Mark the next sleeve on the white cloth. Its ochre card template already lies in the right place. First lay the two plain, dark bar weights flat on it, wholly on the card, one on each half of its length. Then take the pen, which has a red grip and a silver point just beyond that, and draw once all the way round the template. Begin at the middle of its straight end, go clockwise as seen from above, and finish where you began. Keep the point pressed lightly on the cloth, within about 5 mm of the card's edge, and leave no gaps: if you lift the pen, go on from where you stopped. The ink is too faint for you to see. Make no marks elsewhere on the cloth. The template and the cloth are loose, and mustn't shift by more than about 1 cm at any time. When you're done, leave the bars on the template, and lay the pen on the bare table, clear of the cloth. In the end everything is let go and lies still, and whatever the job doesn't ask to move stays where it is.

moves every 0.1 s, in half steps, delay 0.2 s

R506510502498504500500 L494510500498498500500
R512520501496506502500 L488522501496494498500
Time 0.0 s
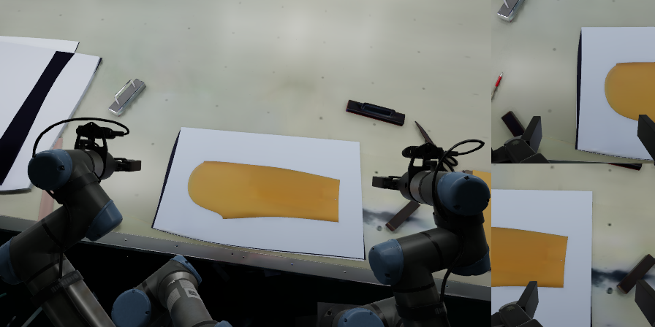C564 R602708336503589546600500493088 L411706350505587548600499490087

R530550504492514505500 L470552500492488499500
R544570503490520507500 L456574499488484497500
R563600506484528507494 L438604498482476495494
R569614506483532509494 L432616498478472495494
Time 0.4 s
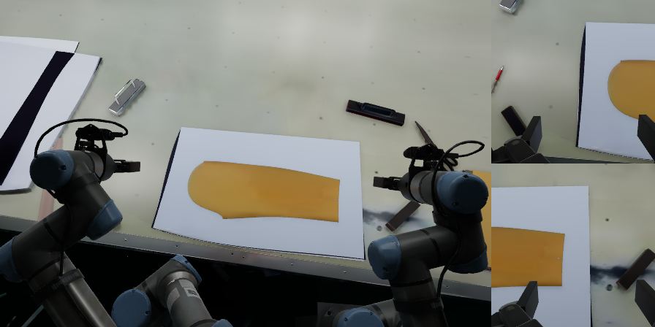C564 R605714337504590543599502487088 L408711350504589546600498495087

R575626507479536511492 L426628499476470496491
R575624507481536511500 L426628499478472495500
R577624507481538511494 L424630499478470493494
R577626507481536509500 L426628499478470493500
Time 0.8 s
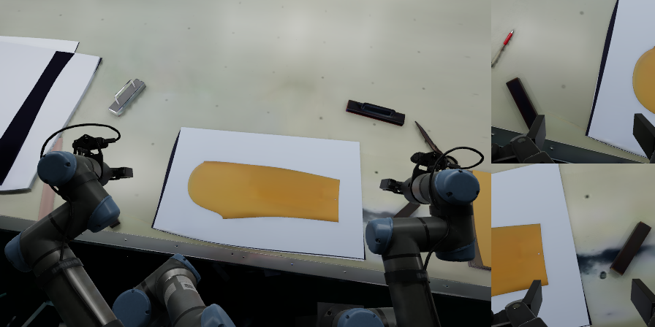C564 R618735338506595532594505467081 L396733349500594533599496513080

R577626507481536511493 L426628499478470495494
R577626507481536511500 L426628497478470495500
R577626507481536511494 L426630497478470495494
R575626507479536509500 L426630497476470494500
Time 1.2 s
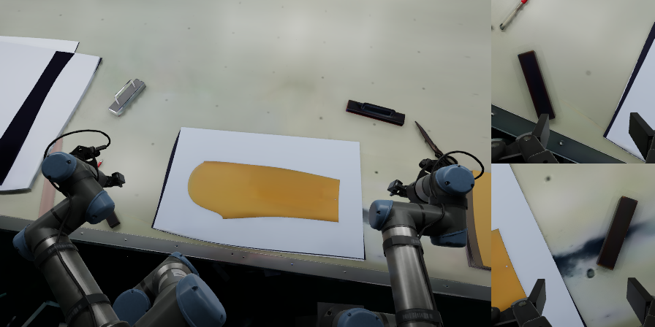C564 R632758339506598518584505446074 L382757349498598520595495532073

R573624507481534509495 L430630499478472495495
R571624507483532509500 L430630499480474495500
R555614506488522507500 L446616498486482497500
R540602505494514504500 L460604499492488497500
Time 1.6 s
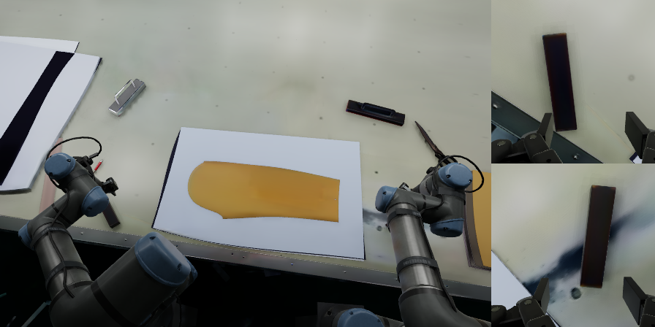C564 R645781340502600504569502428068 L369780349499600505587498549068

R522568505498506502500 L478572499
R514548501 L486552499
R504520502 L494522500
R502508502 L498510500
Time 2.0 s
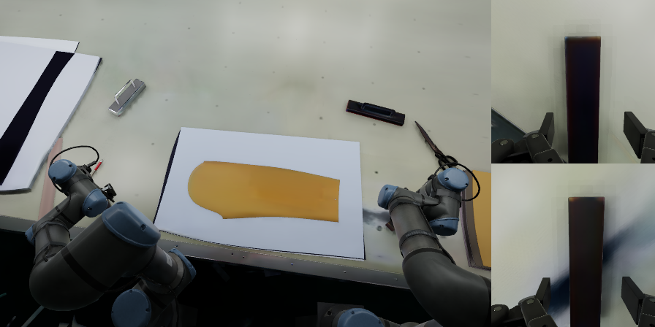C564 R652797341499600500563501422067 L362797348501600500583500555067

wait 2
R500510500 L500508500
R502518498 L500516500
R502528498500500500491 L500528498500500500491
R502532500500500500491 L498534498500500500491
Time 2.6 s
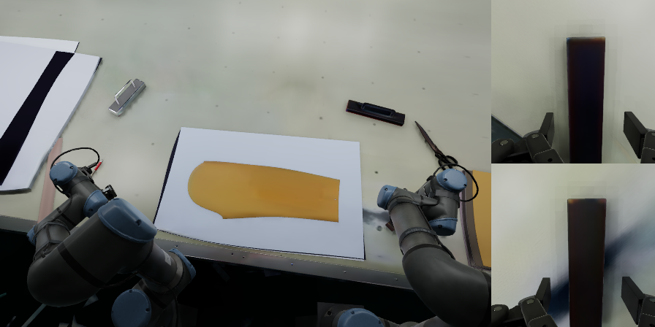C564 R653801341499600500563500422067 L361800348501600500583500555067

R502532500500500500488 L498532498500500500488
R502528500 L500526498
R502516500 L500514498
R500506500 L500508500
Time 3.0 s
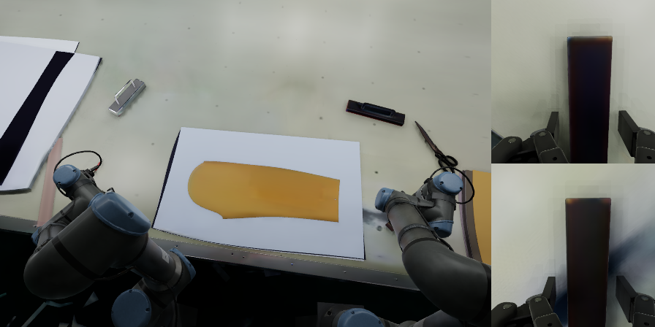C564 R653805341499600500563500422058 L361805348500600500583500555057

hold
hold
hold
hold
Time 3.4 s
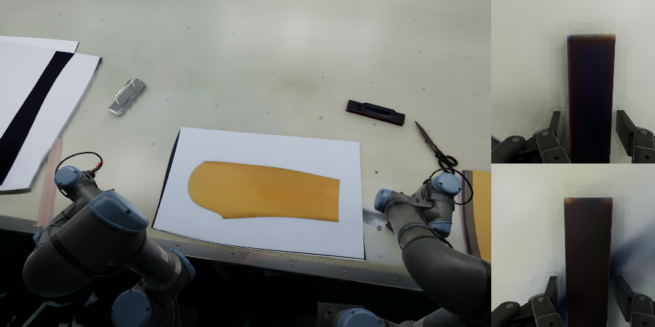C564 R653807341499600500563500422055 L361807348501600500583500555054

R500500500500500500460 L500500500500500500460
R500500500500500500460 L500500500500500500460
R500500500500500500460 L500500500500500500460
R500500500500500500464 L500500500500500500462
R500500500500500500464 L500500500500500500462
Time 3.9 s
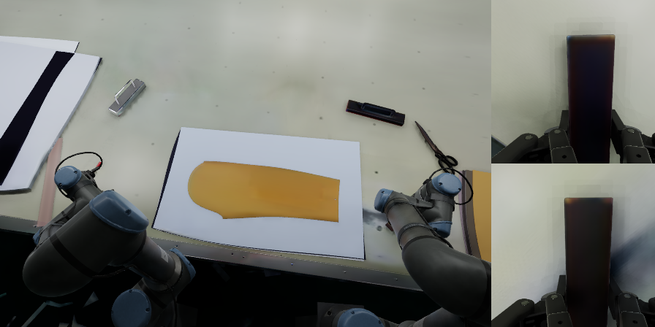C564 R653807341499600500563500422037 L361807348501600500583500556038

R500500500500500500463 L500500500500500500462
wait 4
R500488500 L502486500
R498478500 L504474500
R486448505502502500490 L518444505500498502490
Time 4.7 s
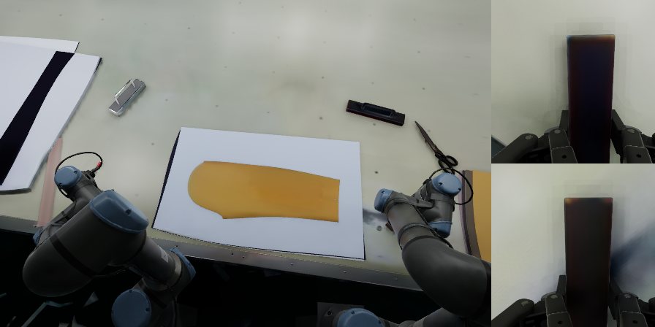C564 R653807341499600500563500422037 L361807348501600500583500556038

R475426512502504498490 L529424508500496502490
R429434523502514498490 L575434519500484502490
R394460529500522500490 L612462525500474500490
R364486533500528500490 L646490531500468500490
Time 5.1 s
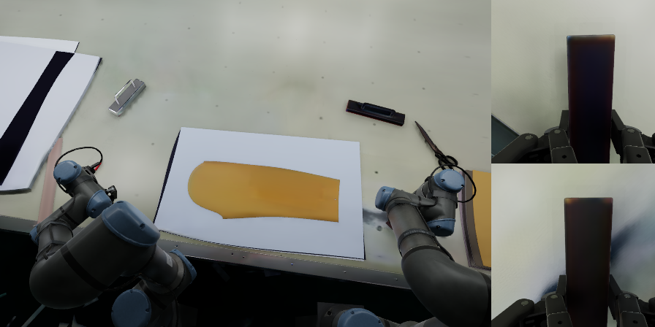C564 R651800340499600500562500421037 L364799348501600499583500556038

R362492533502530500490 L644494529502468500490
R360498533502530500490 L646498531502468500490
R360496533502530500490 L644496531502468500490
R360496533500530500490 L646498531500468500490
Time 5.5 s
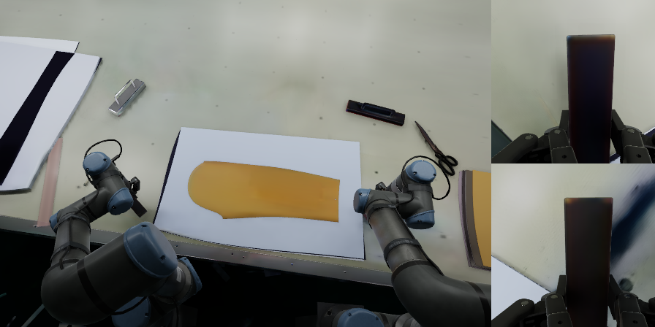C564 R626795346500600500546500411037 L391795354501600499569500572038

R360496533500530500490 L644498531500468500490
R362498533500530500490 L644500531500468500490
R360498533502530500490 L644498531500468500490
R358498533502530500490 L644498533500468500490
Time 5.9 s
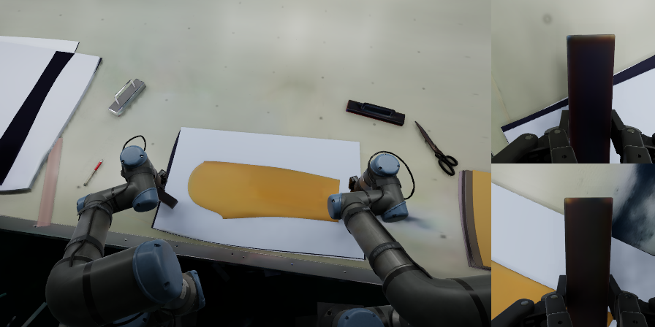C564 R600795352500600499528500404037 L418795359501600500553500585038

R358498533502530500490 L644498533500468500490
R358498535502530500490 L646500531500468500490
R358500533500530500490 L646500529500466500490
R364504533500528500490 L642500529500468500490
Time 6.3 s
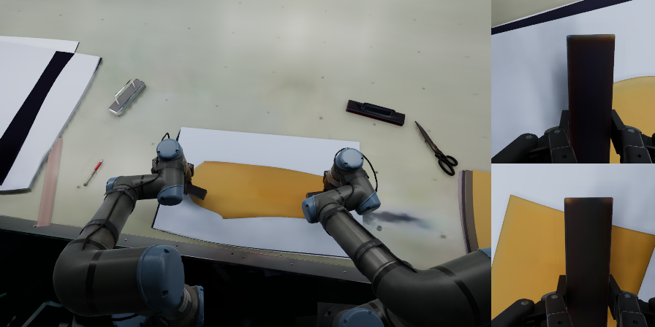C564 R574795357500600500509500400037 L444795365501600500534500594038

R370506533500526500490 L638504529500468500490
R407530522500518500490 L602526521500478500490
R441548516500510502490 L567550516500486500490
R478550505 L526552506
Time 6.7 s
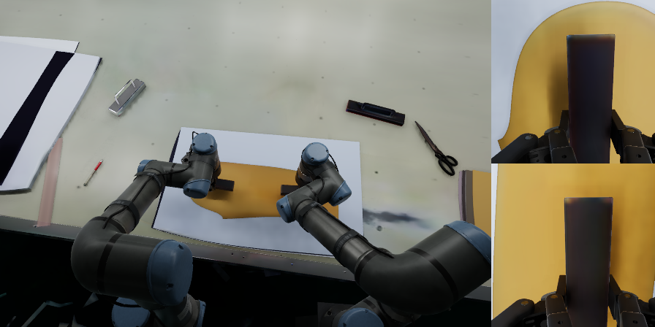C564 R551797363500600500492500400037 L470796370501600500515500599038

R486536503 L514538505
R494520500 L502520502
R496516502 L502516500
R496506502 L500506500
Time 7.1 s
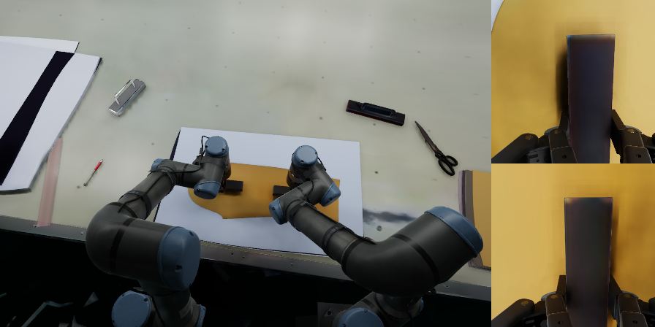C564 R546804364500600500489500401037 L476803371501600500511500599038

R498504502
hold
hold
hold
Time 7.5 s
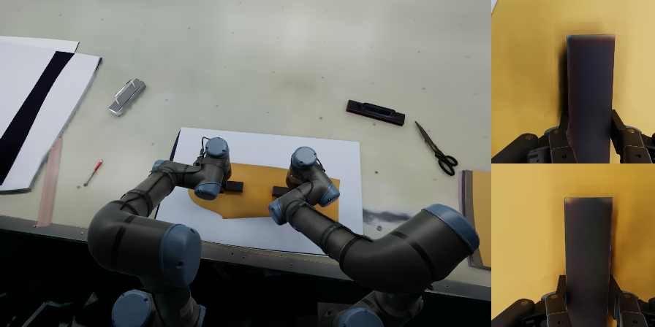C564 R545806364500600500489500401037 L476805371501600499511500599038

hold
R498500502502500500518 L500500500502500500516
R498500502502500500518 L500500500502500500516
R498500500500500500518 L500500500500500500516
R500500498500500500510 L500498500500500500511
hold
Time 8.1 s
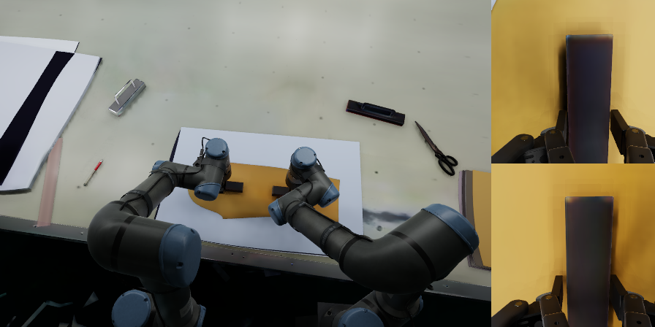C564 R545806364500600501489501401045 L476805371501600500511500599043

hold
hold
hold
hold
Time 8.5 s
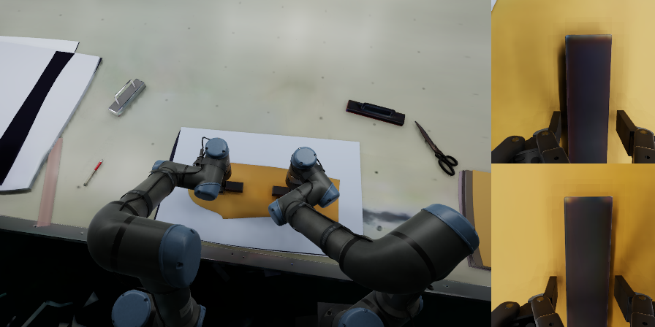C564 R545806364500600501489501401055 L476805372501600500511500599054

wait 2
R502488500 L500488500
R502474500 L498476500
R508440499 L492442501500502500500
R512414499500498498500 L488418503
R549398487504482496500 L440422506510520505500
R583402475507468491500 L398444507519536511500
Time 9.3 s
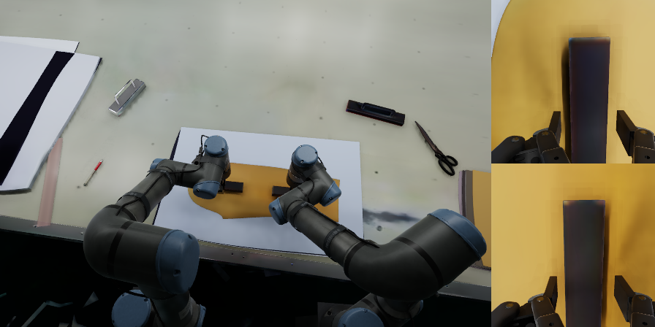C564 R546799363500600500489500401055 L475799371501600500511500599054

R616416462509456489500 L358474507525550514494
R622426462511454487500 L356488509523550515494
R628432460511450487500 L352498510525552516492
R630432460511450487500 L352498510525552516500
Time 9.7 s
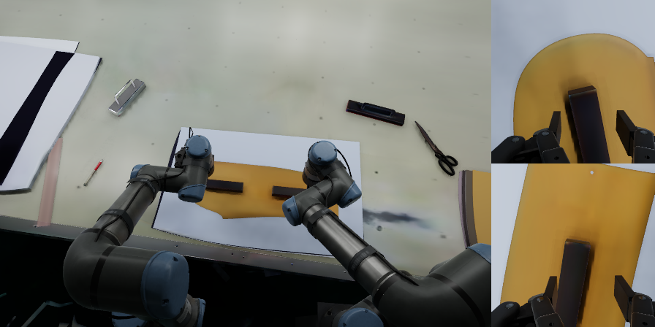C564 R561782359505600505509505401055 L457790372496599512534490594051

R630432458511450487500 L352498508525552516495
R628432460511450485500 L354498507525552514500
R628432458511450485500 L354498507525552514495
R628432460511450485500 L354498507525552514500
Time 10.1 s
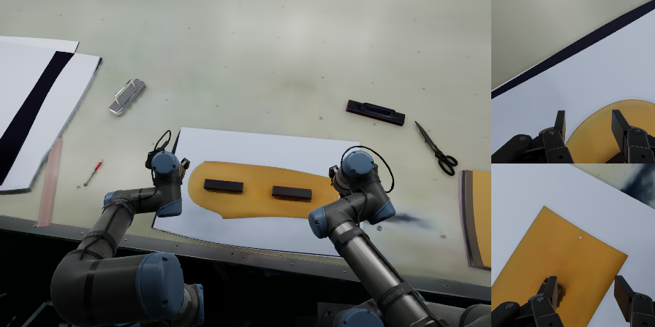C564 R585769351510598515541510409055 L429789374493595529564482575044

R628432458511452487500 L354498507525552516495
R628432458511450487500 L354498507525552516500
R626432458509450487500 L354498507525552514494
R628432460511450487500 L354500507525552514500
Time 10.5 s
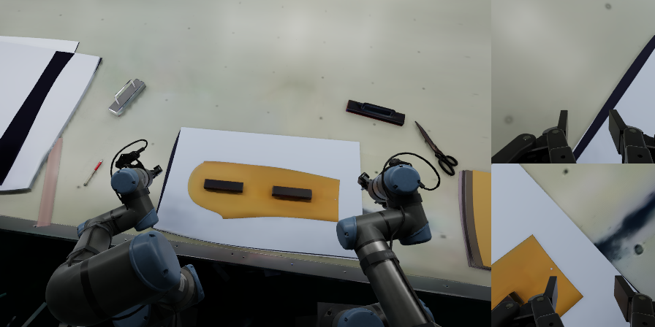C564 R608757344512596526568511428055 L402789376497589546586479546039

R626428462511450487500 L354500507525552514494
R628430460511450487500 L354498507525552516500
R624430460511452487500 L354498507525552514495
R626432460511452487500 L354498505525552514500
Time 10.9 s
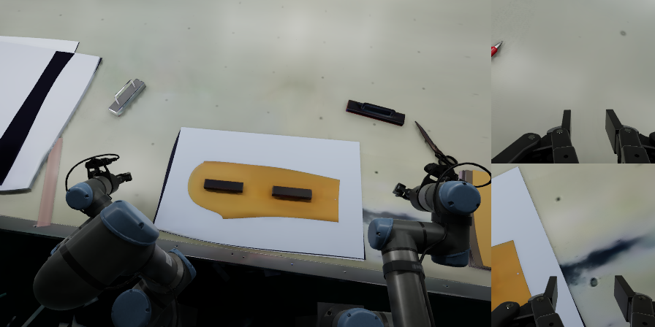C564 R631744336510593535589508454055 L376789377507580560598484511033

R608440465511458489500 L356506505525552514495
R594450470507462490500 L356512505525550514500
R563466480506474494500 L388538505517536511500
R547474485504482494500 L416560503510522507500
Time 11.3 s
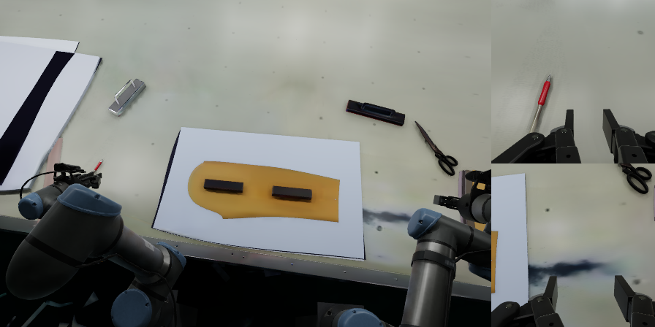C564 R651733330506590543598504480055 L352788378519572567598492480029

R522488493502492498500 L460562501504508502500
R512494497 L474544502
L492520501
L496508500
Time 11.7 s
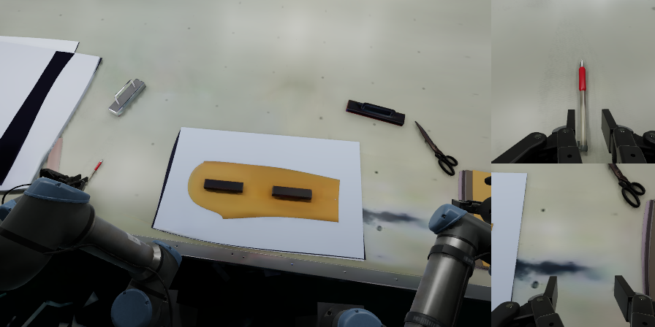C564 R660728327503589546600500493055 L335798379527567569593500463027

L498500500
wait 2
L503506508
L505510514
L510520525
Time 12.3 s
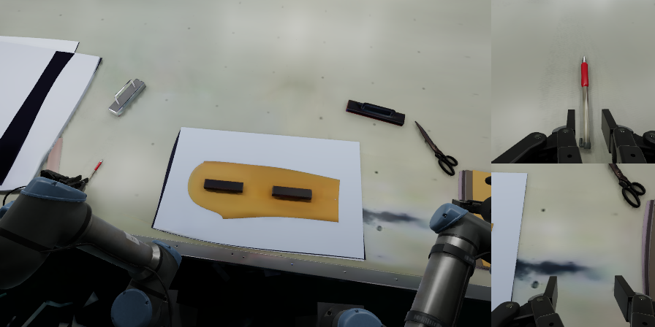C564 R660728327503589546600500493055 L335799379527567569593500463027

L514526531500502500500
L514528531
L512522527500504500500
L507516516
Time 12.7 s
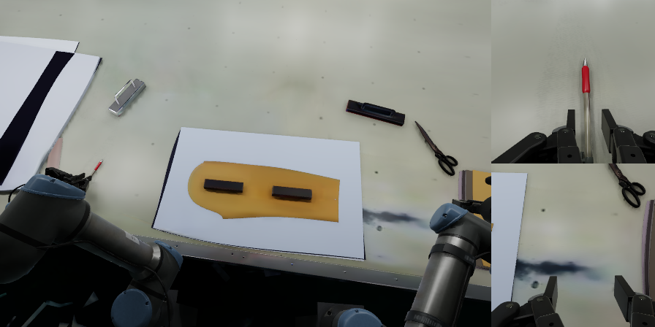C564 R660728327503589546600500493055 L337803384528567569593500463027

L505512508
L500508500
L500508500
L502506500
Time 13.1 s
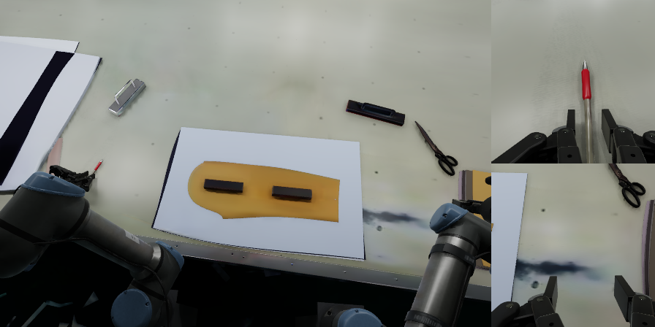C564 R660728327503589546600500493055 L338805386529567568592500461027

L500504500
hold
hold
hold
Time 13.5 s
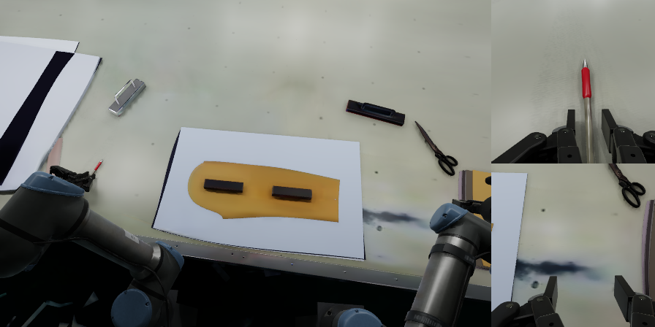C564 R660728327503589546600500493055 L338806386529567568592500461027

L500502500500500500473
L500502500500500500473
L500502500500500500475
L500500500500500500490
L500500500500500500491
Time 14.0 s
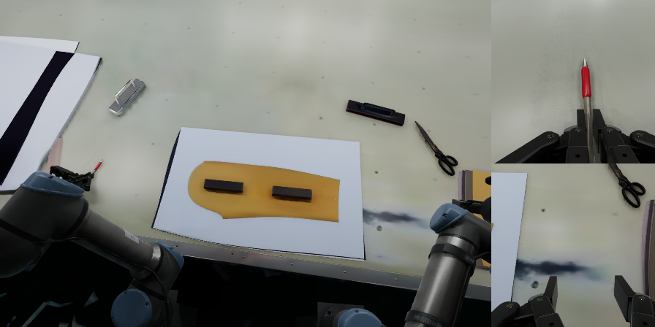C564 R660728327503589546600500493055 L338806386529567568592500461010

L500500500500500500491
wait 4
L502488500
L502476500
L518456497496502502490
L534444494494504504491
L565426490492506507490
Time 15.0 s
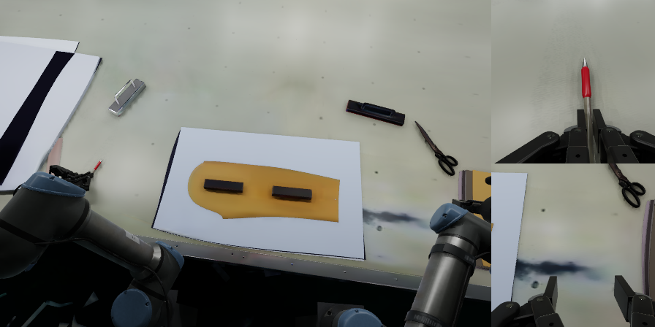C564 R660728327503589546600500493055 L338804386529567568592500461009

L585420486492508507491
L615436483491508509491
L629458480491508509490
L643480477491508509490
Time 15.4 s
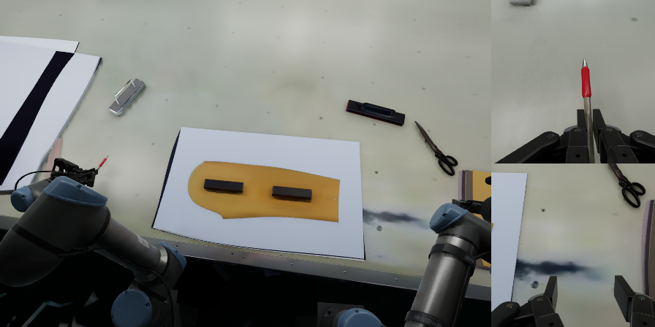C564 R660728327503589546600500493055 L348793385529571564591501458009

L641484477490508507490
L643490477490508507490
L643490477492508507490
L645492477492508507490
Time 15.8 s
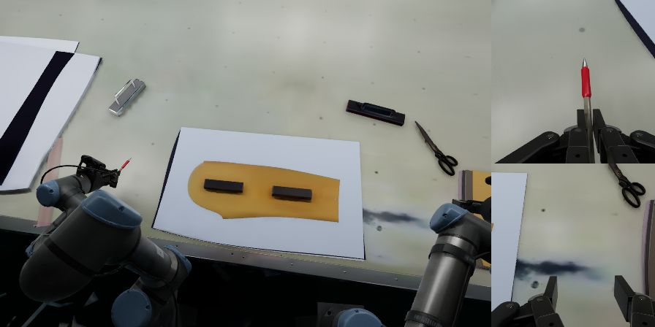C564 R660728327503589546600500493055 L376787380529577557588502453010

L643492477492508507490
L641492479491508509490
L643492477491508509490
L643490477490506507490
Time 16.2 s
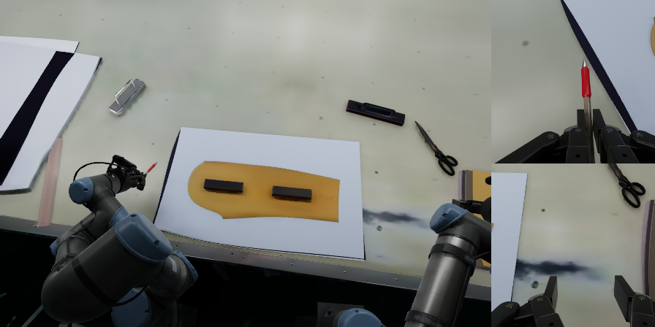C564 R660728327503589546600500493055 L402786376528581551585503448010

L643492477492506507490
L643492477492508507490
L643492477492508507490
L643490477492508507490
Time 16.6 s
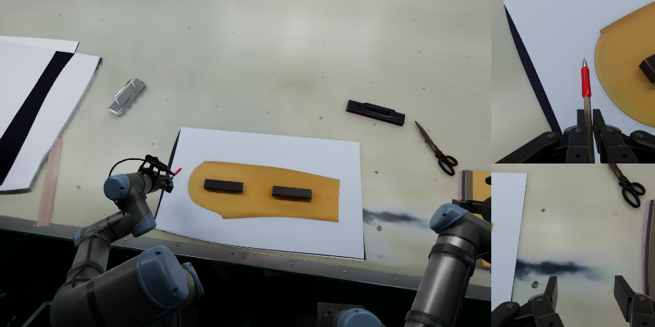C564 R660728327503589546600500493055 L429785372527585545583504444010

L643490479492506507490
L643492477490508507490
L643492477490508507490
L643492477490508507490
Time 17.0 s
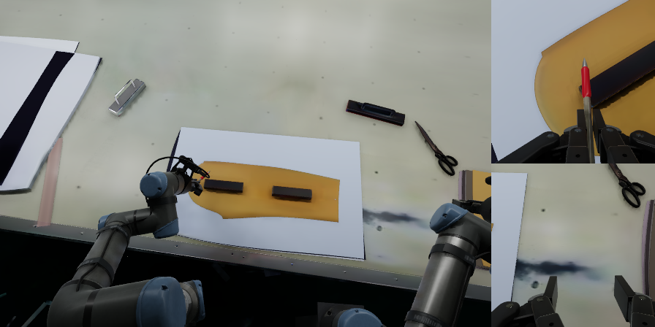C564 R660728327503589546600500493055 L455784367525589539580504440010

L643494477492508507490
L643494477492508507490
L643494477490508507490
L643492477490506507490
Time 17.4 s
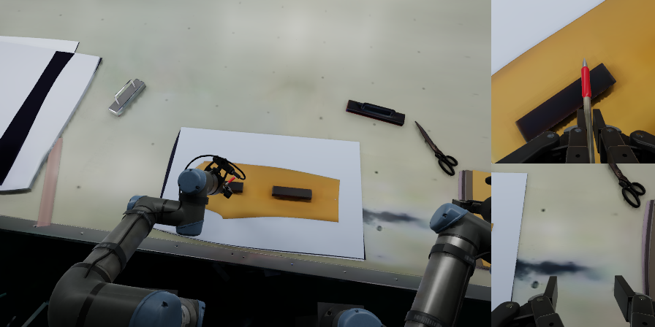C564 R660728327503589546600500493055 L482783363523592532576504435010

L643492477490506507490
L643494477492508507490
L643494477490508507490
L643494477490508507490
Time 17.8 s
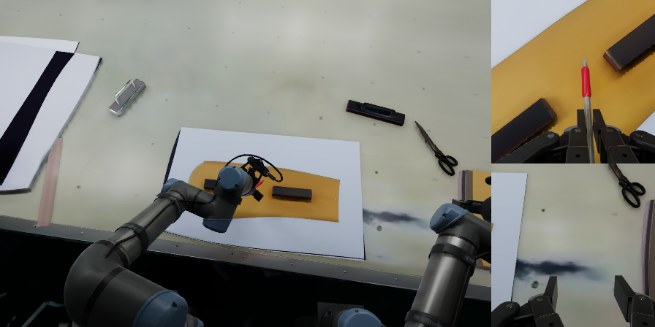C564 R660728327503589546600500493055 L508782359520594526573503432010

L643492477490508507490
L643494477492508507490
L643494475492508507490
L641494475490506507490
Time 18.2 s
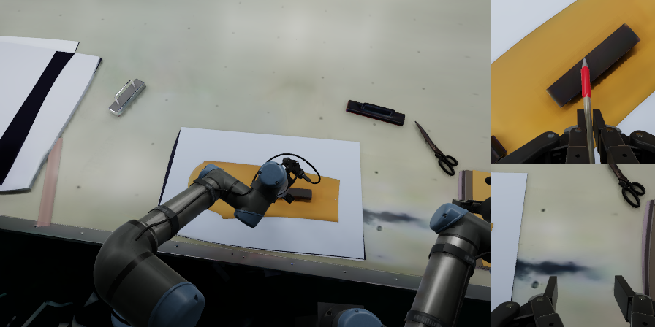C564 R660728327503589546600500493055 L534780355517597519569502428010

L641494477490506507490
L639508477490506507490
L637524477492508507490
L607550481494504504490
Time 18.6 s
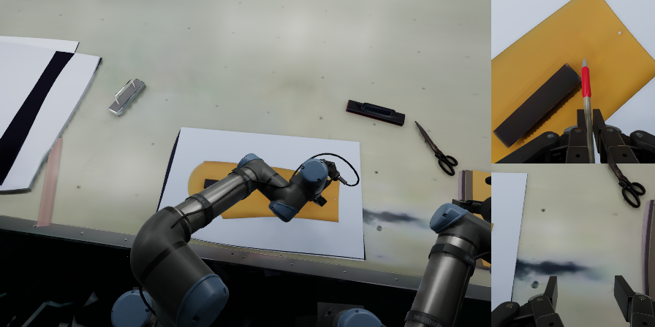C564 R660728327503589546600500493055 L560779350514598513566501425010

L579564487
L542558491
L528538496
L510516499
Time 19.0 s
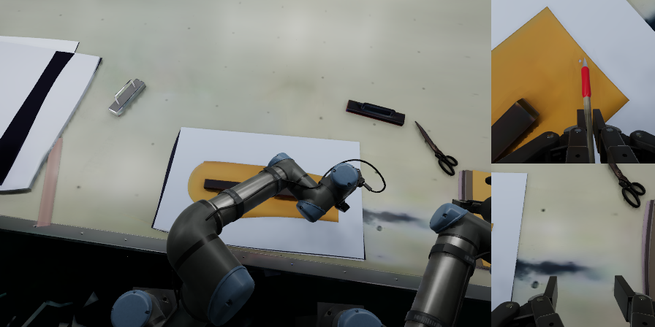C564 R660728327503589546600500493055 L578787347512599509564500423010

L506506500
hold
hold
hold
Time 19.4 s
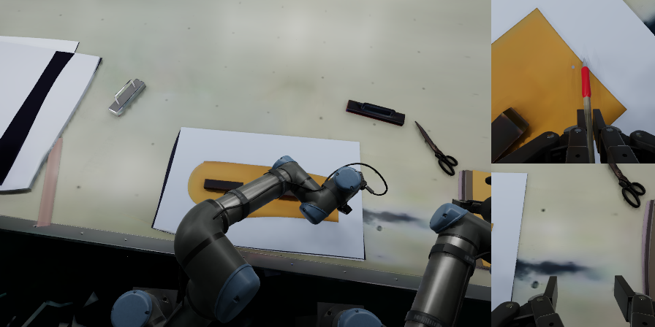C564 R660728327503589546600500493055 L581792347512599509564500423010

hold
L502504500496502504490
L502510500493502509490
L502514498494500506490
L500512498
L500508498
L498504500
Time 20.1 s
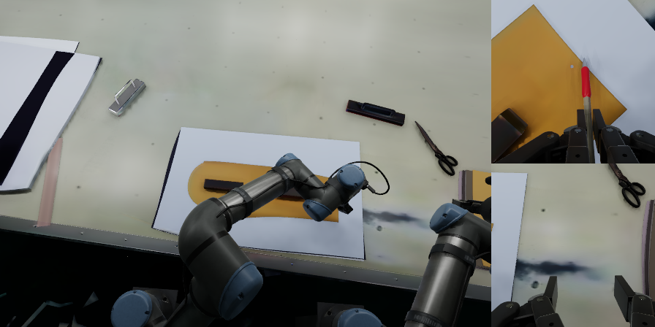C564 R660728327503589546600500493055 L582793347508599507564500423010

L498504494498502502490
L495504490
L493502478498504502490
L492502468498504502490
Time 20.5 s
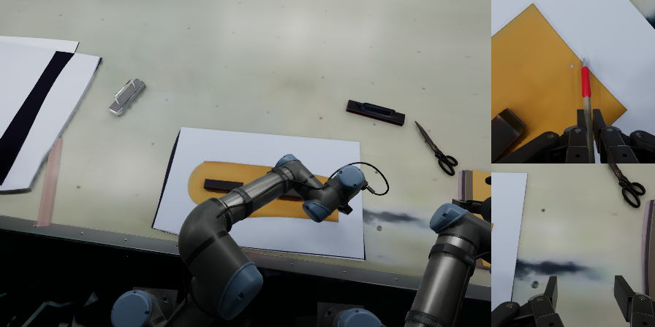C564 R660728327503589546600500493055 L581794346508599507564500423010

L492498462498506502490
L492496462498506502491
L490496463498508502491
L490496463498508502491
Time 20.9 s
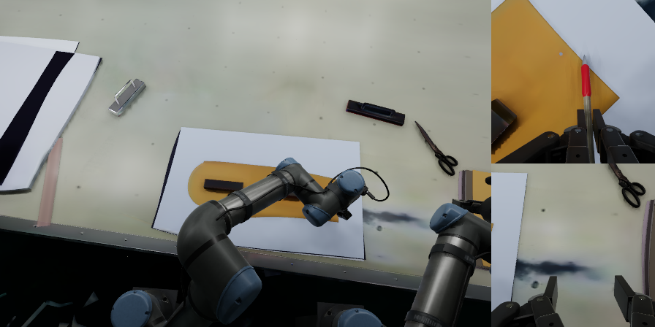C564 R660728327503589546600500493055 L580795341507600505562500421009

L490498463498508504491
L490498463496508504491
L490496463496510504491
L490496465498510502491
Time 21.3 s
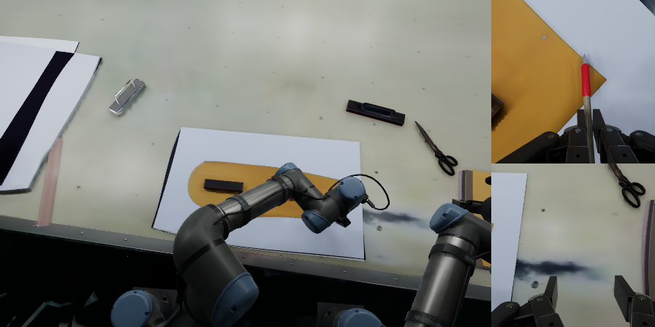C564 R660728327503589546600500493055 L578795335505600504558500418009

L490496465498510504491
L492498466496510504491
L492498474496508506491
L497496484498506502491
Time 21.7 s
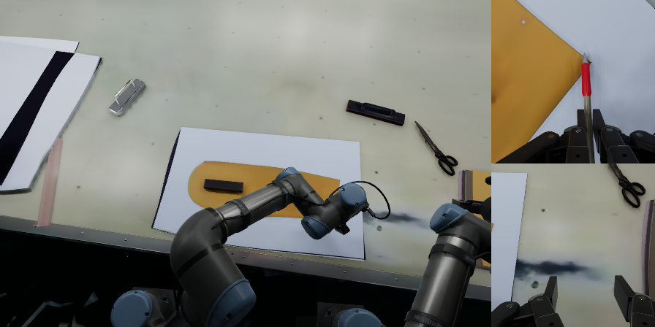C564 R660728327503589546600500493055 L577795328503600502553500415009

L499496492
L500496498
L500496498
hold
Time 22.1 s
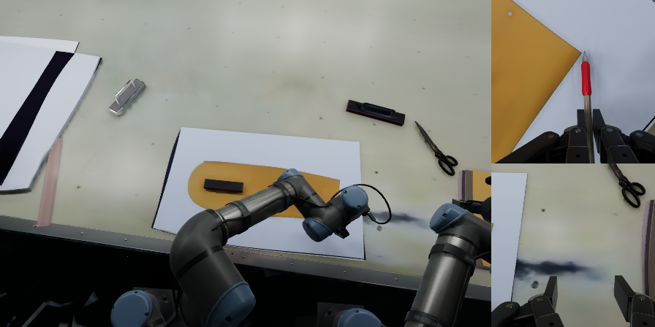C564 R660728327503589546600500493055 L576795326501600501550500413009

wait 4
L494502500
L488502501498502502491
L472502506498506502491
L463500510498510504491
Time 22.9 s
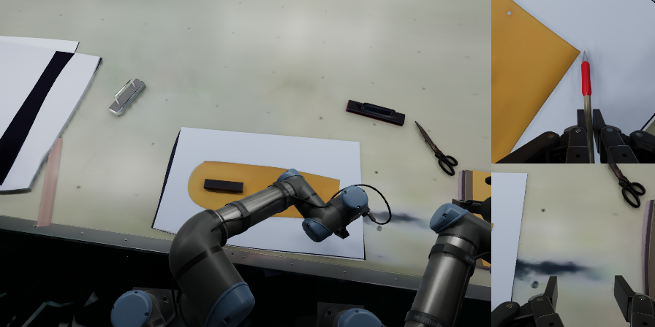C564 R660728327503589546600500493055 L575794325501600500549500413009

L449498515498516504491
L443498518498518504491
L435500518498520504491
L435500520498520504491
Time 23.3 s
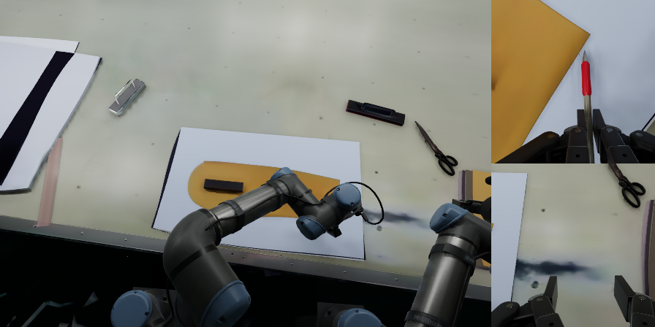C564 R660728327503589546600500493055 L568794327498600499543500410009

L437500520498520504491
L437500520498520504491
L437500518500520506491
L437500520500520506491
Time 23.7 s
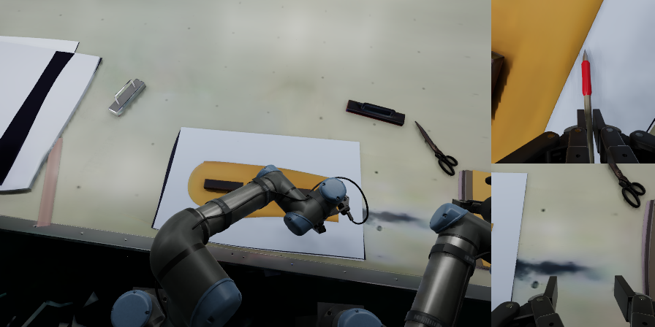C564 R660728327503589546600500493055 L558794330496600498532499405009

L437498522500520504491
L437500522498522504491
L439500520500522504491
L439500520500520506491
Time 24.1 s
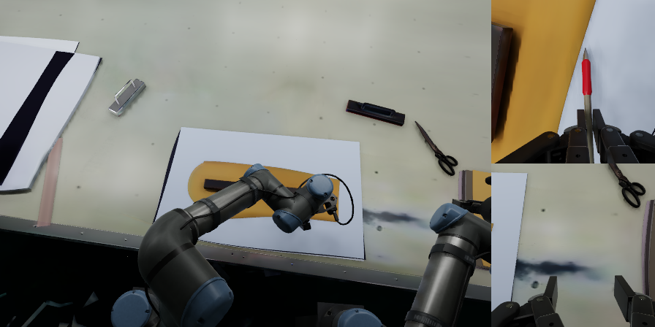C564 R660728327503589546600500493055 L547794333492600498520500402009

L439500518500520504491
L439500516500520504491
L441500512500518504491
L441498514500516504491
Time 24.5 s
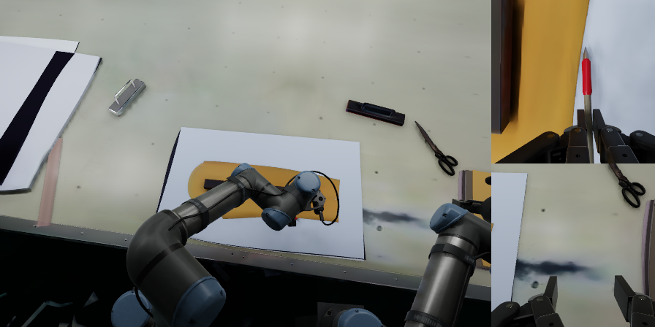C564 R660728327503589546600500493055 L535794337489599499506500400009

L441498512500512504491
L441500512500512504491
L440500508502508506491
L440500508500506506491
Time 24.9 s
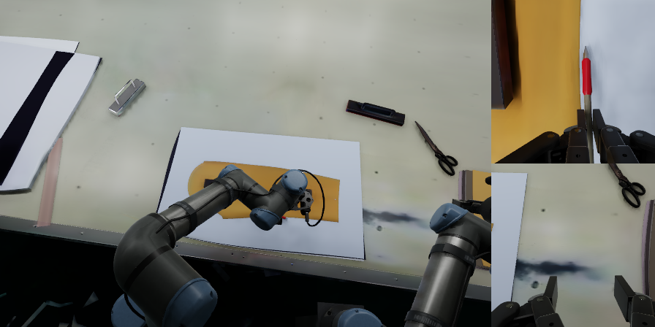C564 R660728327503589546600500493055 L523794339487599500495499400009

L440500506
L440500506500502504491
L440500506502504504491
L440500506
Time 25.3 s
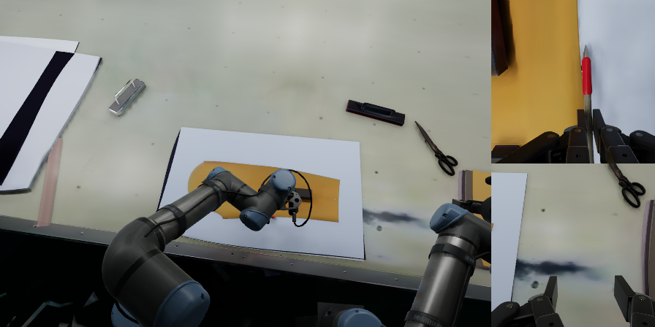C564 R660728327503589546600500493055 L512794340484599501491499400009

L440500508500502504491
L440500506
L440500504500502504491
L440500500502502504491
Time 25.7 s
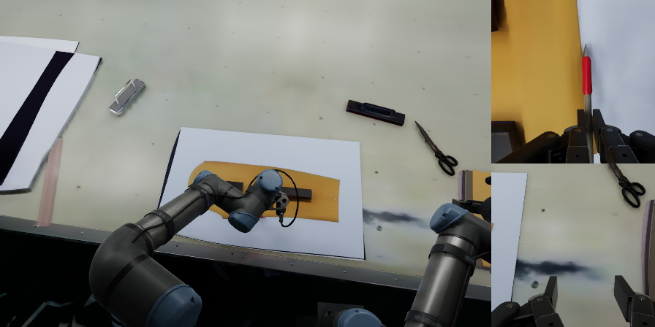C564 R660728327503589546600500493055 L501794341482598502489500401009

L440500500502504506491
L440500500
L440500500500502504491
L440498500
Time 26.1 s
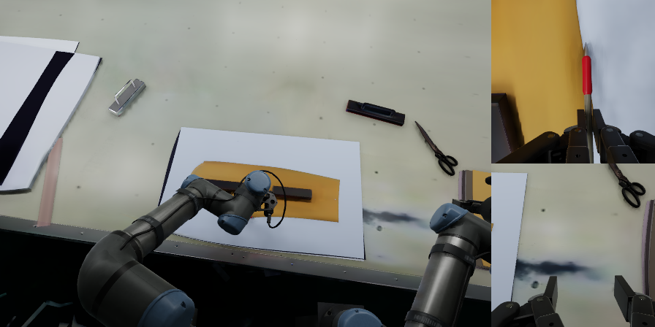C564 R660728327503589546600500493055 L490794341479598503488500401009

L440500500500502504491
L440500500
L440500500500504504491
L440500500
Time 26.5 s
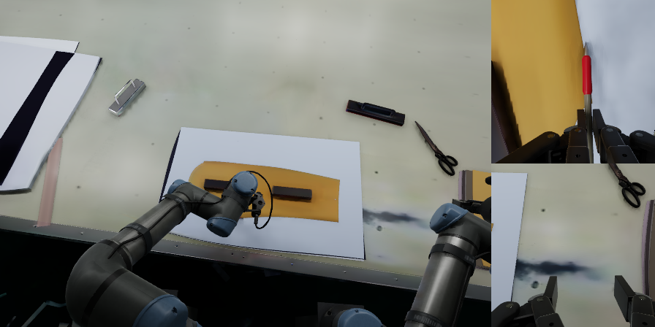C564 R660728327503589546600500493055 L479794340477597503487500401009

L440500500500504504491
L440500502502502504491
L448500503502504506491
L456500503502504506491
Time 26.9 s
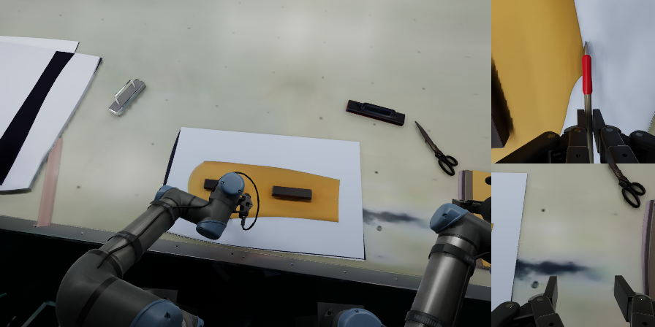C564 R660728327503589546600500493055 L470794340476597503485500401009

L470500502500504504491
L478500501
L490500503
hold
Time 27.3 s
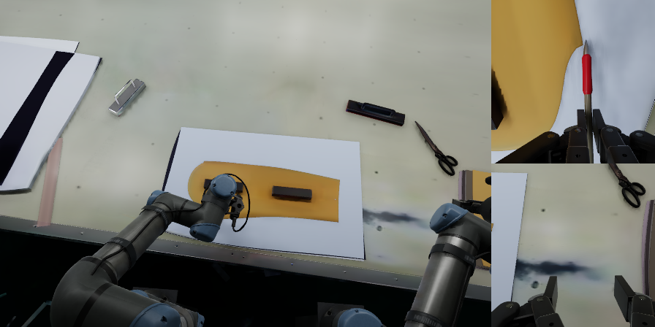C564 R660728327503589546600500493055 L461794340473596505482500402009

hold
hold
L494500504500502504491
L490500507500502506491
L481500513500504506491
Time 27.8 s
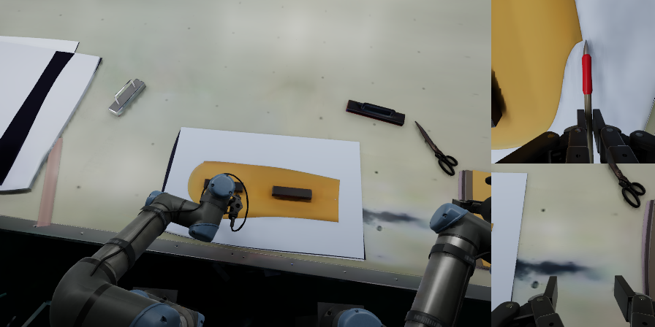C564 R660728327503589546600500493055 L460794340473596505482500402009

L473502520500506504491
L466502526502508504491
L464502526500510502491
L464502526500512502491
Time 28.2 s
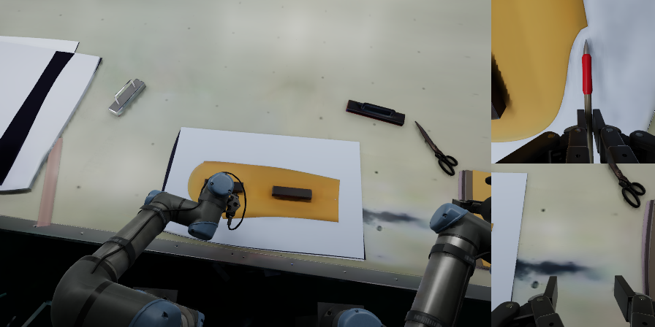C564 R660728327503589546600500493055 L457794343470595506480500402009

L462502527500512502491
L464502528500514502491
L462502529500514502491
L464502530500518502491
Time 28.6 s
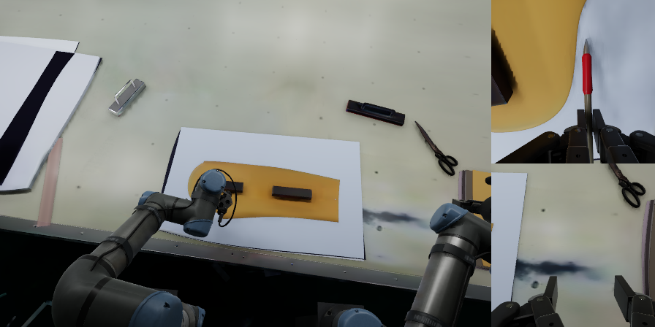C564 R660728327503589546600500493055 L450794348469595510472500404009

L466504530500520504491
L466502532500522504491
L468502532500522502491
L468502530500524502491
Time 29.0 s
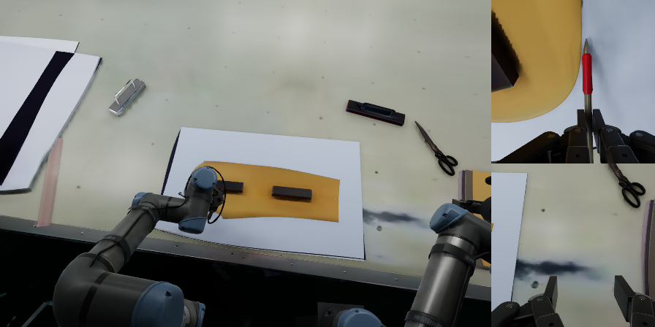C564 R660728327503589546600500493055 L444794354469594514461500408009

L468504530500524502491
L468504532500526502491
L470502534500526502491
L474502538500526502491
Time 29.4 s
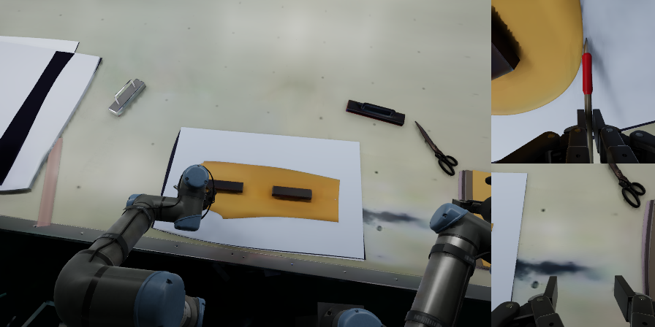C564 R660728327503589546600500493055 L438794360470594519447500415009

L477504540500526502491
L481504543502526502491
L483502545502526502491
L487500547502526502491
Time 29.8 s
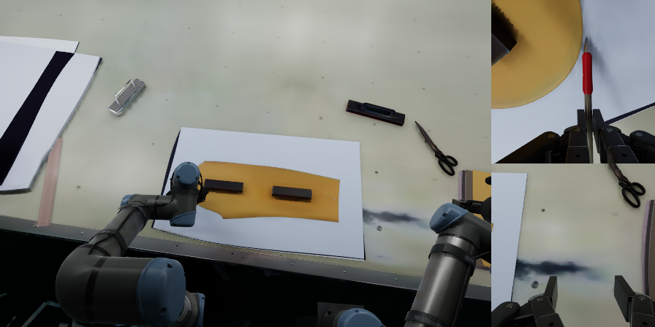C564 R660728327503589546600500493055 L433794367473593524434500425009

L489502549500526500491
L493502549502526500491
L495502550502526502491
L501502550502526502491
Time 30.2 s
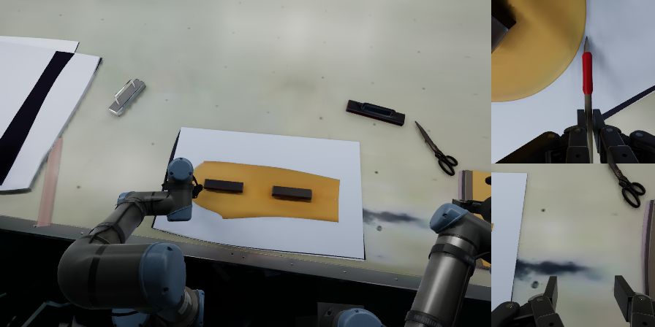C564 R660728327503589546600500493055 L431794374476593529423500436009

L505502552500526502491
L509502552502526500491
L511502551502528502491
L513502551502528502491
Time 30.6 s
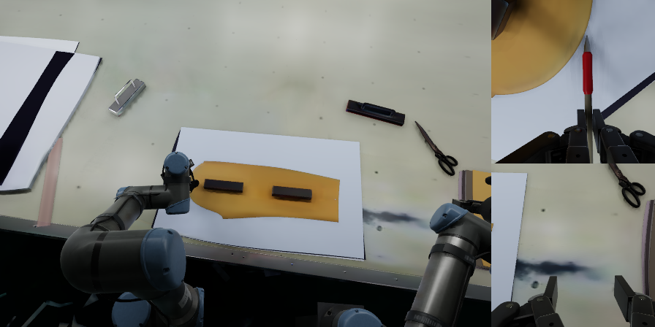C564 R660728327503589546600500493055 L431794385481592534413500451009

L515502549502526502491
L519502549502526500491
L521502547502526500491
L523502549502526500491
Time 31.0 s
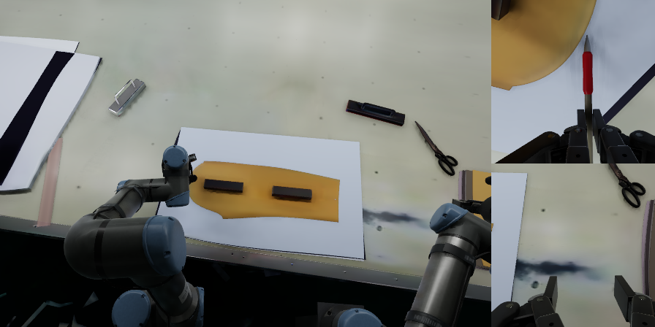C564 R660728327503589546600500493055 L434794394486591539406500467009

L525502546502526500491
L531502544502526500491
L535502542502528500491
L539502538502526500491
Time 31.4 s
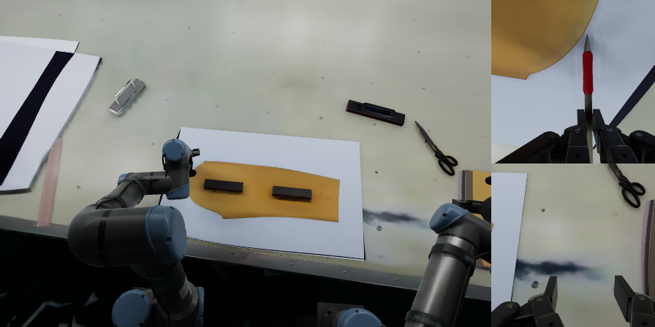C564 R660728327503589546600500493055 L438794402493591542401500483009

L541502537504526500491
L544502533504526500491
L546504531504528500491
L548504529502526500491
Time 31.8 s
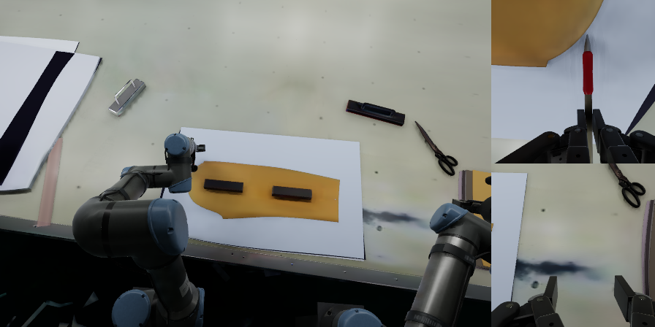C564 R660728327503589546600500493055 L444794408499590544400500498009

L548504527502526500491
L546502525502524500491
L544502523502522500491
L533504518502516500491
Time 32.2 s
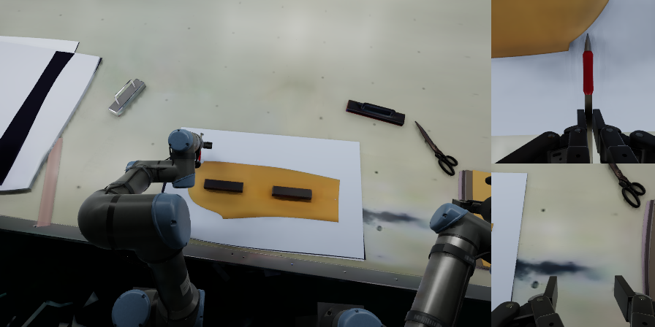C564 R660728327503589546600500493055 L453794415508589545401500517009

L523504513500510500491
L510504505
L506502504
L502504500
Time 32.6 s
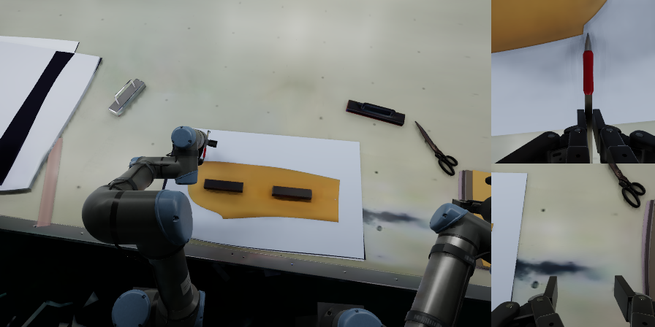C564 R660728327503589546600500493055 L459794418512588545403500526009

hold
L502504500
L502504500
hold
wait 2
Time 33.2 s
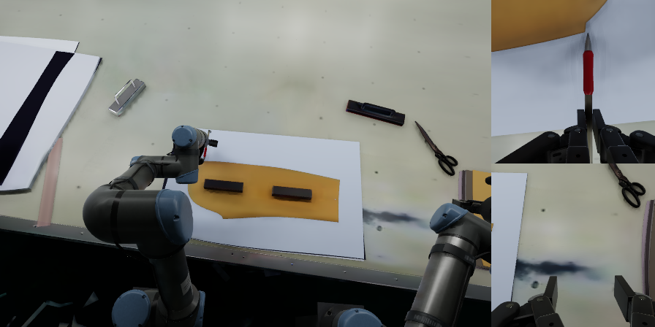C564 R660728327503589546600500493055 L459794418512588545404500526009

L508500499504504500491
L516500499506506498491
L532502496506512498491
L542502495504516498491
L562502492504522500491
L574500491504526500491
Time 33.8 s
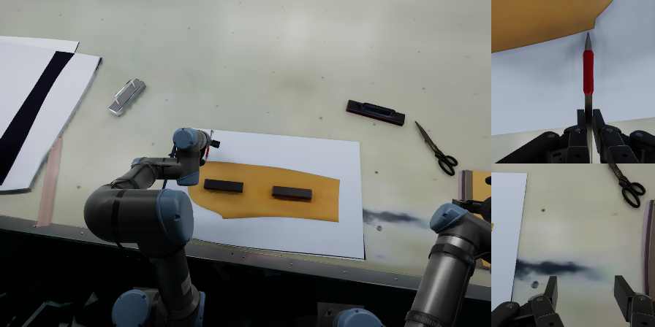C564 R660728327503589546600500493055 L463794418516587547405500531009

L586500490504528500491
L585498488506530498491
L587500486506530498491
L587498484506530496491
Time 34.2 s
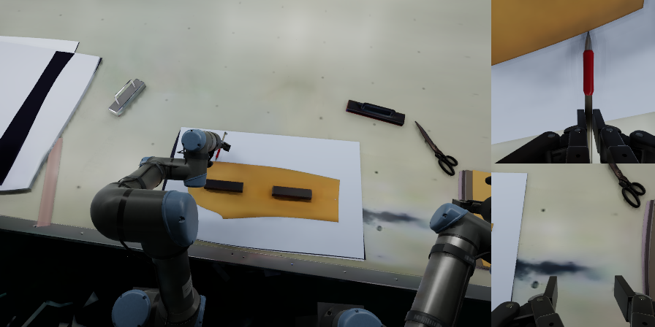C564 R660728327503589546600500493055 L474795416523586546410500544009

L587500482504530498491
L587498482504530496491
L587500480504530498491
L585500480504528496491
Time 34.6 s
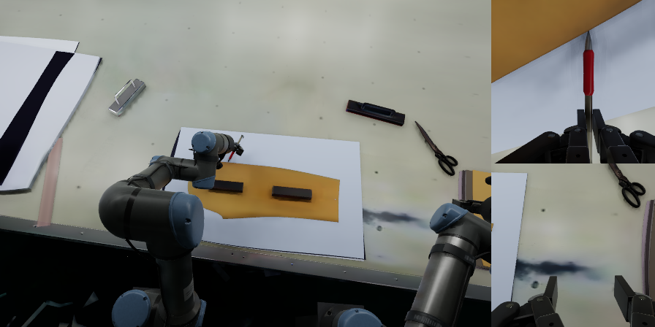C564 R660728327503589546600500493055 L493795413534584543422500562009

L585500478504530496491
L583500479504530496491
L583500479504530496491
L583500479504528496491
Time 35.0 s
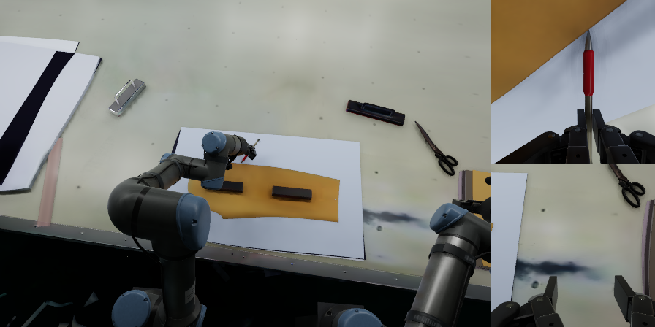C564 R660728327503589546600500493055 L508795409544582537435500576009

L583500477504530496491
L583500475504530496491
L581500477504530496491
L581500477502528494491
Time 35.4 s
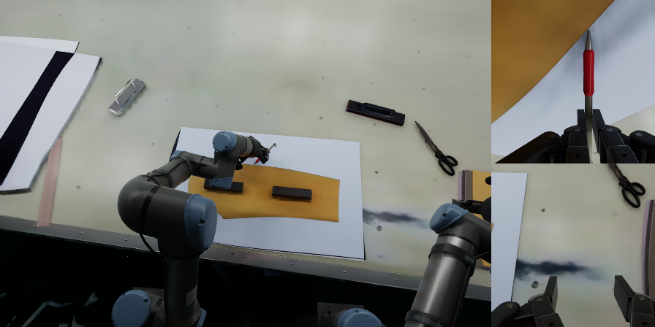C564 R660728327503589546600500493055 L524795405553580530451500587009

L579500477502530494491
L579500475502530494491
L577500475502530494491
L578502473502530494491
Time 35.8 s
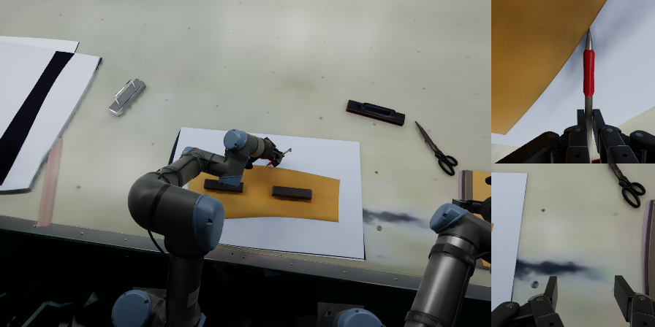C564 R660728327503589546600500493055 L538795400560577520468500595009

L576502471502528494491
L576500471502528494491
L572500473502524494491
L573500475500524494491
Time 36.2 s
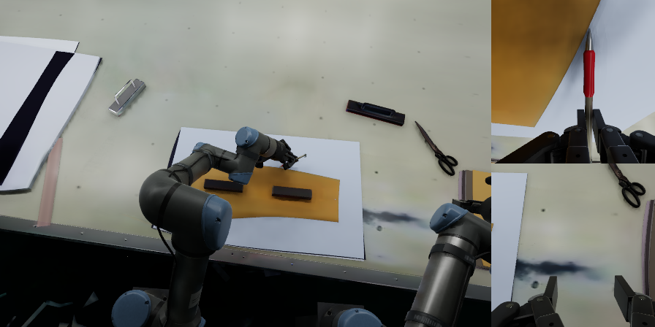C564 R660728327503589546600500493055 L552795395566574509486500599009

L573502475500518494491
L573500477500514494491
L573500477502508494491
L571500481502506494491
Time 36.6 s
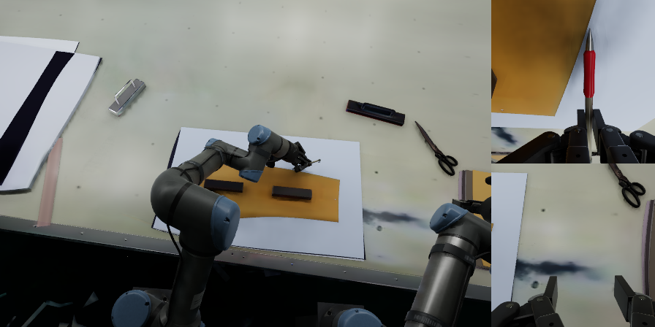C564 R660728327503589546600500493055 L566795390570572500500500600009

L573500481500504494491
L571500481500504494491
L573500479500504494491
L571500481499506492491
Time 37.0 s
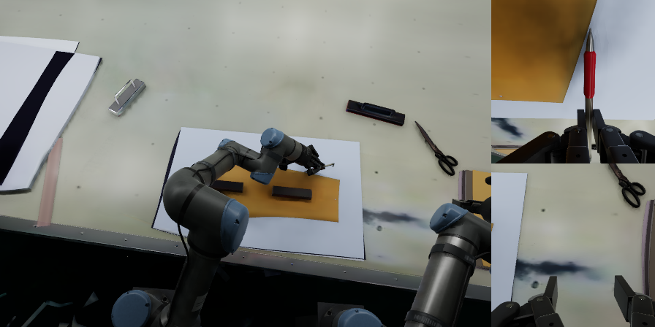C564 R660728327503589546600500493055 L579795387572569497504500600009

L573500481499504492491
L571500481499504492491
L573500479500504494491
L571500479500504494491
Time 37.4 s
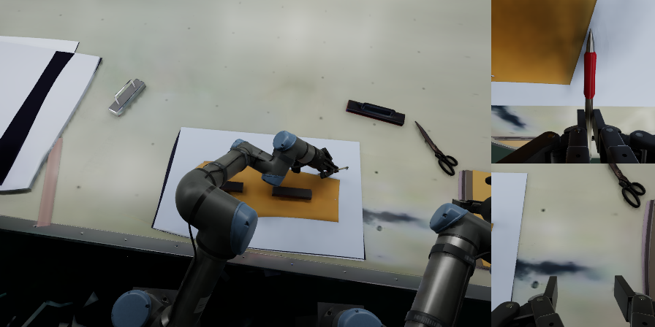C564 R660728327503589546600500493055 L591795384575566495507500600009

L569500479500504494491
L567502480500504494491
L557500484500504494491
L547500487
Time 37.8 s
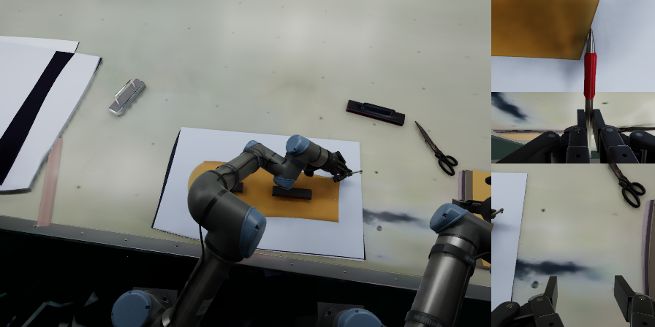C564 R660728327503589546600500493055 L605795379578563493509500600009

L530500492500502496491
L522500495
L510500497
L506500500
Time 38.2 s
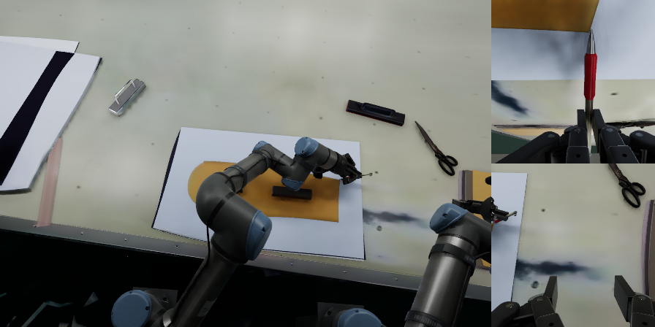C564 R660728327503589546600500493055 L613795377579560491511500599009

hold
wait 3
L500500496
L499500492
L499500480500502498491
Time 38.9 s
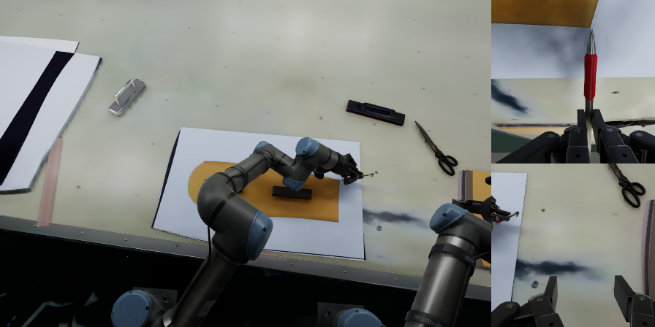C564 R660728327503589546600500493055 L614795377579560491511500599009

L496496472
L496494464500504496491
L494492462
L494492462500504494491
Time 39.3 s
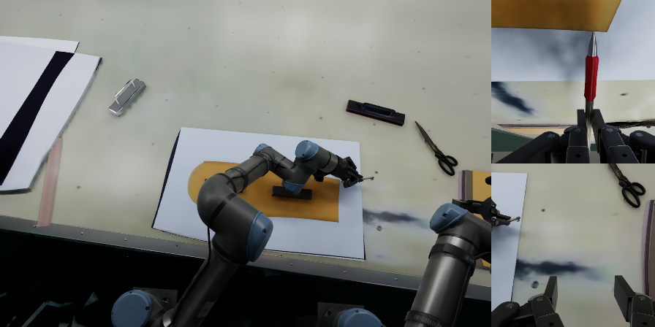C564 R660728327503589546600500493055 L614796374580560490512501599009

L493492460
L496492462500502494491
L496492462500502496491
L494492462
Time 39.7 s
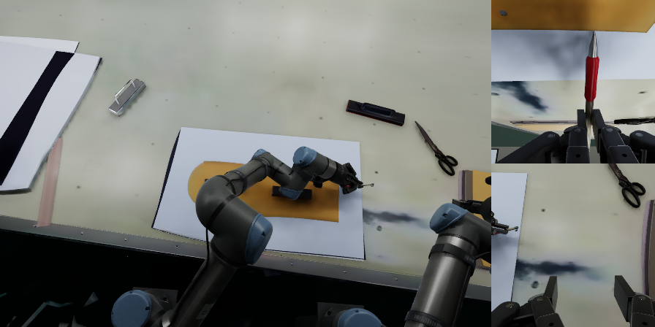C564 R660728327503589546600500493055 L613796367581558488514501599009

L493492460502504496491
L493492460
L496492462500504494491
L494492464
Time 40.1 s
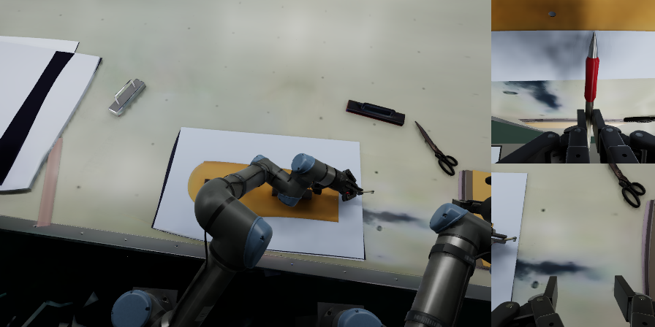C564 R660728327503589546600500493055 L612796359582556487515500599009

L494492466500502494491
L494494474
L497492482
L497492492
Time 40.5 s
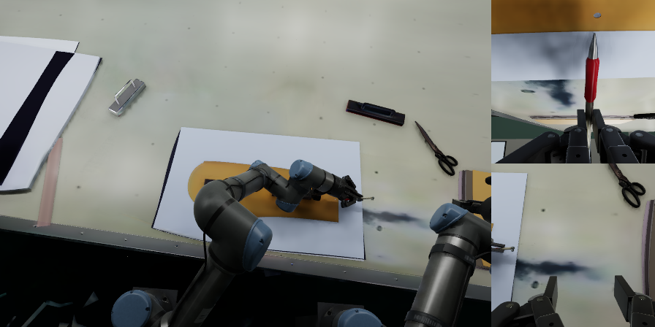C564 R660728327503589546600500493055 L611796353583554485517501599009

L498492496
L500494500
L500494500
L500494500
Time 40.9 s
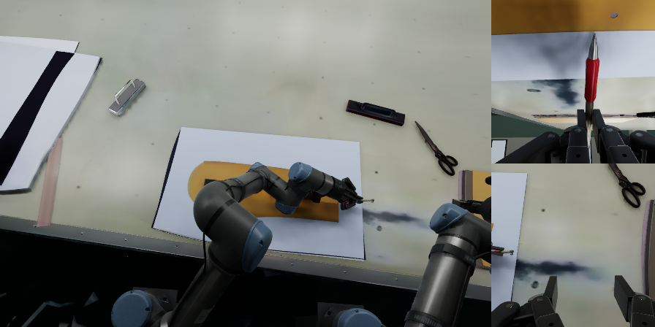C564 R660728327503589546600500493055 L610795351583553485517500599009

L500494500
L500496500
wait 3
L500488500
L498476500
L484454503500500504491
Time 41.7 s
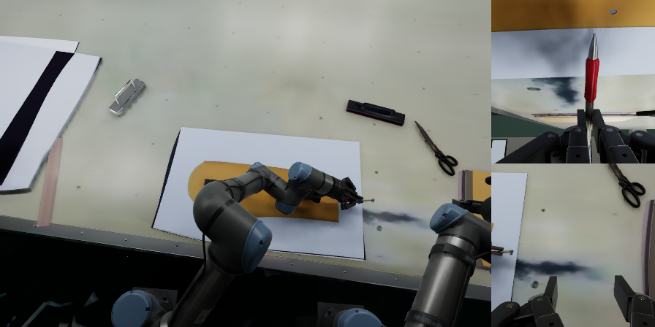C564 R660728327503589546600500493055 L610795351584553485517500599009

L472440506501500510491
L437430512501498516491
L411430514503496518491
L375458520503496516491
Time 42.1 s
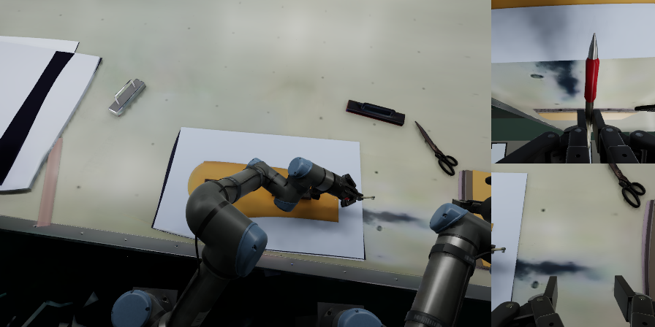C564 R660728327503589546600500493055 L608788351582555485517500599009

L363484523503498514491
L353508524501498512491
L355506521501498512491
L355508521501498510491
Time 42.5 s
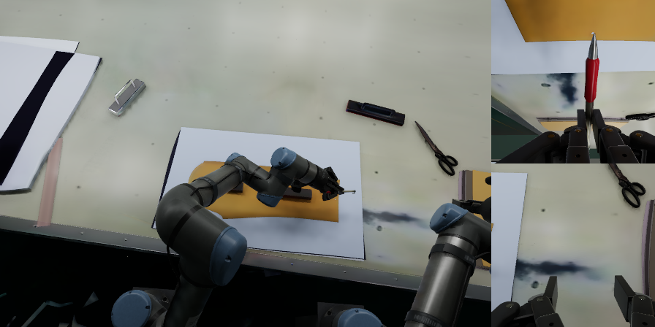C564 R660728327503589546600500493055 L585779355576564488515501599009

L355506523501500510491
L355508523501500510491
L355506523503498512491
L355508523503498512491
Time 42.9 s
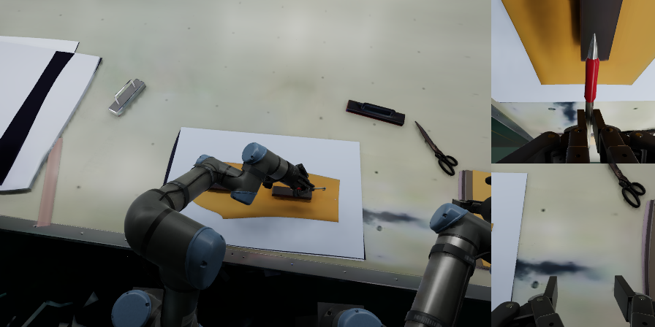C564 R660728327503589546600500493055 L558781358571569489514501599009

L355508521503498512491
L355508521501498510491
L355508521501498510491
L355508523501498510491
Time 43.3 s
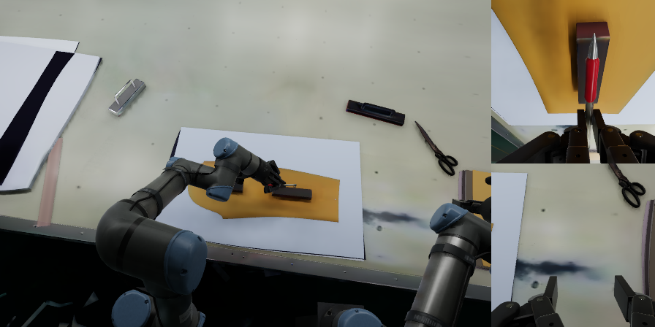C564 R660728327503589546600500493055 L531782362566575491513501599009

L355508521501498512491
L353508522501498512491
L353508522501498510491
L355508521501498510491
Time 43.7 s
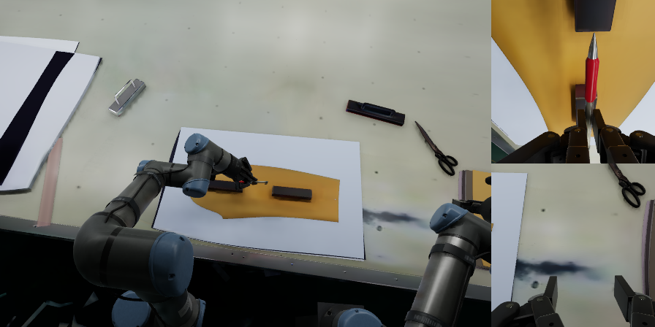C564 R660728327503589546600500493055 L505783366561579492512501599009

L355508521501498510491
L355508521503500512491
L353508522503500510491
L355506521503498510491
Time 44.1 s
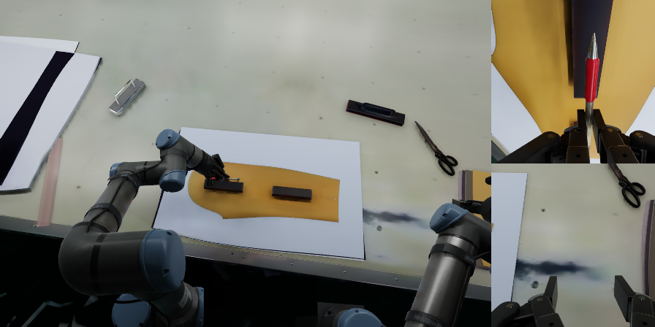C564 R660728327503589546600500493055 L478785370555583493511501599009

L355506521501498510491
L355506521501498512491
L353506524501498512491
L353510522501498510491
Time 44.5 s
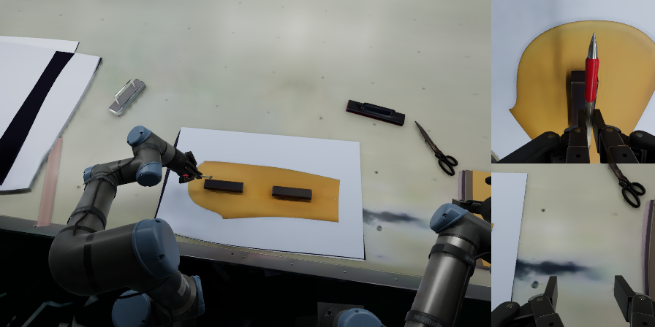C564 R660728327503589546600500493055 L451786374550587495510500599009

L353510522501498510491
L355510521501498510491
L355510521501498512491
L355514521501498510491
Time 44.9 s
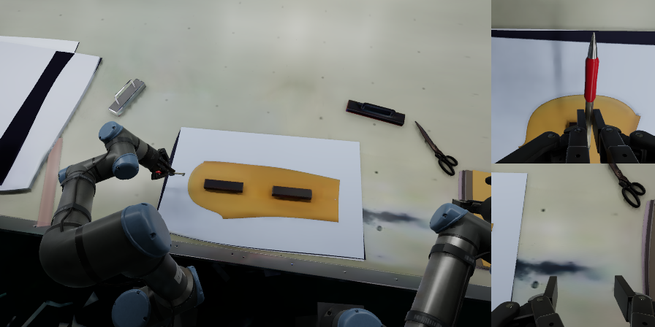C564 R660728327503589546600500493055 L424787378544590496509500600009

L355516521501500510491
L379542518500500506491
L401564514500500506491
L438580508
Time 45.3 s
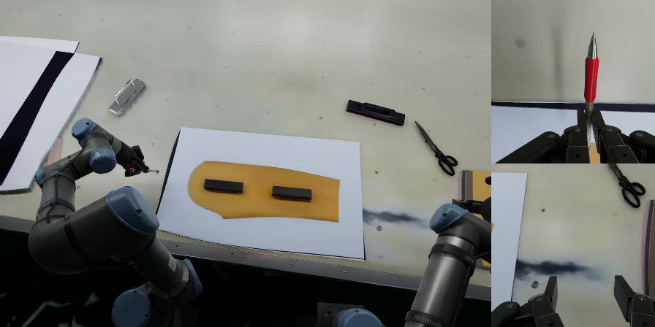C564 R660728327503589546600500493055 L398789382537593497508500600009

L458576507
L480558501
L486542501
L494524498
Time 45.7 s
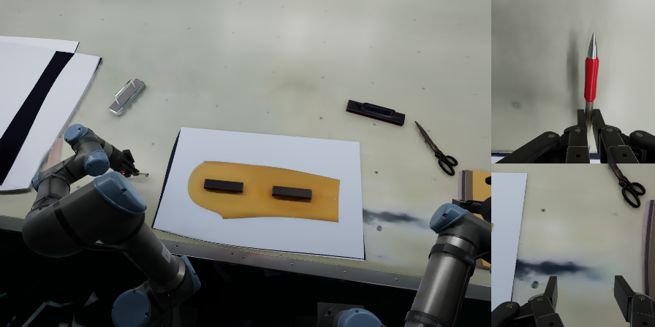C564 R660728327503589546600500493055 L387802384535594498508499600009

L498520498
L500512498
L500508498
L500504500
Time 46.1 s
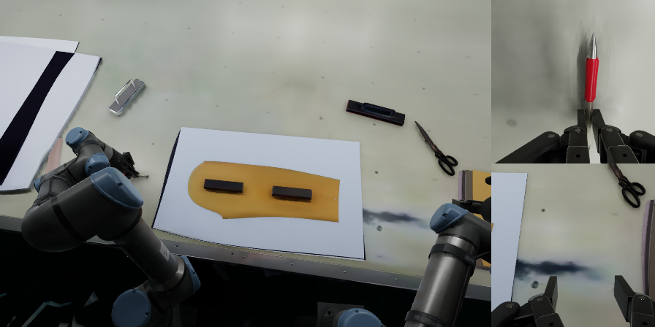C564 R660728327503589546600500493055 L386806384535594498508499600009

L500504500
L498504500
hold
hold
hold
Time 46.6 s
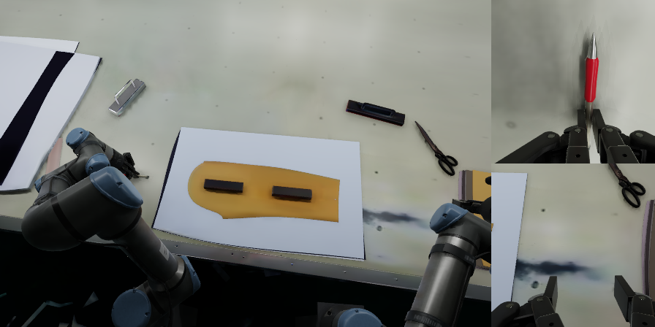C564 R660728327503589546600500493055 L386807384536593498508500600009

L500500500500500500521
L500500500500500500521
L500500500500500500521
L500500500500500500511
hold
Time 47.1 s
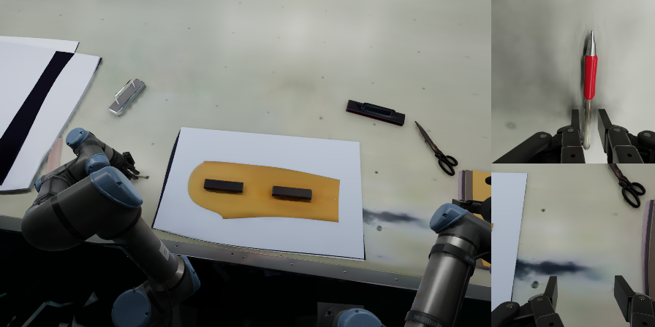C564 R660728327503589546600500493055 L385807384536593498508500600020

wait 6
L500490500
L500480500
L500450500
L500426500
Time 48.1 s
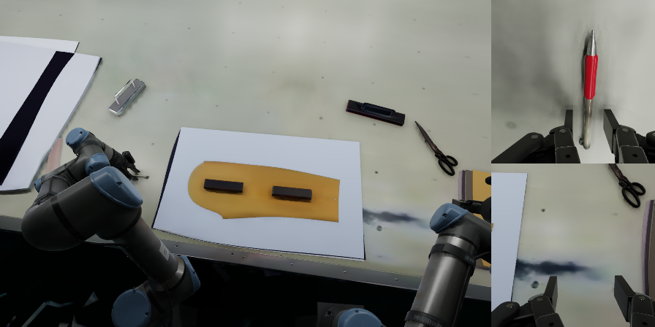C564 R660728327503589546600500493055 L386806384536593497508500600031

L500394500
L500380500
L498386502
L498402500
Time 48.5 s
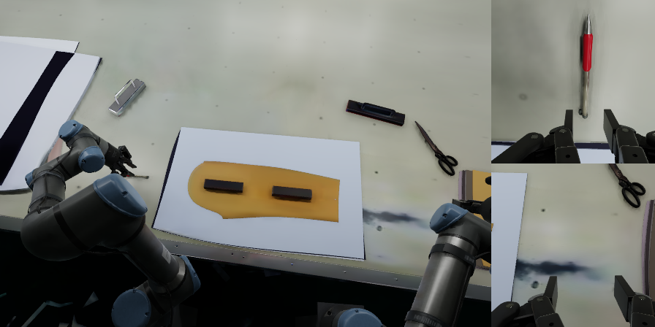C564 R660728327503589546600500493055 L386792384536593497508500600031

L500434500
L500454500
L500480500
L500488502
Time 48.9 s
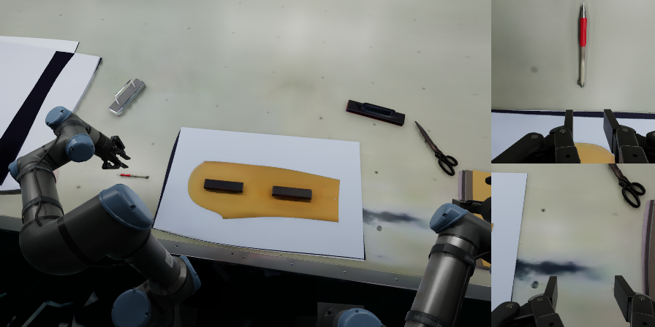C564 R660728327503589546600500493055 L385776384536593497508500600031

hold
hold
hold
hold
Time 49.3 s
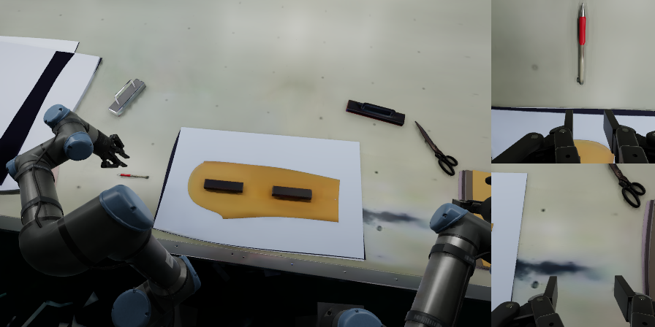C564 R660728327503589546600500493055 L385774384536593497508500600031

hold
hold
hold
hold
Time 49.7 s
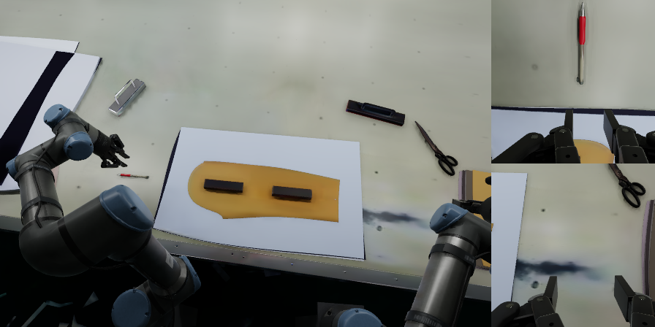C564 R660728327503589546600500493055 L385774384536593497508500600031

hold
hold
hold
hold
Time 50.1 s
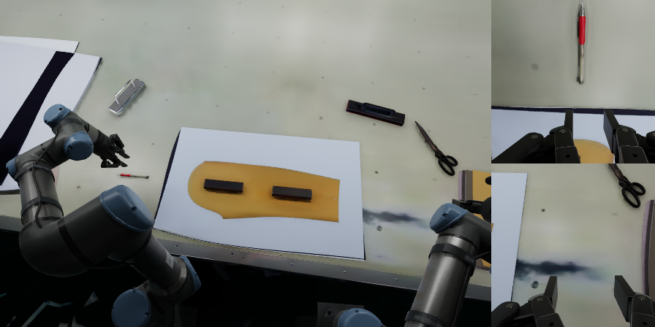C564 R660728327503589546600500493055 L386774384536593497508500600031

hold
hold
hold
hold
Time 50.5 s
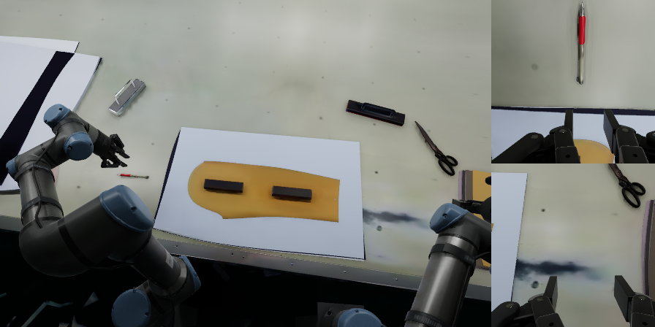C564 R660728327503589546600500493055 L386774384536593498508500600031

done
